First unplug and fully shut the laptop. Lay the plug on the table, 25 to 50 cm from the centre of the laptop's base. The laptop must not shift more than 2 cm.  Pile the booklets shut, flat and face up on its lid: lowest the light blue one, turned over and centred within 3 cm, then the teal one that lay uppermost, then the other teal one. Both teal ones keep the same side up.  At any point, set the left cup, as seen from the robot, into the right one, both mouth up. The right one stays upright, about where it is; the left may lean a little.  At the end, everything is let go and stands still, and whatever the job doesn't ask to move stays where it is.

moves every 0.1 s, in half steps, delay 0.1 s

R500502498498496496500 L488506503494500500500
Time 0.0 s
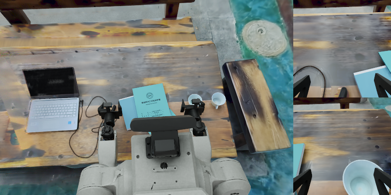C569 R567797365494537593600501506089e571785206 L448797359496537593600501504090e460785200

R508504498496492494500 L476512505490500497500
R510508497495484488491 L451520511482500499488
R514508495495478484491 L437526516478500499488
R518510493493476482488 L431530520474498498485
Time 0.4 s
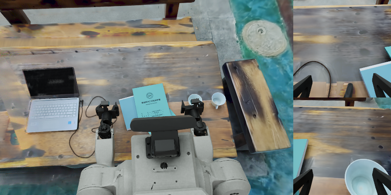C569 R566798364488540591599498514083e577784207 L442800359496546589600501504080e458786204

R520512493491476479493 L433528520474498498492
R518512495491476479489 L437528520476500497487
R518510495491474479493 L433528520476500497492
R518510495493474480489 L429530518474500498486e429504552
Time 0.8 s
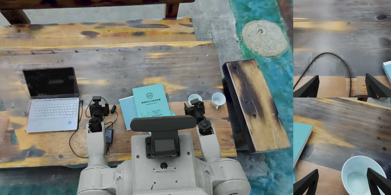C569 R568801362477547585594487532067e594782209 L429807362496562579600501505062e448789213

R518510495493474480493 L431528520474500498491e413498551
R518512495491474479489 L429526520474500498486
R520512495491476479493 L425526520474500500492
R520508499493476480489 L423534515468502498487e253400545
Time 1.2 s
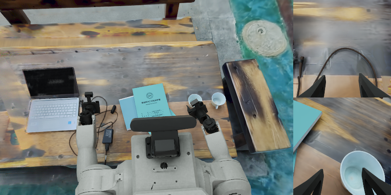C569 R569803360469555577584478550053e611778213 L417811365496573568600500506043e432788222

R516508499493476482493 L407544514462500500492e246382561
R514506501497484488500 L401540512464498502500e270384564
R516504503499488490494 L395536514464498502492e281378571
R510506501496490492494 L395536512464496502492e301378572
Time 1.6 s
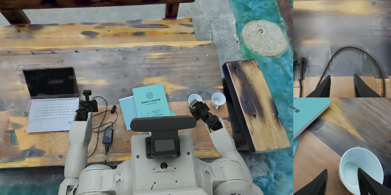C569 R571805359464562570574473562042e624773218 L414815367499578562600499504031e412781225

R508506498496490492500 L397534510466496502495e325384572
R514500505498492492500 L401528508470496502500e348392567
R512500503498494494500 L407520508474496504500e372400560
R510500505 L425512508480496503500e397412550
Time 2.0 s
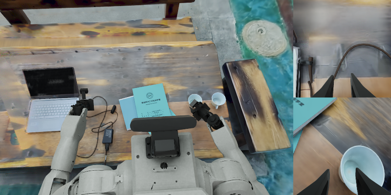C569 R572806359462565566568471568037e628771220 L407820368499585552600499503024e395770232

R508500504500498496500 L437506508486496503500e419426541
R506502502500496496500 L451500509492496504500e440442532
R508502502498496496500 L463496510496498502500
R510500505498496496500 L479498511496498500500
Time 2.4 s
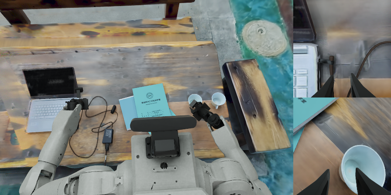C569 R572806358461566564565471570037e631770221 L397822368496590544600502505024e381758238

R508498504 L492504508e473470520
R508498504 L500506504e475470515
R508500504 L492498502
R508500504 L481488509
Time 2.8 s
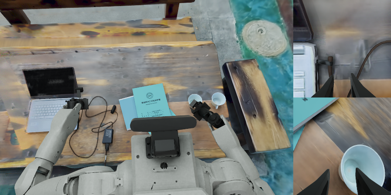C569 R572807358461567563564470571037e632769223 L397824368498591541600500505024e378754241

R506500502 L498494508
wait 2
R498502502
R498506504
R498508508 L498502500e475466513
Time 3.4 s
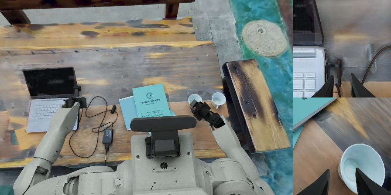C569 R572807359461567563564470571037e632769223 L395822369497591542600501505024e377753241

R493510510 L498504498e467454514
R494508508 L490498495
R495508510 L482490507
R495508510 L494496504e477466513
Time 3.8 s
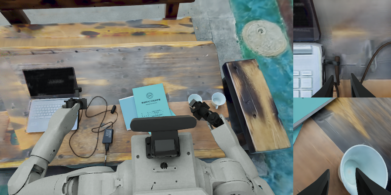C569 R572809360461568563563470571037e632770224 L395823368497591542600501505024e373748243

R493508510 L502506496e475460515
R493506510 L492506492
R495508510 L484494503
R495508510 L492498502
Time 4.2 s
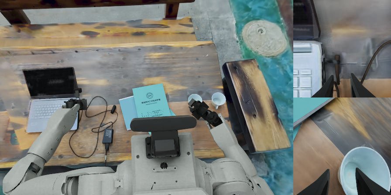C569 R571811361461568563563470571037e631771226 L395824367497591542600500505024e370743245

R493508510 L498508496e485476511
R493508510 L500512494e483472513
R493508510 L494504498
R496506508 L489494509
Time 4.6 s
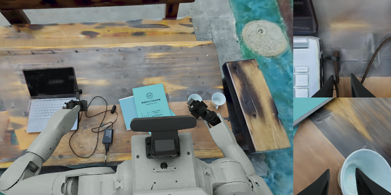C569 R570813363461568563563470571037e630772227 L396826366498591541600500505024e368740246

R496506508 L496502506
R496502506 L500512498
L502516496e493488510
L502514498e493486512
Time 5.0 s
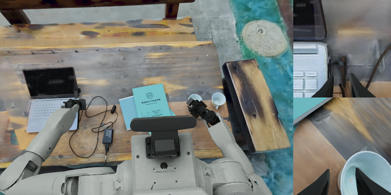C569 R569814364461568563564470571037e629773228 L394826367496591542600501505024e368740246

L500508502
L494502506
L498510500
L500512498
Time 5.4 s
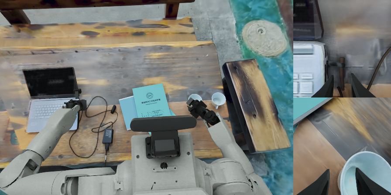C569 R569814364461568563564470571037e629773228 L394828367497591542600501505024e367739248

L500514498
L504514498e498494508
L506514498e497494510
L500500500500500500500
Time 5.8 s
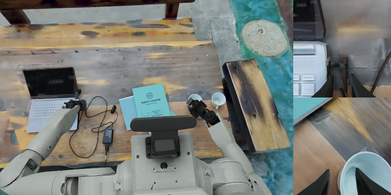C569 R569814364461568563564470571037e629773228 L393829367496591542600502505024e367739248

L500500500
hold
L504504498
R500500500500500500463 L502500496500500498477
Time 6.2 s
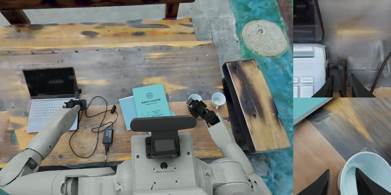C569 R569814364461568563564470571037e629773228 L394829368496590543600502505024e367738249

R500500500500500500463 L502496496500500498477
R500500500500500500477 L502498496500500500490
R500502498500500500492 L498500498500500500495
R500502498498500500492 L500500498500500500495
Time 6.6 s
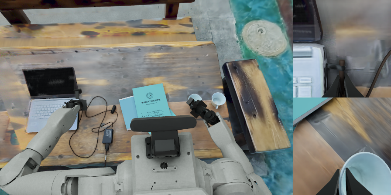C569 R569813364462567564564469571009e629773228 L394829368497590542600501505007e367738249

R500502498498500500492 L498498498500500500495
hold
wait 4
R502490500 L508500500
R504476500 L516500501
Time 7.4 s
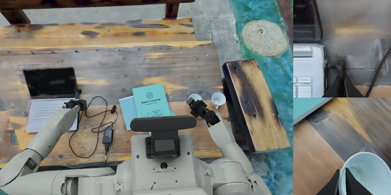C569 R569813364462567563564469571009e629773228 L394829367497590542600501505007e367738249

R510452501 L528498502500498500495
R514430503 L538498504
R521412509506500498492 L545476515500500494495
R522412507 L551456525500502492495
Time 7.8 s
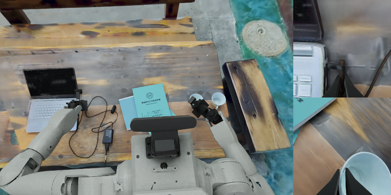C569 R571806363461569561564472572008e632771229 L394829367492591541600506507007e367739249

R532418508 L556440543503502490495
R542426506 L539438556e504502538
R556444507 L527462558e509508547
R560460506 L528474560
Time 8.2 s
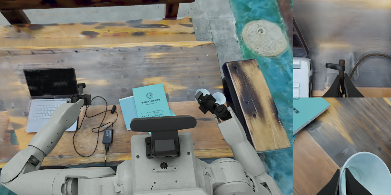C569 R578791365461568562564471571008e637767230 L403819373497591541600501506007e369740254

R566478504 L524482572
R570488506 L536492572
R570498506 L536506564e529526558
R564502506 L531514554e523514555
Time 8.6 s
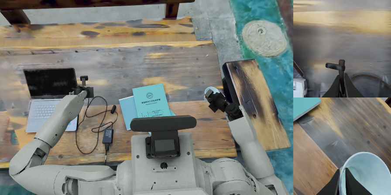C569 R591787365461568562563471572008e642762228 L407817385496591542600501506007e372744262

R544498505 L520506541
R534496504 L508502537
R532492506 L507508524
R534494506 L505520514e501492520
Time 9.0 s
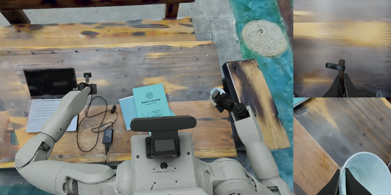C569 R599788365461569561563472572008e644759226 L409819391496591542600502506007e375746269

R530496506 L513522509e499488520
R522496505 L509510511
R514492505 L497492520
R514492505 L499498514
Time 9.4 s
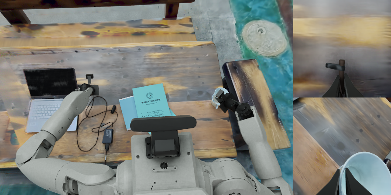C569 R604789365461569561564472572008e645758225 L411823391497591541600501506007e376746271

R514490507 L504510504e497490510
R518492507 L504516502e497488512
R518492507 L504512504
R514492505 L495498512
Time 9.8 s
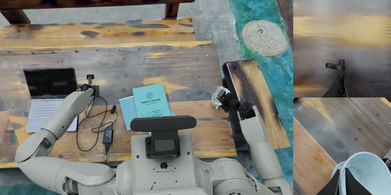C569 R607789366461569561564472572008e645758225 L412826391497591540600501505007e375745273

R506492504 L497494512
R502490504 L502498504
R500492504
R500492504 L502500504
R502490504
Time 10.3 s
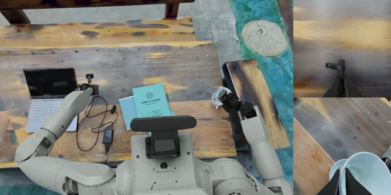C569 R608789366461569562564472572008e645757225 L411825392497591541600501506007e375744273

R502492504
R500494504
R498496502
hold
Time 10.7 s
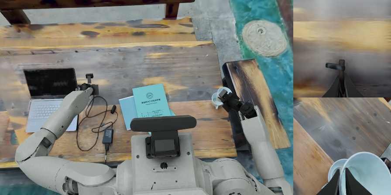C569 R608788366462568562564471571008e646757225 L411825392497591542600501506007e375744273

hold
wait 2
R502512502504498496493 L500504500
R504522502508498492493 L500508500
R508540500506500494493 L500510498
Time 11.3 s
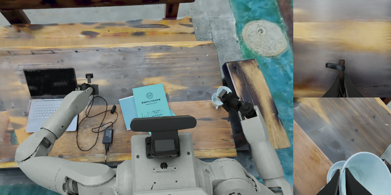C569 R608788367462567564562467571008e645757225 L411825393497591542600501506007e375744273

R506552496 L502510498
R504556494 L506512498e498492508
R504550496 L504514498e497490510
R504538498 L502504500498500500517
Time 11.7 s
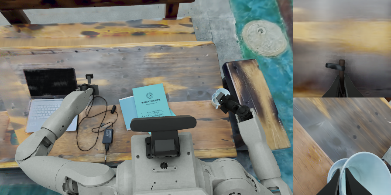C569 R608797366462566565562466571008e644759224 L411828392496591542600501506007e375744274

R506528500 L498494506500500500517
R504520500 L500484504500500500514
R502516500 L498474504
R502512498498502498521 L497454516
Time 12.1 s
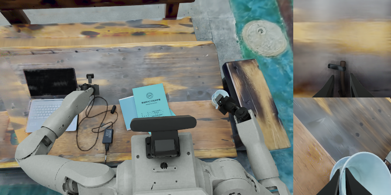C569 R608801367462566565562465571008e643760223 L412827393497591542600501506022e375743275

R504508498498502498521 L492436532498498500500
R502508498498500500518 L494444530e493474524
R507498490 L494452542498496500495e500476536
R509484485 L491458550496496500495
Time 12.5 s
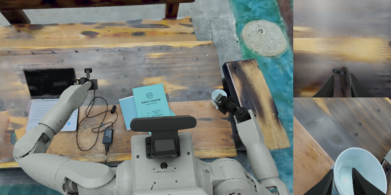C569 R608801367463566566562464570027e643760223 L411817398497591541600500507021e375740279

R514466475 L486452561496494502493
R514456467 L496450566496494500500
R512462469 L506452564496496498495
R508476472 L504456562496496498500e518474561
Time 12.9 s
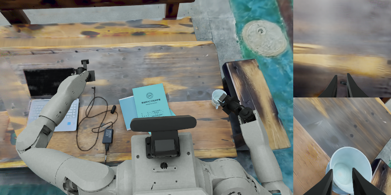C569 R611792364463565567562463569028e644757220 L407808409494592538599502511013e377738287

R503496480 L498456560494496498500e516464563
R501508488 L492448566494494500500e520460567
R500510492 L474440573496494502500
R500510494 L474438575498496500500
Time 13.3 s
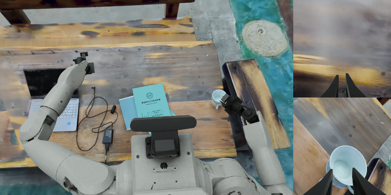C569 R612788362463565567562463570028e644756218 L405802419493594533599502515010e381734297

R502510494e490510497 L457462548498496498491
R502510494e488512497 L438486524498498500491e493456522
R502506496 L431500508e485450513
L412492505
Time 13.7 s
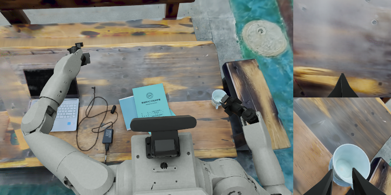C569 R612790361463566566562465570028e643756217 L399797427495595532599500515000e383728305

L405482506
L412488503
L418506491e486470499
L421510487
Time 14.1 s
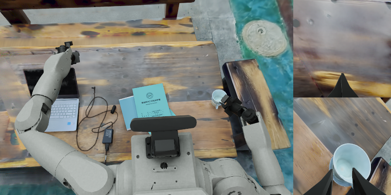C569 R612790361463566565562465570028e643757217 L383795429494594533599500516000e380722305

L420500493
L416496491
L415506479
Re492510500 L421512473e487478491
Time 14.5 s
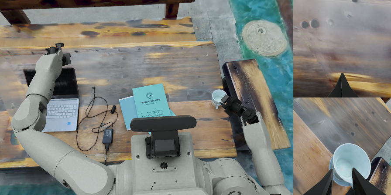C569 R612790361463566565562465570028e643757217 L369796427494594533599500516000e379718305

Re490510499 L436510466e481476483
L500500500500500500500
L500500500
L504504502
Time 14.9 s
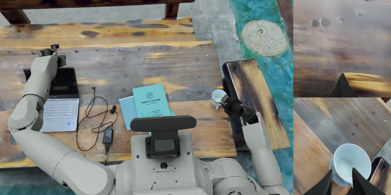C569 R612790361463566565562465570028e642758217 L364796426494594534599500516000e377716303

L506506500
L504504500
L506504498
L506504498
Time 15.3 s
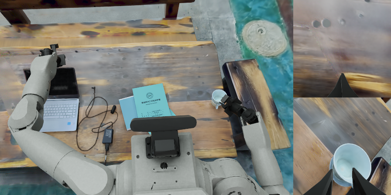C569 R612790361463566565562465570028e642758217 L363796426494594534599500517000e377716304

L504506498
L504504498
L504504498
L502504498
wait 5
L494498492
L491498483498500502500
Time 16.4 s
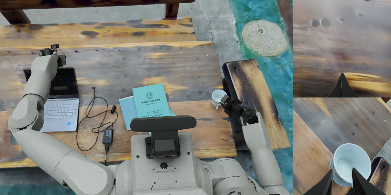C569 R612790361463566565562465570028e642758217 L364797426494594534599500516000e377716304

L483496475
L472494468
L466496462496496500500
L461498456494496502500e476480471
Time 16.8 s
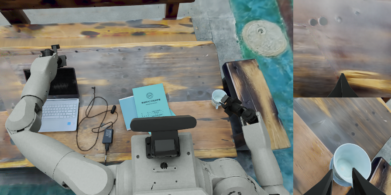C569 R612790361463566565562465570028e642758217 L365795424496594535599499515000e375715301

L457502449494496504500e474478468
L453500443492496506500
L450500433492494506500
L449500423490496507500
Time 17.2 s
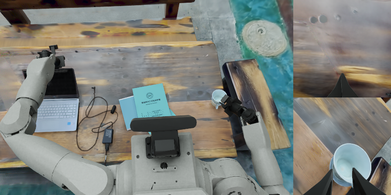C569 R612790361463566565562465570028e642758217 L365792421498593536599497515000e371711297

L449492409490496505500
L450488399490494507500
L450488393488494507500
L450490391488496507500
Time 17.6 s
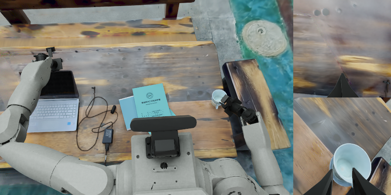C569 R612790361463566565562465570028e642758217 L365785412499593537599496515000e365708287

L452494391487496509500
L453496389487494509500
L455502389489494509500
L457504389489496509500
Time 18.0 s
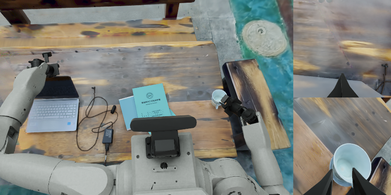C569 R612790361463566565562465570028e642758217 L365779399499593536599496515000e360704274

L457510389490496507500
L458514391490494507500
L462518392492494508500
L466522394494496508500
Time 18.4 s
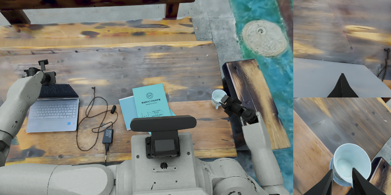C569 R612790361463566565562465570028e642758217 L364776384498594535599497515000e356700260

L470526396494496506500
L472530400496496506500
L478534406498496506500
L483532411
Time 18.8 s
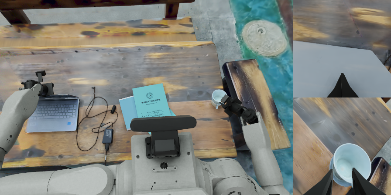C569 R612790361463566565562465570028e642758217 L362779368495594535599499516000e355697246

L489534415
L491536421500500502500
L492538425
L492542427502498500500e503468458
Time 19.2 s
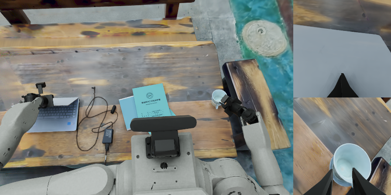C569 R612790361463566565562465570028e642758217 L361785354494593535599500516000e355694235

L492546431e504468468
L494554432e504468472
L497572422502498502500e504472472
L497584412500500502500e503474476
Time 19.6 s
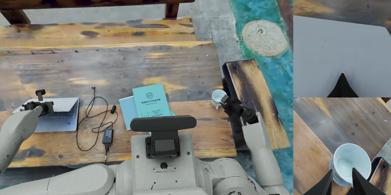C569 R612790361463566565562465570028e642758217 L361791346493592538599500517000e355690230

L497584420500500502500
L498576436502500500500
L499570452
L498562468504500500500
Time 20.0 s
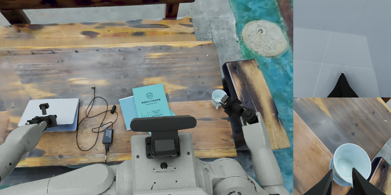C569 R612790361463566565562465570028e642758217 L361806332493592539599501517000e356688228

L495564478
L503566480e496512532
L505554486e496512530
L503548488e496510526
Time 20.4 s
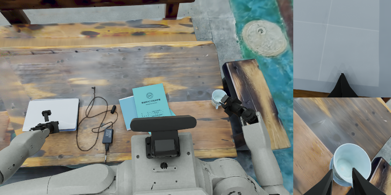C569 R612790361463566565562465570028e642758217 L360817328492591540598501517000e355690230

L501546482
L503542480
L507510488
L512488499
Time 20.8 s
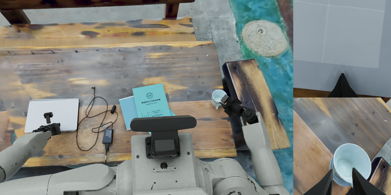C569 R612790361463566565562465570028e642758217 L360822327492591540598501517000e355691233

L524464495
L534442496
L522442497
L508454502
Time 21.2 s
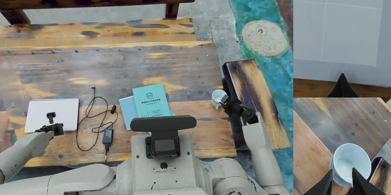C569 R612790361463566565562465570028e642758217 L367817325494592540599500516000e355689231

L500478500
L500492500
L498496502
L498496502
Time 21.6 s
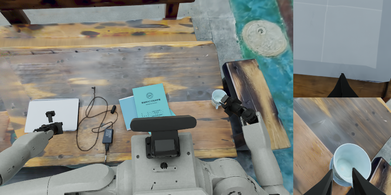C569 R612790361463566565562465570028e642758217 L367813326493591540599501517000e356686229

L498496502
L496498502
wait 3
R494500502496502504500 L512492501
R486502501492504508500 L522486501
R474500502489504513505 L544476503502502502514
R466502502485506517505 L558470507504504502505
R462502502483508521507 L572470510506510506506
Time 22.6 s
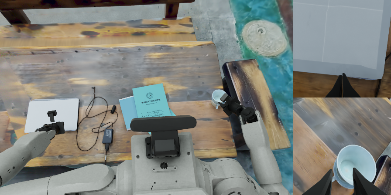C569 R609791361461568562566473571030e641760219 L372810326491591540599502517004e356686228

R460500504483508521505 L571474514507514510500
R460500504483508521507 L571484518511522515508
R460502504481508523505 L569490520513526517507
R462500506481510523507 L573498522515530519510
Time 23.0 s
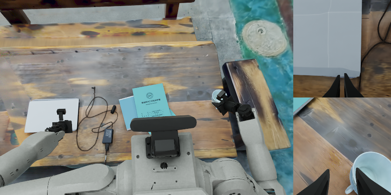C569 R601792361455570555572493569038e638764223 L384804329488587547599511506008e356686229

R462500506483510521505 L573504520513530519507
R460500506483508521507 L569506518513530519511
R460502504481508523500e487518523 L569506516513530519507
R462502506481510523506e489516523 L569504516513530521510
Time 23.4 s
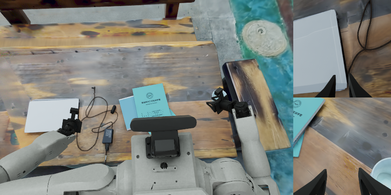C569 R593792361447570548576514564046e634769228 L395803333486580558596526488020e355691233

R464502504481510521500 L569506516513530521507
R462502504483508521507 L569506516513530519511
R458502503483508523505 L569506516513530519507
R460504502481508521507e575442526 L567506516513528521510
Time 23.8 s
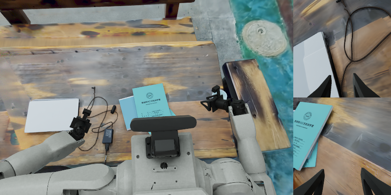C569 R584793362439566543576534555053e633771232 L407803337487571569586542473031e355698238

R470504500479508517505e578438531 L569504516513528521507
R470506502477508519507e556454531 L571504516511530519511
R466504502479508519500 L569504516513530519507
R464504504481508519506 L567504518513530521510
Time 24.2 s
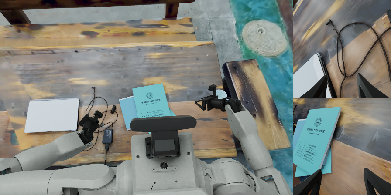C569 R577794361432563537573553544061e643763237 L419803341491562578572558462043e356705244

R462500504481508521500e513490523 L567506516513530521507
R464502504481508521507e515490525 L565504518513530519510
R470502504483508519505 L565504518513528519507e513548515
R469500508483508519507 L563504518513528521511e513550513
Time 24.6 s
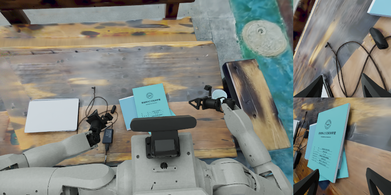C569 R569795361425558532566568532068e644762241 L431802345499554584554571455055e357713248

R460502504481508523505e493508518 L569508514515532525507e515552515
R458504501481508523507e499502518 L578516507513534525510
R466502506481510519500 L576516507511530521507
R465504508481510519506 L567502518513528521511
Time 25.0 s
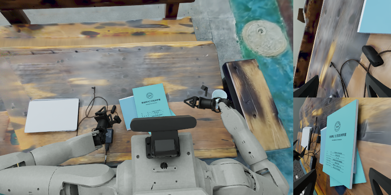C569 R561796361419550529556581517076e643764244 L443803348509546588532583454067e360720252

R457502507483510523500e501500520 L563498526515528521507
R452510503481508523507e513490525 L565496526515528521510
R462518504481508517505 L565500524515530521507
R469516518485510515506 L569502522513528519510
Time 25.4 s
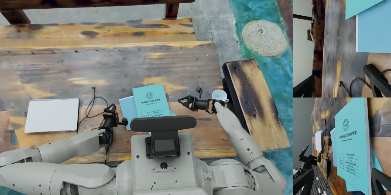C569 R552798361413542527544590502083e641766247 L455803352520540590509590458079e362726257

R453518513487508517500e494506528 L573502526513524517506e525546526
R449532507487504513500e504496534 L575506524511520515507e531554526
R469532510492504508500 L573516512509516511500
R493510524498506504500 L554526497500510504500
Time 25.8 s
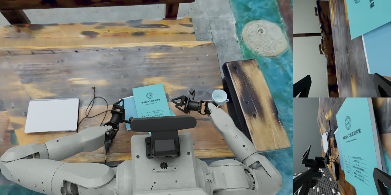C569 R543804361411536527535593491087e639768251 L467802357530534589492594467088e366733263

R487508515e509490525 L542516503500506502500
R482514505e516486527 L533508510
R490516505 L531508512e520534505
R503508516500504500500 L534508506502502500500e520534501
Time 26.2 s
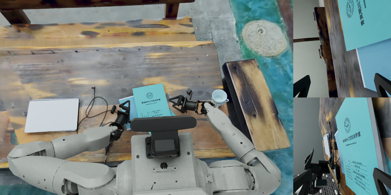C569 R539807363410534527533594489087e639768255 L474806358532535588488594467089e370738267

R495508510 L528512498
R494506504e513486517 L519516489
R494506502e517482521 L512512497
R502506504 L514508501
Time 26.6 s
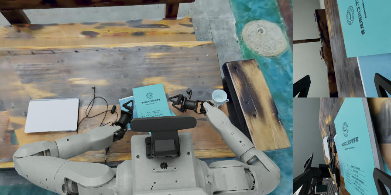C569 R538809364410534528532594488087e639767257 L479807358533534588488594468089e372743267

R505502514 L518508501
R498506508 L520508501
R496506504e505494512 L516506501
R496504502e507492512 L510504501e507514490
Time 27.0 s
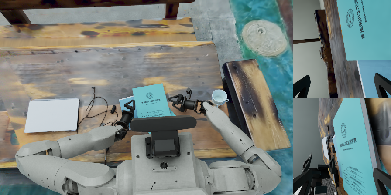C569 R538810365411534529532594489087e641766259 L481807359533534588489594468089e374744268

L504502498e503510488
R508496508 L504506494
R506496504 L505508490
R504498502 L504502498
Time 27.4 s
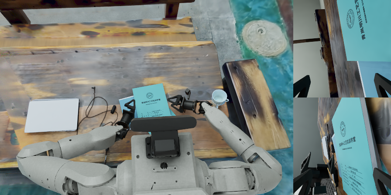C569 R537810365410534528533594489087e641766260 L481808359532534588488594468089e374746267

hold
hold
hold
hold
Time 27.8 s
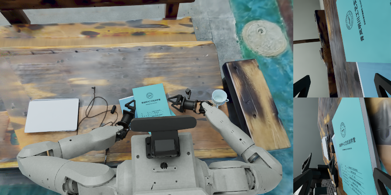C569 R537810365411535528533594489087e641765260 L482808359533534588488594468089e375746267

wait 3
R500510500 L500506500
R500518500 L500512500
R500530500 L500520498
R500534500 L500522498
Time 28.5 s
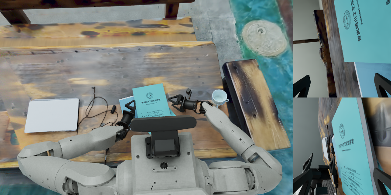C569 R538812366411534529532594489087e641765260 L481810359532534588488594468089e375747267

R496532498e499500512 L502522498
R498528498e503496514 L502518500
R502518504 L520510503
R508512508 L538504506e524532501
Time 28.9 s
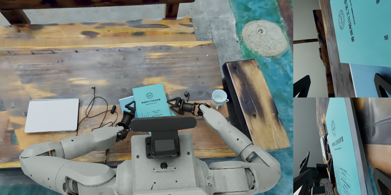C569 R537818364410534528532594488087e640766261 L482813359532534588488594468089e377749267

R504508506 L552502509e532540504
R500510500 L556506503
R500508500e509490513 L556506499
R500506500e511488515 L556504503
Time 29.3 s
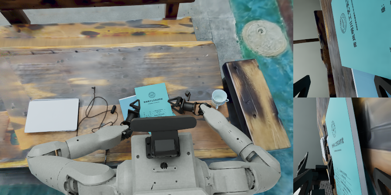C569 R538818365410533529531594489087e640766262 L489813362531533589488594469089e382755269

R502504502 L552502503
R504502502 L544504501e528530500
R502502498500500500492 L522494497e513518487
R500500496502500502492 L505488490
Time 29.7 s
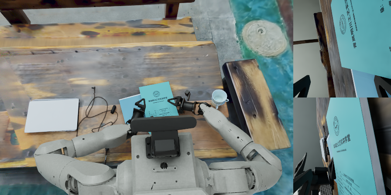C569 R538819366411534529532594489086e642765264 L496813364531534589488594468089e386759271

R498498498502498504485 L491478479
R498492500502498506490 L483466479
R498490500502500506484e510490509 L475470474
R498490498502500506490e510488509 L472478472e476486461
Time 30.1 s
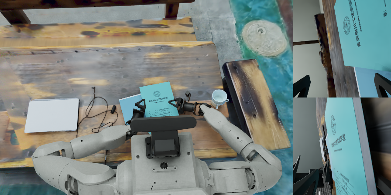C569 R539820365410533529531595489067e642765263 L496809360533534588489594468089e384758268

R500482504504500508473 L476488469e483494455
R502478508505500510480 L482500459
R502478508505500512469 L489510451
R500482504503500510481 L488504459
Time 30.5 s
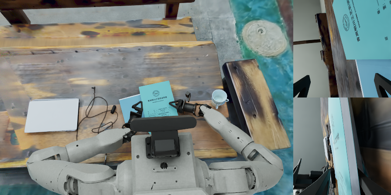C569 R538819365409528529526596491032e643764263 L492806355533534588488594468089e381756262

R500480502503500510472 L486498467500498502500e492500461
R498474502503500510485 L484498469e495502458
R500468500502500502492e516482505 L488504459
R502458500500500500493e524476505 L489510453
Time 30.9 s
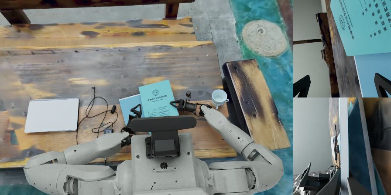C569 R538815365407521530520598493008e643763263 L491805349532533589488594469089e379756256

R514434499504500506493 L486506463500498500500
R524422499505498512493 L486500471e496498466
R522424499505500516493 L489500477e498502466
R522424495505500516493 L492504471
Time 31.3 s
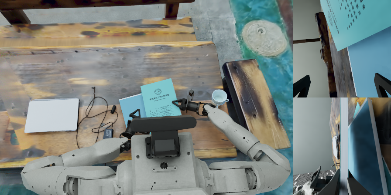C569 R542807364407520530519598493007e648758262 L489806343532533589489594469089e378755251

R528420494505500518493 L494508468496500502500
R531418492505500520493 L491502475
R543428493505500516493 L490498473e498498466
R551436491505500514493 L488498469e499498456
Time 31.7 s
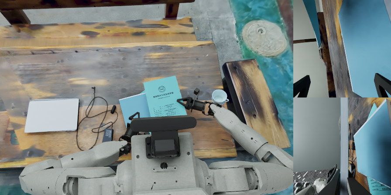C569 R548795363406511531511599496007e654751260 L488806339531534589489594468089e377754246

R557448485503500512493e533452480 L489504457498498500500
R561458484502500508493e533450480 L491510449
R563468484502500508493 L490510459
R555478481500498506493 L488506471
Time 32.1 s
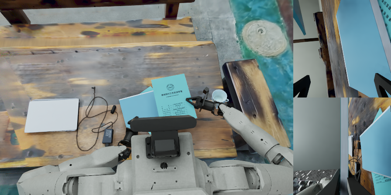C569 R560788361405507532506600498007e661742257 L487807331531535588489594467089e377753239

R541480490 L489504481e502500466
R534478498 L493504488e506504464
R530474498502500506493 L497510482
R526476496502500508493 L501514476
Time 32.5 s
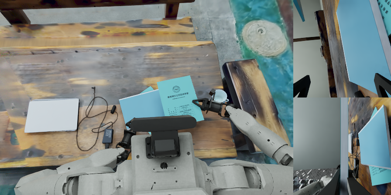C569 R569787358405507531507600497007e665734256 L484807330530534589488594468089e376752235

R524480497 L501508486500498500500
R520478499 L498504494e509506477
R510478501 L498502498e510508475
R510478503 L503508490
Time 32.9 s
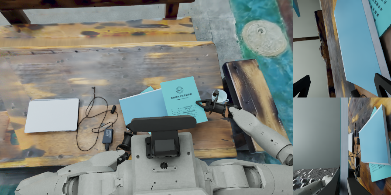C569 R573787357405507530506600497007e667730255 L484808328529533590488594469089e377753232

R510478505502500506493 L505516486
R514478503502500506493 L500514494
R514478503 L500510498e511508479
R510478503504502506493 L500506498e512508475
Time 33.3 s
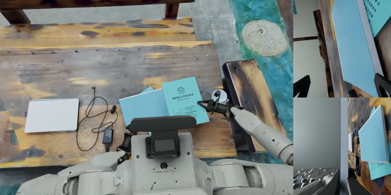C569 R576787356405507530506600497007e667728255 L484810327529534589488594468089e378754230

R504480504502502506493 L502506494
R498480504502500506493 L505506490
R496478506502500506493
R496478508504500506493
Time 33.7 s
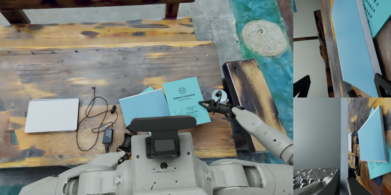C569 R577787356405508530507600497007e668726255 L484811326529534589489594468089e380755227

R496478508504500506493
R496480506502500506493
R498488502
R500494500
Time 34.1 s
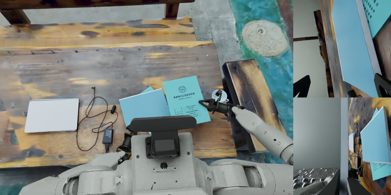C569 R577785356405505531505600498007e668726256 L484811326529534589489594468089e380755227

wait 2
L498504500
L498506500
L496510498
L494512498
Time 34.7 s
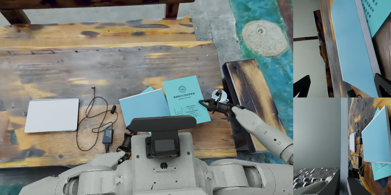C569 R576784356405504530504600498007e668726256 L484811326529534589488594468089e380755226

L494514498e510504475
L494514500e512506473
L498512494
L503514490
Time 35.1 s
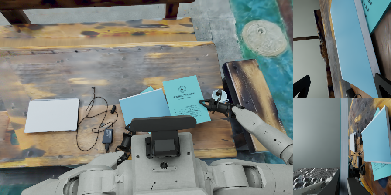C569 R577784356405504530504600498007e668726256 L482813327529533590488594469089e381755224

L498510498
L498512500
L500512498e513508479
L502510500e515510477
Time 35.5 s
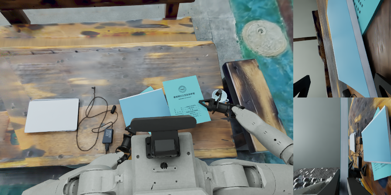C569 R577784356405504530504600498007e668726256 L482815326530534589488594468089e382756223

L504512496
L506514492
L500510498
L500510500
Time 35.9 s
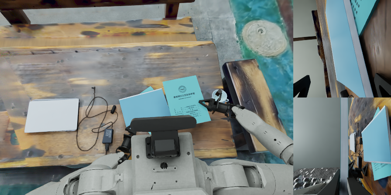C569 R577784356405504530504600498007e668726256 L482817326529534589489594468089e384757220

L500512500
L500514498e513508483
L500518498e515510481
L500500500500500500500
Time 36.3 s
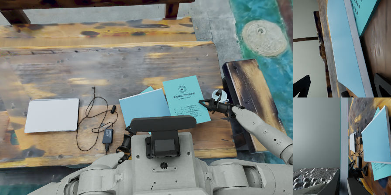C569 R577784356405504530504600498007e668726256 L483817326530532590489595470089e385758219

hold
hold
hold
L502500502
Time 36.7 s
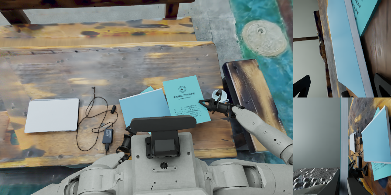C569 R577784356405504530504600498007e668726256 L483817326530532590489595470089e385758218

L502496504
L507498520
L512498535
L515498549
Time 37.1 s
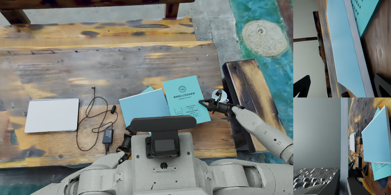C569 R577784356405504530504600498007e668726256 L483817328530533589488594469089e386759219

L515498549
L510498533e522522505
L508496529e520520501
L508496527
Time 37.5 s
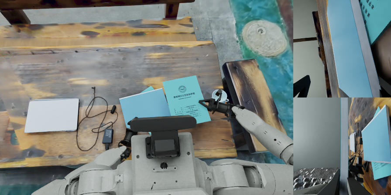C569 R577784356405504530504600498007e668726256 L485817335530534589488594468089e389764222

L511498525
L507498522
L503494514504500498471
L502492508506500498471
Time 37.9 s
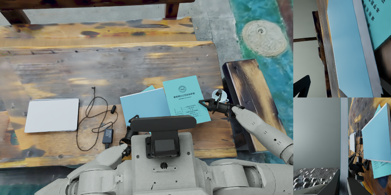C569 R577784356405504530504600498007e668726256 L487818338530534589488594468084e391766223

L502484506512500497460
L504476506516500495471
L504474506516500495460
L502478504516500495468
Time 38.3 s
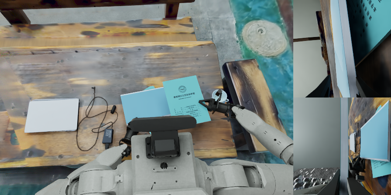C569 R577784356405504530504600498007e668726256 L486817338531529591490596473025e392766222

L502478504514500495483
L502490502508500496492
L502492500506500498493
L502494502504498498493
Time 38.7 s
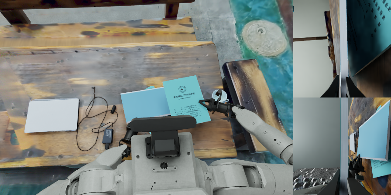C569 R577784356405504530504600498007e668726256 L487815339531521593492598480009e393766221

L502492502
L502492502
L502492502
L502492502
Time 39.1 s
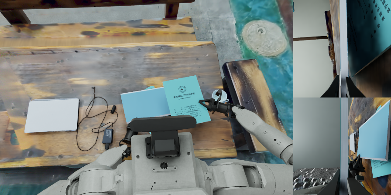C569 R577784356405504530504600498007e668726256 L487815339531521593493598481009e393767221

L502494502
L500494502
L500496502
hold
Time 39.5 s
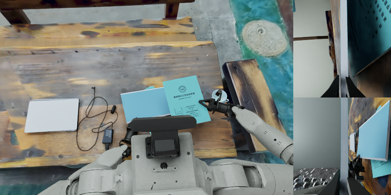C569 R577784356405504530504600498007e668726256 L487814339531520593493598481009e393767221

hold
hold
L490490499504500496493
L480480497506500494493
L460462498513500489493
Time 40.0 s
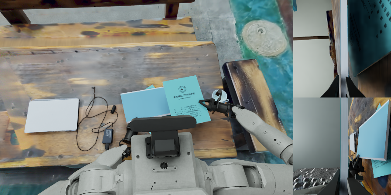C569 R577784356405504530504600498007e668726256 L486814339531519593495598482009e393766220

L450444495519502483493
L452440497521502485493
L454442493519502485493
L454444491519502481493
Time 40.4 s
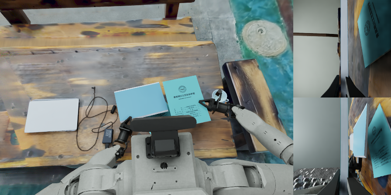C569 R577784356405504530504600498007e668726256 L477806338532507595504600491009e388760217

L450436491521500479493
L450434493519502477493
L450434493520502475493
L458442494517504479493
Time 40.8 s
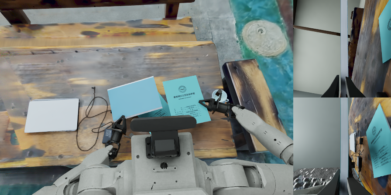C569 R577784356405504530504600498007e668726256 L467795337531491595519598503009e383754214

L460440492515504477493
L460434492514504473493e496480470
L466442494513502477493e508492462
L468442492514502473493
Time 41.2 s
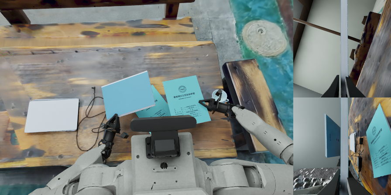C569 R577784356405504530504600498007e668726256 L458784337531478592533594511009e380749212

L469442486512504465493
L475452490510504475493e518502463
L466444498512504475493e529508456
L464442492512504465493
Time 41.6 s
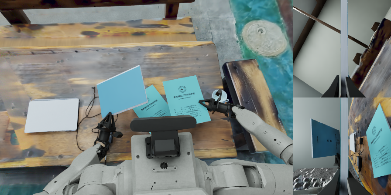C569 R577784356405504530504600498007e668726256 L451775337528466590550585516009e381747206

L461442484513506457493
L456440491514506461493e530510462
L450436497514506463493e543518456
L450438493515504457493e551524453
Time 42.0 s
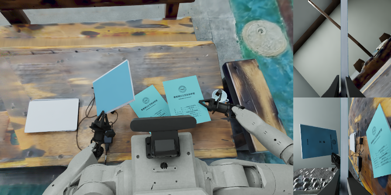C569 R577784356405504530504600498007e668726256 L443765335522454586569569520009e385748200

L455450487513506455493
L459458490510508461493
L454456495512508463493e540520474
L454456495512508461493e554532469
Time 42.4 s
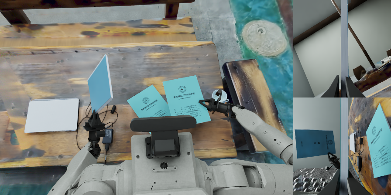C569 R577784356405504530504600498007e668726256 L434756334510444582586546521009e391751194

R486502501 L458468492512508459493e560536468
R472504500 L455476487511504457493
R448504501502496502493 L460484494508506464493
R426502500502494504493 L462478496510510465493e518512493
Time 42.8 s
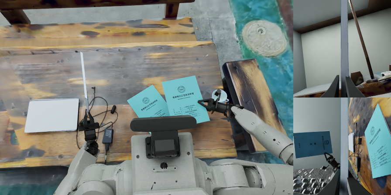C569 R574785357405506530505600497007e667728256 L425752333495439579596518520009e399755190

R418502503502492504493e471562512 L460482498512510463493e525516491
R418500503502492504493 L460488492512508461493
R420498505502492502493 L462498494510510463493
R421496507504494502493 L466498498508512468493e594548472
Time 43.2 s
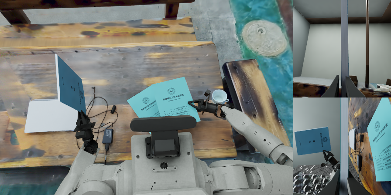C569 R560788356403505526504600497007e662739257 L416751332481438576598491517009e402757189

R418498503502494504493 L462502494510510463493e642572462
R418502499502494504493 L449512485511506451493e634562468
R418502501502494504493 L443518487513506447493e607548480
R418498503502492504493 L443520487513508449493e573532488
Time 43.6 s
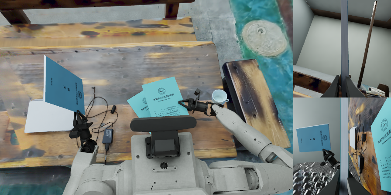C569 R546789357403504522503600498007e655750260 L410754332473442577595471511009e415763185

R418498503502492502493 L449530489511508453493e540518494
R420498505502494502493 L456532491510508459493
R422502505502494502493e460538534 L462534494508506464493
R420502505502494504493e458536536 L466532496508506468493e532512498
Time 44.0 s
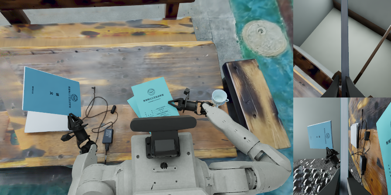C569 R531790357402503518503600498007e647759264 L398763331455452576578438507009e424767183

R421500509504494502493 L468530496508508470493e564526496
R421498509502494502493 L466536494508506464493e586534497
R420498505502494502493 L463550490506502462493
R420500503502494502493 L466548494506504466493
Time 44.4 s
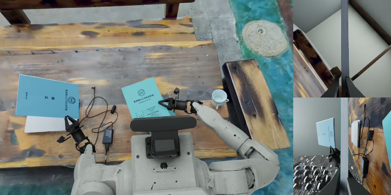C569 R517792357401502514502600498007e639766269 L391774330447465577558419504009e432770183

R418500503502494504493 L468538498508506472493e562524510
R418502503502492504493e450528539 L470534500508506472493e565528514
R418500501502492502493e451522543 L472544496510502471493e559526516
R421496507502494502493 L472556496506502468493
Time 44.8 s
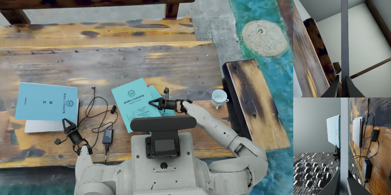C569 R502794357400501509501600498007e629772274 L384785329442479579537407502009e440773184

R421496509502496502493 L472550498506504474493
R424498505502494502493 L472530502507504478493
R444498499502494502493 L482510503509502488493e517512513
R456496499e478502531 L488506505507502490493e521512513
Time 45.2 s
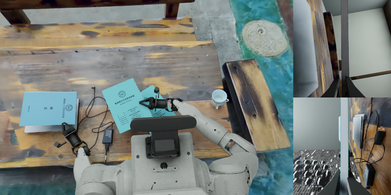C569 R489795358400501505501600499007e620776280 L378799328440493579515401503009e444775185

R460498504e484498531 L488506503507500490493
R465498508502498500493 L488510503507500490493
R469494508 L486502503506502494493
R470492502502496502493 L488492503508502498493
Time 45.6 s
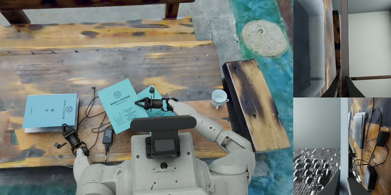C569 R483796358400500504500600499007e617777284 L377806328439500580505400504009e447776187

R478496497 L494484506508500500493
R482498497e497494518 L494484508508500502493e507508510
R482496499e499492520 L494486508508502500493
R482492505 L492488506508502498493
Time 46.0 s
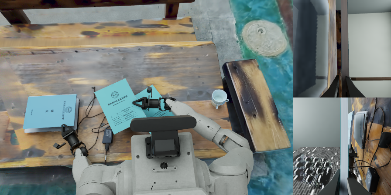C569 R479796358400500502500600499007e615777287 L375807328440502580501400504009e447777187

R482492505 L492492504508500498493
R482494503 L492490504508500500493
R486496499 L494482506508500502493
R490496497 L498476506508500504493
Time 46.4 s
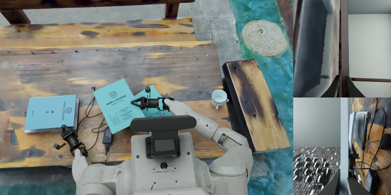C569 R477796358400500502500600499007e614777288 L374810328440505580497400504009e448777188

R494496498 L498474506508500506493
R494496500e499496510 L498472506508500506493
R494496500e499496510 L498472508508500506493
R496494500 L498472508508502506493
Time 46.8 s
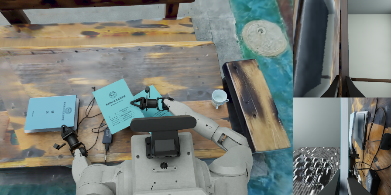C569 R476796358400500502500600499007e614777289 L374810328440505580497400504009e448778188

R500496502 L498478506508502504493
L498486504e504502504
L498494502
hold
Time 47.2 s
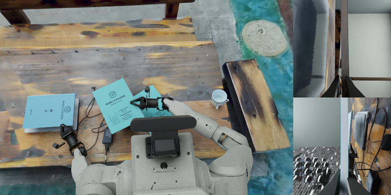C569 R476795358400500502500600499007e614777289 L374807328440501580499400501009e448778188

hold
hold
hold
hold
hold
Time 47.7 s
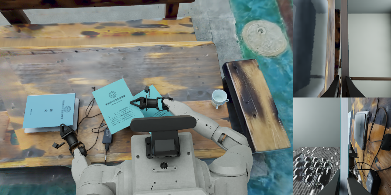C569 R476795358400500502500600499007e614776289 L374807328440501580499400500009e448778189

hold
L498502498494498500493
L496504496490498499493
L494506494478498499493
L492506492472498500493
L490506491472500500493
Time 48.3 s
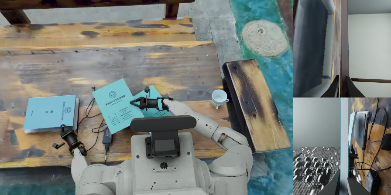C569 R476795358400500502500600499007e614776289 L373809327439511579497401511009e447777187

L490506493476500501493
L494510498484500501493e498500502
L496516498492500502493e514508507
L498520496498498500514
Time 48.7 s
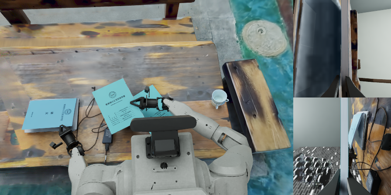C569 R476795358400500502500600499007e614776289 L372810327440520577499403524009e442775186

L500520496
L500524494496498496520
L500532492494498496510
L501534490496498496524
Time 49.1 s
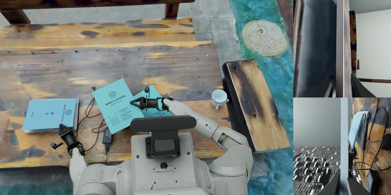C569 R476795358400500502500600499007e614776289 L372811327439518577499403523027e445776187

L501536488496498496520
L502530472494498496514
L505526456494498496500e533490478
L505518442494500496500e542484466
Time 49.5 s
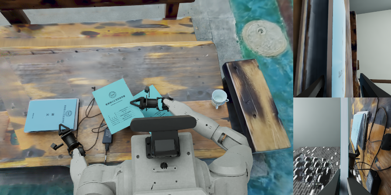C569 R476795358400500502500600499007e614776289 L372813325439517578500402522050e446776186

L506520432494498494500
L512488437494500494500
L512464439492500494500
L533462458496514494500e537466454
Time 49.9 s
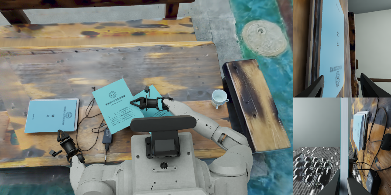C569 R476795358400500502500600499007e614776289 L373808315440516578501402521051e452772179

L554478475498526492500e536470462
L565506490499530490500
L568518500497534490500
L562516506496538492500e501488486
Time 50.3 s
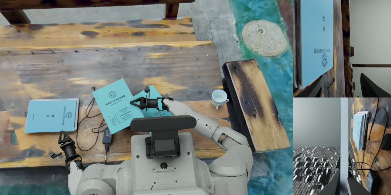C569 R476795358400500502500600499007e614776289 L383800313455514588502401517051e456766172

L562514510498538494500e508496496
L562512510500534492500
L570518510499536490500
L564516508498536494505e494502502
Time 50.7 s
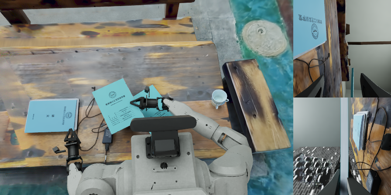C569 R476795358400500502500600499007e614776289 L396798317481511598504401512051e455765171

L556514507496536496505e503510510
L558516509498534494505
L565512512500536492500
L561514512498538496500e477510515
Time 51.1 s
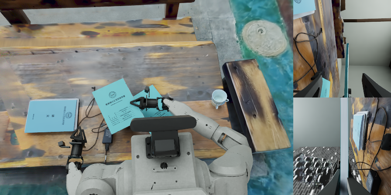C569 R476795358400500502500600499007e614776289 L409796319507506600503400506056e452765172

L557514511498538498500e475514519
L559512516500534496500
L565512514498536496500
L561512514498536500500
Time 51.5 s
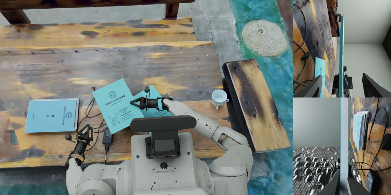C569 R476795358400500502500600499007e614776289 L422794322534501594501400501056e446767174

L557512513498536500500e409488517
L565516514496526500500e423488511
L569518512494518500500e443488509
L559518520494508502500
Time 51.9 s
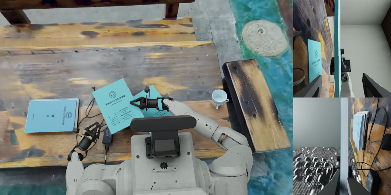C569 R476795358400500502500600499007e614776289 L435793325552499585500400498056e434766177

L547518525
L531518524494498502500
L519516523e485506513
L515520521494498502500e477502515
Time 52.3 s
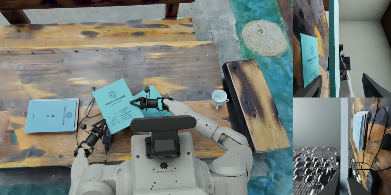C569 R476795358400500502500600499007e614776289 L443792330554497584499400497056e432768180

L515524519492500502500
L505520520494498504500
L503520514494498502500
L507524510492500502500e485500509
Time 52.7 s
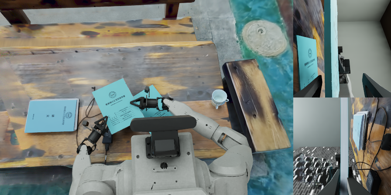C569 R476795358400500502500600499007e614776289 L446792333554497584500400496056e429769183

L508526508492500502500e482498507
L507526510492500504500
L503522512492498504500
L502522508492498502500
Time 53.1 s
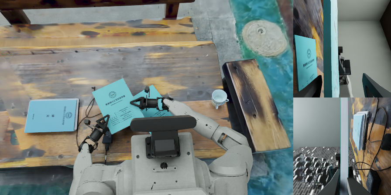C569 R476795358400500502500600499007e614776289 L448792336554497584500400497056e428770184

L500522502492498502460
L500524498492498502460
L498524498492500502460
L498522498494500502478
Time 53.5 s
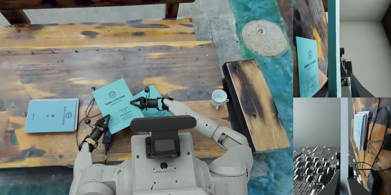C569 R476795358400498502498600499007e614776289 L448793337554499584501400498016e428770185

R500508500 L500518498494500500493
R500506502 L500512498496498500494
L500508498496500500494
L500506498
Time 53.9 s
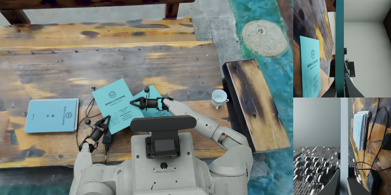C569 R476795358400499502499600499007e614776289 L448795336554500584501400500008e428770185

hold
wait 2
R502500500500498500538
R500500500500498500538
R500502500500500500531
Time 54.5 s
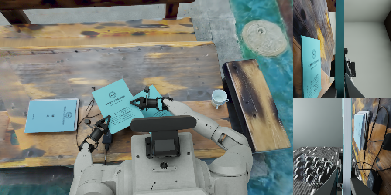C569 R476795358400498502498600499024e613776290 L448796336554502584501400501008e428770185

R500506498500500498510 L502492500
R502508496 L502488502
R502508498 L502490502
R500506496 L502490502
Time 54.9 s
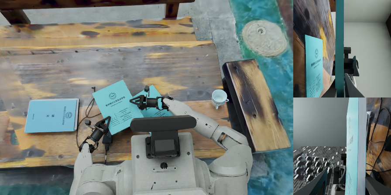C569 R476794359400498502498600500044e613776290 L448797336554503584501400502008e428770185

R500504498 L500492502
L500496502
R510502499 L486498501500494500494
R518502499 L472502498500488502494
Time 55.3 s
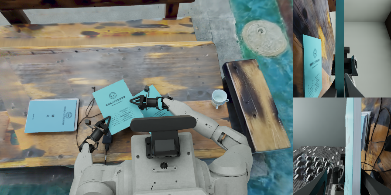C569 R476794359400498502498600500044e614776290 L448796336554502584501400501008e428770185

R536504498 L448504495498478502494
R548502499 L432510492496472500494
R558500497 L426512490496468500494
R558498497 L426512490496468502494e565506482
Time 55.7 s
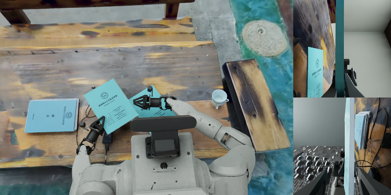C569 R482794359400498502498600500044e618774289 L438796336542503591502400502008e432769182

R552480497 L426512490494468502494e571512488
R546466499 L428510490496468500494
R530464498e538472504 L432508490496468500494
R520474497e528478506 L428508490496468500494
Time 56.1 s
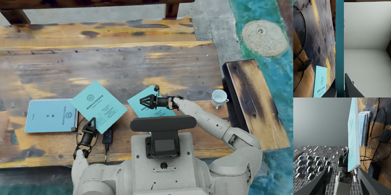C569 R492789358400498502498600499044e626770287 L423798334522505597502400505008e443771180

R510486501 L424510489496468502494e564516508
R502492502 L426510490496470500494e569522516
L428512492496468500494
L430510492498468500494
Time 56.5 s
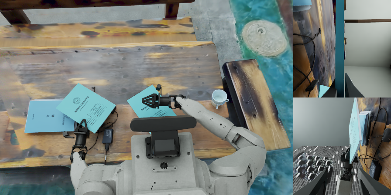C569 R494787358400498502498600500044e629768287 L409799332501508600502400508008e452773181

L424508491498468502494
L422508491496468502494
L424510491496470502494
L428510492496470502494
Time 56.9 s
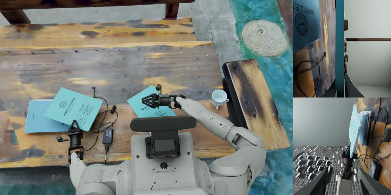C569 R494787358400498502498600500044e629768288 L394800331480510598502401510008e458776185

Re506492508 L426510490496468502494
Re506492508 L424510489496468502494
L426508492496470502494
R506496504 L426510492496470502494e490514525
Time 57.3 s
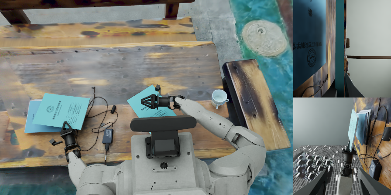C569 R493788358400499501499600499044e629767288 L380801329460511591500401512008e461780190

L428514492492472502494e477510521
L430520494488478501494
L444530497484488503494
L456534499482496503494
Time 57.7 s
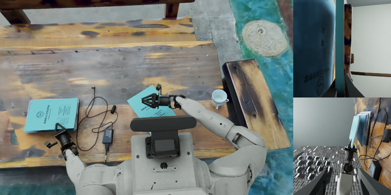C569 R494787358400499502499600500044e629767288 L367805328445516582497402518008e459782194

L474534498486500501494
L484526497492500502494
L492518498496500502514
L496518496
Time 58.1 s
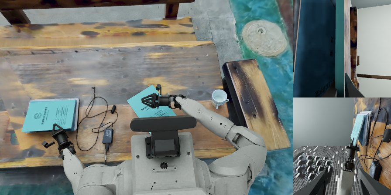C569 R494787358400498502498600500044e629767288 L363809328444520581498403523008e455783196

L498520496496498500517
L498522494496498500506e490496493
L498524492496500500524e490496491
L497528490494500500521
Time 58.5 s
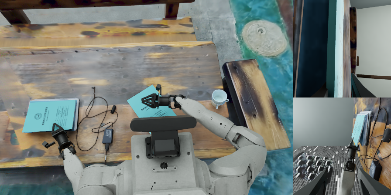C569 R494787358400498502498600500044e629767288 L363810328444519581498402522029e455783196

L496524472494498500517
L499522458494498500506
L501518442494498500500
L502522436492498498500
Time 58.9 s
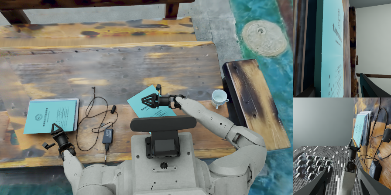C569 R494787358400498502498600500044e629767288 L363811325445518581499402521050e454781194

L504518432492498498500
L504510432494498500500
L503492444
L503486456494500498500
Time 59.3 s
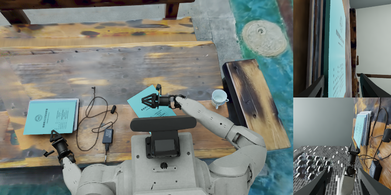C569 R494787358400498502498600500044e629767288 L363810315444518581500402522050e457777187

L502486468494500498500
L502496474492498498500
L501506476492498496500
L501512478492498496500
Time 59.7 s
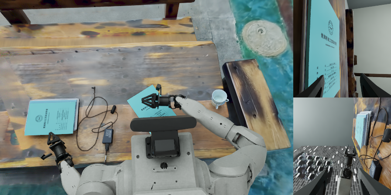C569 R494787358400498502498600500044e629767288 L364803311445517581500402521050e459774182

L499512478492498498500
L499512480492498498500
L499510478492498498500
L499510478492498498500
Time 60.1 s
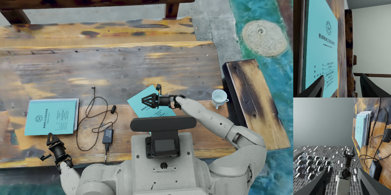C569 R494787358400498502498600500044e629767288 L364801310444517581500402520050e459773181

L501514480492498496500
L501520484492498496500
L499522488492498498500
L499522488492500498500
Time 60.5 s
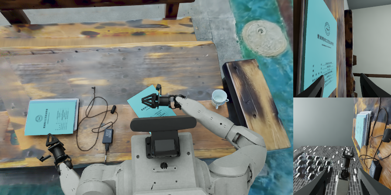C569 R494787358400498502498600500044e629767288 L364799309444517581500402520050e460773180

L499524488492498498500
L499524488492498498500e508500500
L498516492494498498500
L498512494
L498504498
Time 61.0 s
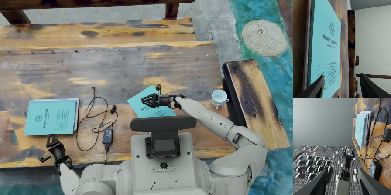C569 R494787358400498502498600500044e629767289 L364801307444520580498403523050e461772179

hold
L500502500
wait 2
R502504504504500494500 L514500503500504500500
R506510508507500488500 L528500506500508500500
R511514519513500483496 L549498511498514498500
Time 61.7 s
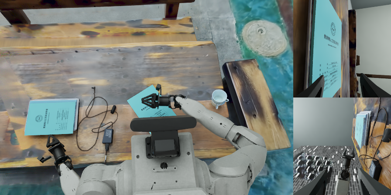C569 R494787358400500502500600501044e630767289 L365802307445521581498403524050e461772179

R514516527517500477500 L567496516498518498500
R516520531518500473493 L575494517498518498506e521486483
R516518531520500473500 L573498514498518498506e523488487
R516518531520500473494 L573498514498518498507
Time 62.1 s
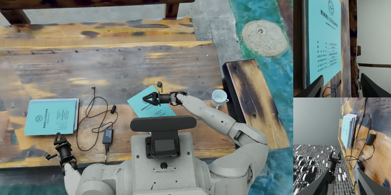C569 R496792363401516502516598511038e631764292 L377801311455523586500403526053e463769176

R516518529520500473500 L575498515498518498500
R516518531520500473495 L571494514498518498505
R516518531520500473500 L573494516498518498500
R516518531520500473494 L573496516498518498500
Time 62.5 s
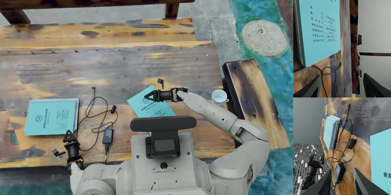C569 R499796368406534505534591524031e632761296 L392801314466525591502404527060e465767173

R514518529520500473500e504478528 L573496516498520498500
R514518529520500473495e504478528 L571496516496520498505e510492493
R516514533520500473500 L569496516496518500505e510494495
R518512537520500473494 L571494516498518498506
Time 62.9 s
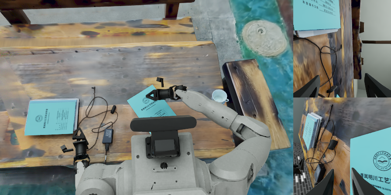C569 R502802372414551509551579535024e633757300 L406801317479528594504404529063e466765171

R516514533520500473500 L577494517500518496500
R514516529520498473494 L571496514498518498505
R512518527520498473500 L569496516498520500500
R510518527520498473495 L571494518498520500500
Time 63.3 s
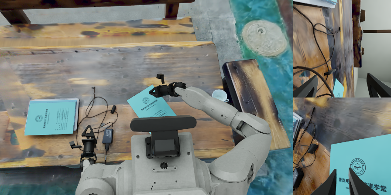C569 R506805380426564518565562545016e632755304 L421801320491529595506405529069e466764170

R510518529520500473500 L571494518498520498500e496500500
R510516531518500473495 L573494516498520498505
R510516531518498473500e488486527 L573494516498518498505
R510518529520498473500e488486529 L573492518498518498506
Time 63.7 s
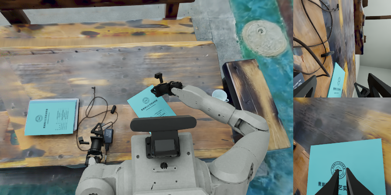C569 R509809384439575527574542552009e630754307 L435801323504531595508405531073e465764170

R514516535520500473500 L571492520500518498500
R514520539520500475500 L571492520500520498505
R510526537520500475500 L571494520498520498500
R502542528513500481492 L571492520498520500500
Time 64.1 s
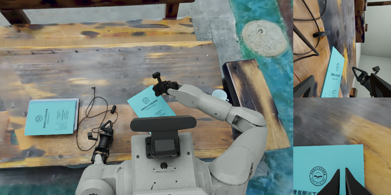C569 R512814391454581537580520556008e627753312 L450801326517533593510406531078e463765171

R493550524509500488492 L571490520500518500500
R489550517504500494500 L573490520500518498505
R489546511 L571492518500520498505
R492532508e483502511 L571492520500520498506
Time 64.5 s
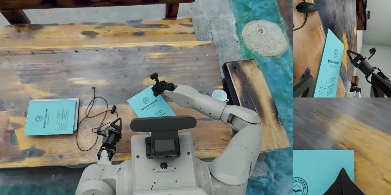C569 R512823395460582542581510557000e622754314 L464800329529534590513406531082e462768174

R496524506e487500509 L569494520498518498500
R498518502 L571498522498518498500
R500510506 L569504524500518498500
R500512504 L558520528500516500500
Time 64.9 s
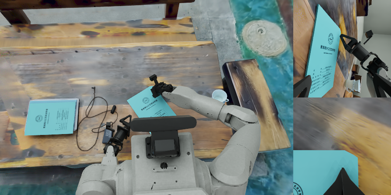C569 R511827395460582541581511558000e621755315 L479800333541534585515406530086e460772179

R500510504 L548530527500512500500
R502510502 L531524520500506500500e506518526
R502508502 L519524517500504500505
R504510500 L513524515500502500505
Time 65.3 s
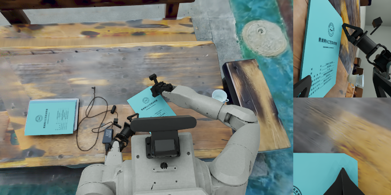C569 R510827396459582541581511558000e620755315 L487805337547535581518406530087e460776185

R504510500 L513526517
R504510500 L513518515
R504510500 L509514513
R504510500 L504506508
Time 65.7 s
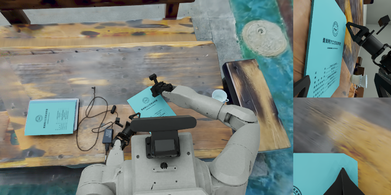C569 R510827396459581542581511558000e620755315 L489810339548536580519407530090e460778187

R504512498 L504506506
R504512498 L506508506
R504512498 L506510508
R504514498 L504512508
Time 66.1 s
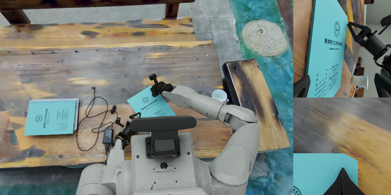C569 R510827396459581542581511558000e620755315 L490812340548536580519407530090e460779189

R504514498 L504508508
R506512496e500496506 L504502506
R506514496e500496504 L504498504
R506512496 L502496502
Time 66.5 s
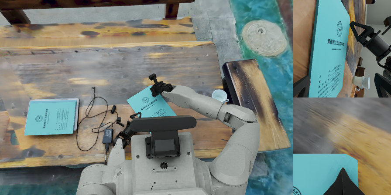C569 R510827397459581543581511558000e620755316 L490814341548536580519407530090e461779190

R506512494 L502496502
R508512496 L500496502
R506512496 L502496502
R504512494
R506512496
R506512496
R506512496
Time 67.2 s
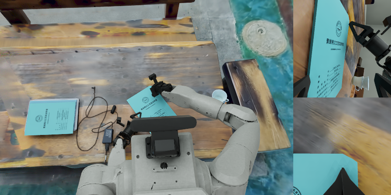C569 R510827397459581543581511558000e620755316 L490813341547535581518406530090e461779190

R506512496
R506512496 L498502502
R506512496 L498506502
R506512496 L498510504
R506512496 L498514504
R508512496 L498516502
R508512496 L498514502
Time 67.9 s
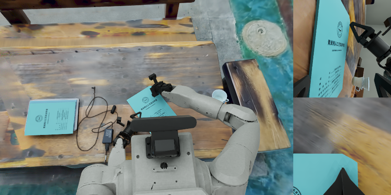C569 R510827397459581543581511558000e620755316 L490815342548535581518406530090e461780190

R506512496 L498514500
R506512496 L498512500
R506512496 L498510500
R506512496 L498512500
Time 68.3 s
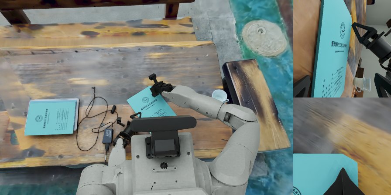C569 R510827397459581543581511558000e620755316 L490817342547535581518406530090e461780191

R506512496 L500512500
R506512496 L500512500
R508512496 L500512500
R508512496 L500514498
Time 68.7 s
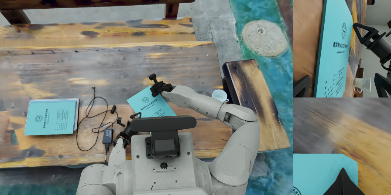C569 R510827397459581543581511558000e620755316 L490818342547534581517406529090e461780191

R506512496 L498516498
R500500500500500500500 L500500500500500500500
hold
hold
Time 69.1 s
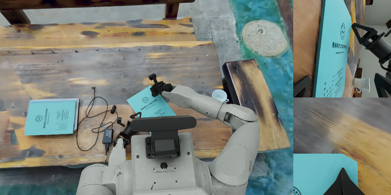C569 R510827397459581543581511558000e620755316 L490818343548533582517405528090e461781192

L500504498
R500504500 L500502500
R500506500 L502498502
R502506500 L509498515
R502506500 L514498527
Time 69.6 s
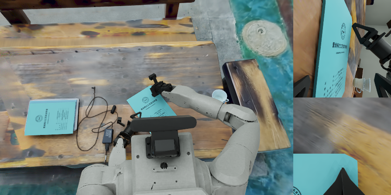C569 R509827397459581543581511558000e620755316 L490818343547533581517406529090e461781192

R502506498 L520498537
R502506498 L520498539
R502506498 L520498537
R502506498 L520496535
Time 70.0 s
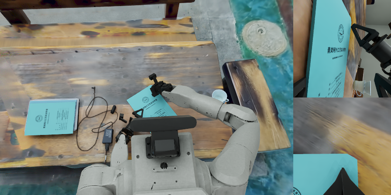C569 R510827397459580543581511558000e620755316 L494818349547534581518406529090e463783197

R502506496 L515494523504500496471
R500506494 L507492512506500496471e487504509
R499498488 L504486506510500495460e482502501
R497492488 L504470508515500491471
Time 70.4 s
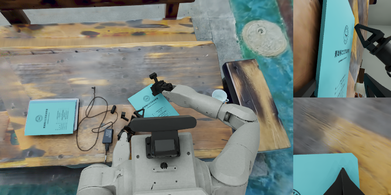C569 R511827399460580545582509557000e620754317 L496821351548534581518406529055e464785200

R497482488 L499470510515498491460
R493478488 L500476508513498491468
R492474492 L500480506510498493482
R494476496 L498492502504500496500
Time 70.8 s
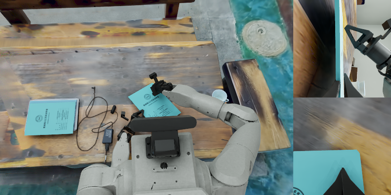C569 R511825397460581543581509557000e620754317 L496816352549524584513403521005e462785200

R496474502 L498494500504500496500
R498470508 L500494500
R497470510 L500492500504500496496
R499470510 L500490502506500496496
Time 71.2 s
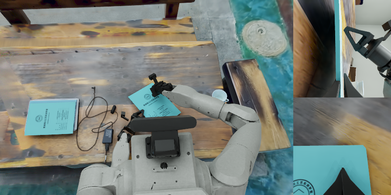C569 R510824394460582540581511558000e621753316 L496816352549523584512403520005e462785200

R497474510 L500488502506500496496
R497478512 L500490502
R499482512 L500492502
R499482512 L500492502
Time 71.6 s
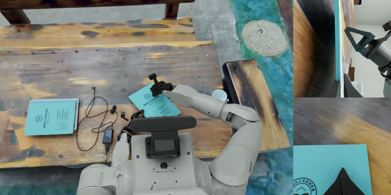C569 R510822394460582540581511558000e622753316 L496816352549521584511402518005e461785200

R497482512 L500492502
R497486510 L500494502
R498492506 L500496500
hold
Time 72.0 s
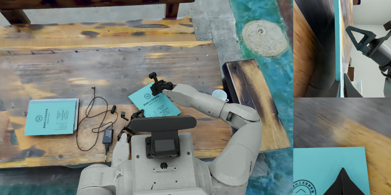C569 R510821395459582541581511558000e622753317 L496815352549521584511402517005e461785200

hold
hold
hold
R506488496 L490494497
R512476493 L478486497
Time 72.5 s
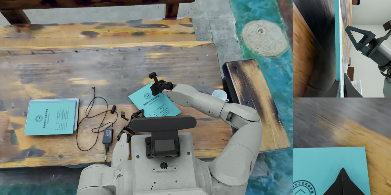C569 R510820395459581542581511558000e622752316 L496815352549520585511402517005e461785200

R527456488 L464480494
R539442486 L456478493500498500496
R541442486 L462482492
R543446485502500500514 L463482490504496498496
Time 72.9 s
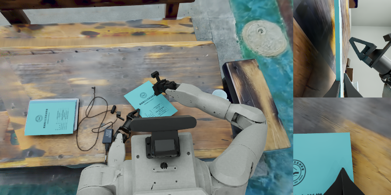C569 R514811393459581542581511558000e628749315 L489810352548519586510402516005e459784198

R543448477502500500506 L457480489506496496496
R541456476 L460480492506494496496
R548464473502502500500e549462479 L452480491506494498496
R552468467502504500505e554460471 L446476491508492496496
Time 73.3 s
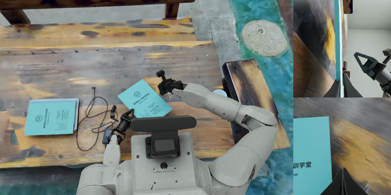C569 R521801389458580543581511558002e637743311 L480806351545515588507401513005e456782195

R559470457506504500507 L436472490508490494496
R565478458508504500507 L431476488506490496496
R563492450506504502508 L435480486504490496496
R565500446506504502506 L433484486504488498496e509490483
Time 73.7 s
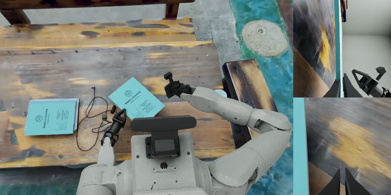C569 R531794382458577548582509556008e647736304 L467801349539508592503400507005e455781192

R563500446506504502508 L433490484502486498496e515492483
R563500444506504502506 L431492484502486498496
R563500446506504502509 L435496482500486498496
R561500446506504502506 L433500482498486500496
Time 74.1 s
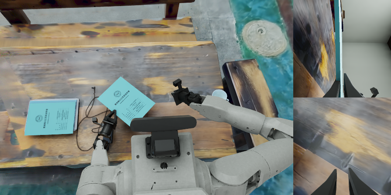C569 R542793372458573553583509555018e658730292 L453798346531506595502400506005e455779189

R563500446506504502509 L429502484498484500496
R563498448508504502506 L431504484498484500496
R563498446506504500508 L433504482498484500496e521496491
R563500446506504500506 L431506480496484500496e520496493
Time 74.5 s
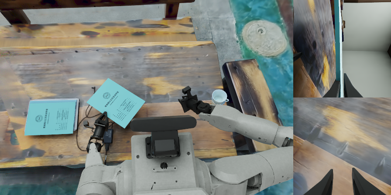C569 R553792363457569558585508553028e666720280 L439798343521507598502400506005e456777187

R561498446506504502509 L431506482496482500496
R563498446506506502506 L433506482496484500496
R553500457504504500506 L429506482498484500496
R538500466504502500500 L427508482498484502496
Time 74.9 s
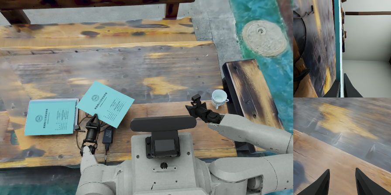C569 R564791353458565563586507550037e671710269 L425798340509508599502400508005e458777186

R519500483 L429508482496484502496
R506500492 L431506482496484500496
L429504482498484500496
L427508482498482500496
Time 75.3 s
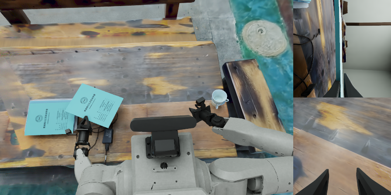C569 R568790350458564565587506550039e673706265 L411798337499509600502400509005e457777185

L427508482496482500496
L429506484496484500496
L429504484498484500496
L427504486498484500496
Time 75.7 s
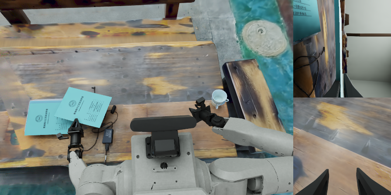C569 R568790350458564564586506550039e673706265 L396799333487511599501401511005e457777186

L427504486498484500496
L429504486498484502496
L429504484498484502496
L427506484496484500496
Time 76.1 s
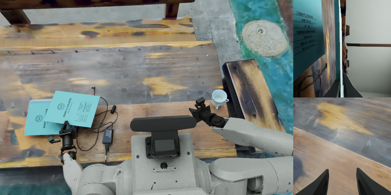C569 R568790350458564564586506550039e673706265 L382799330476512596500401512005e456778188

L427504484496484500496
L425502485498484502496
L427500486498484502496
L427502486498484500496
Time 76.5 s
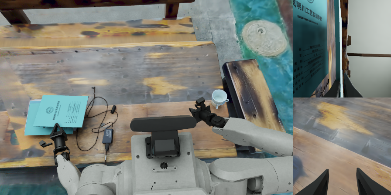C569 R568790350458564564586506550039e673706265 L368800326465513593499401514005e454780191

L427508488494486500496
L428516490490488501496
L442528495486494501496
L454534497482498501496
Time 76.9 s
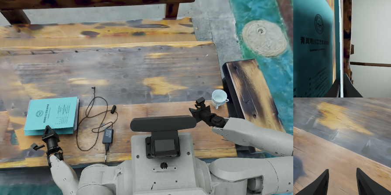C569 R568790350458564564586506550039e673706265 L355802323457517589498402518005e450781194

L474534500486500499496
L486526501494500500496
L496522498498500500514
L498522496496500500507
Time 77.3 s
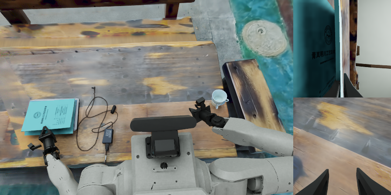C569 R568790350458564564586506550039e673706265 L350806323456522587498403523006e445781195

L498524494496500500519
L498522494496500500512
L498526494496500500529
L500528492496500500522
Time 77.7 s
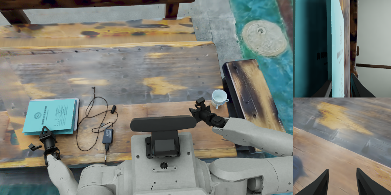C569 R568790350458564564586506550039e673706265 L350808323456522587498403523029e445781195

L501524476496500500517
L502520462496500500506
L505512446
L504510434494498498500
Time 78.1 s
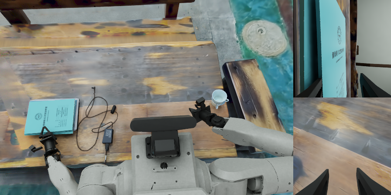C569 R568790350458564564586506550039e673706265 L350809320457521588499403523050e446780194

L505492444
L504482460e525490479
L504482472e523496489
L503490478
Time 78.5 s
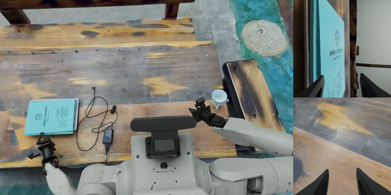C569 R568790350458564564586506550039e673706265 L350805311456521587499403523050e450777188

L505500482
L505504484
L501504484
L501504484
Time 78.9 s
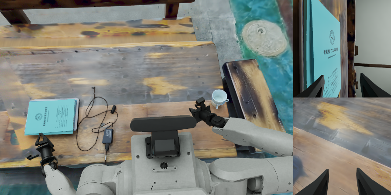C569 R568790350458564564586506550039e673706265 L351801310456521588499403522050e452777186

L501502484
L501504484
L501506484e516502501
L501512488e516504505
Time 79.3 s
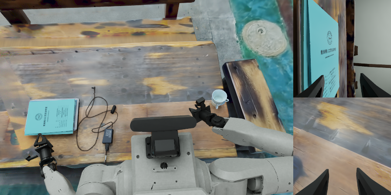C569 R568790350458564564586506550039e673706265 L351798308456521588499403522050e452776185

L501516490
L502516496
L502516496
L502516496
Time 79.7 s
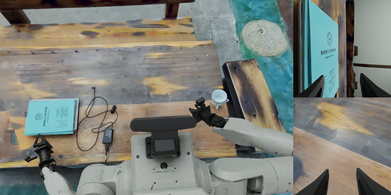C569 R568790350458564564586506550039e673706265 L351798307456521587498403523050e453777186

L502512496
L502508498
L500506498
hold
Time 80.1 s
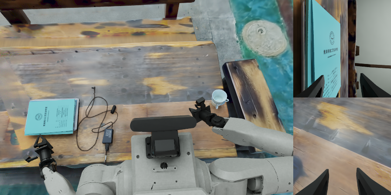C569 R568790350458564564586506550039e673706265 L351799307456522587498403524050e454777186

hold
hold
hold
hold
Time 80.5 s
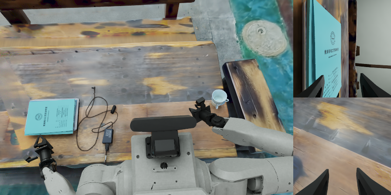C569 R568790350458564564586506550039e673706265 L351800307456523587498403524050e454777186

hold
hold
hold
hold
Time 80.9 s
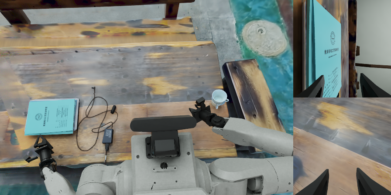C569 R568790350458564564586506550039e673706265 L351800307456523587498403524050e454777186

hold
hold
hold
hold
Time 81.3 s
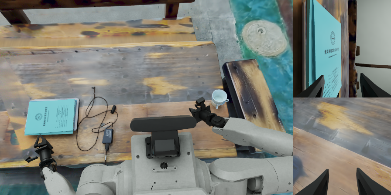C569 R568790350458564564586506550039e673706265 L351800307456523587498403524050e454777186

hold
hold
hold
hold
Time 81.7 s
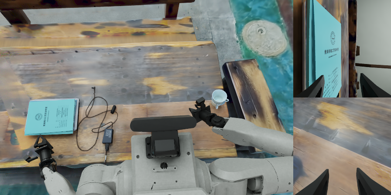C569 R568790350458564564586506550039e673706265 L351800307456523587498403524050e454777186

done
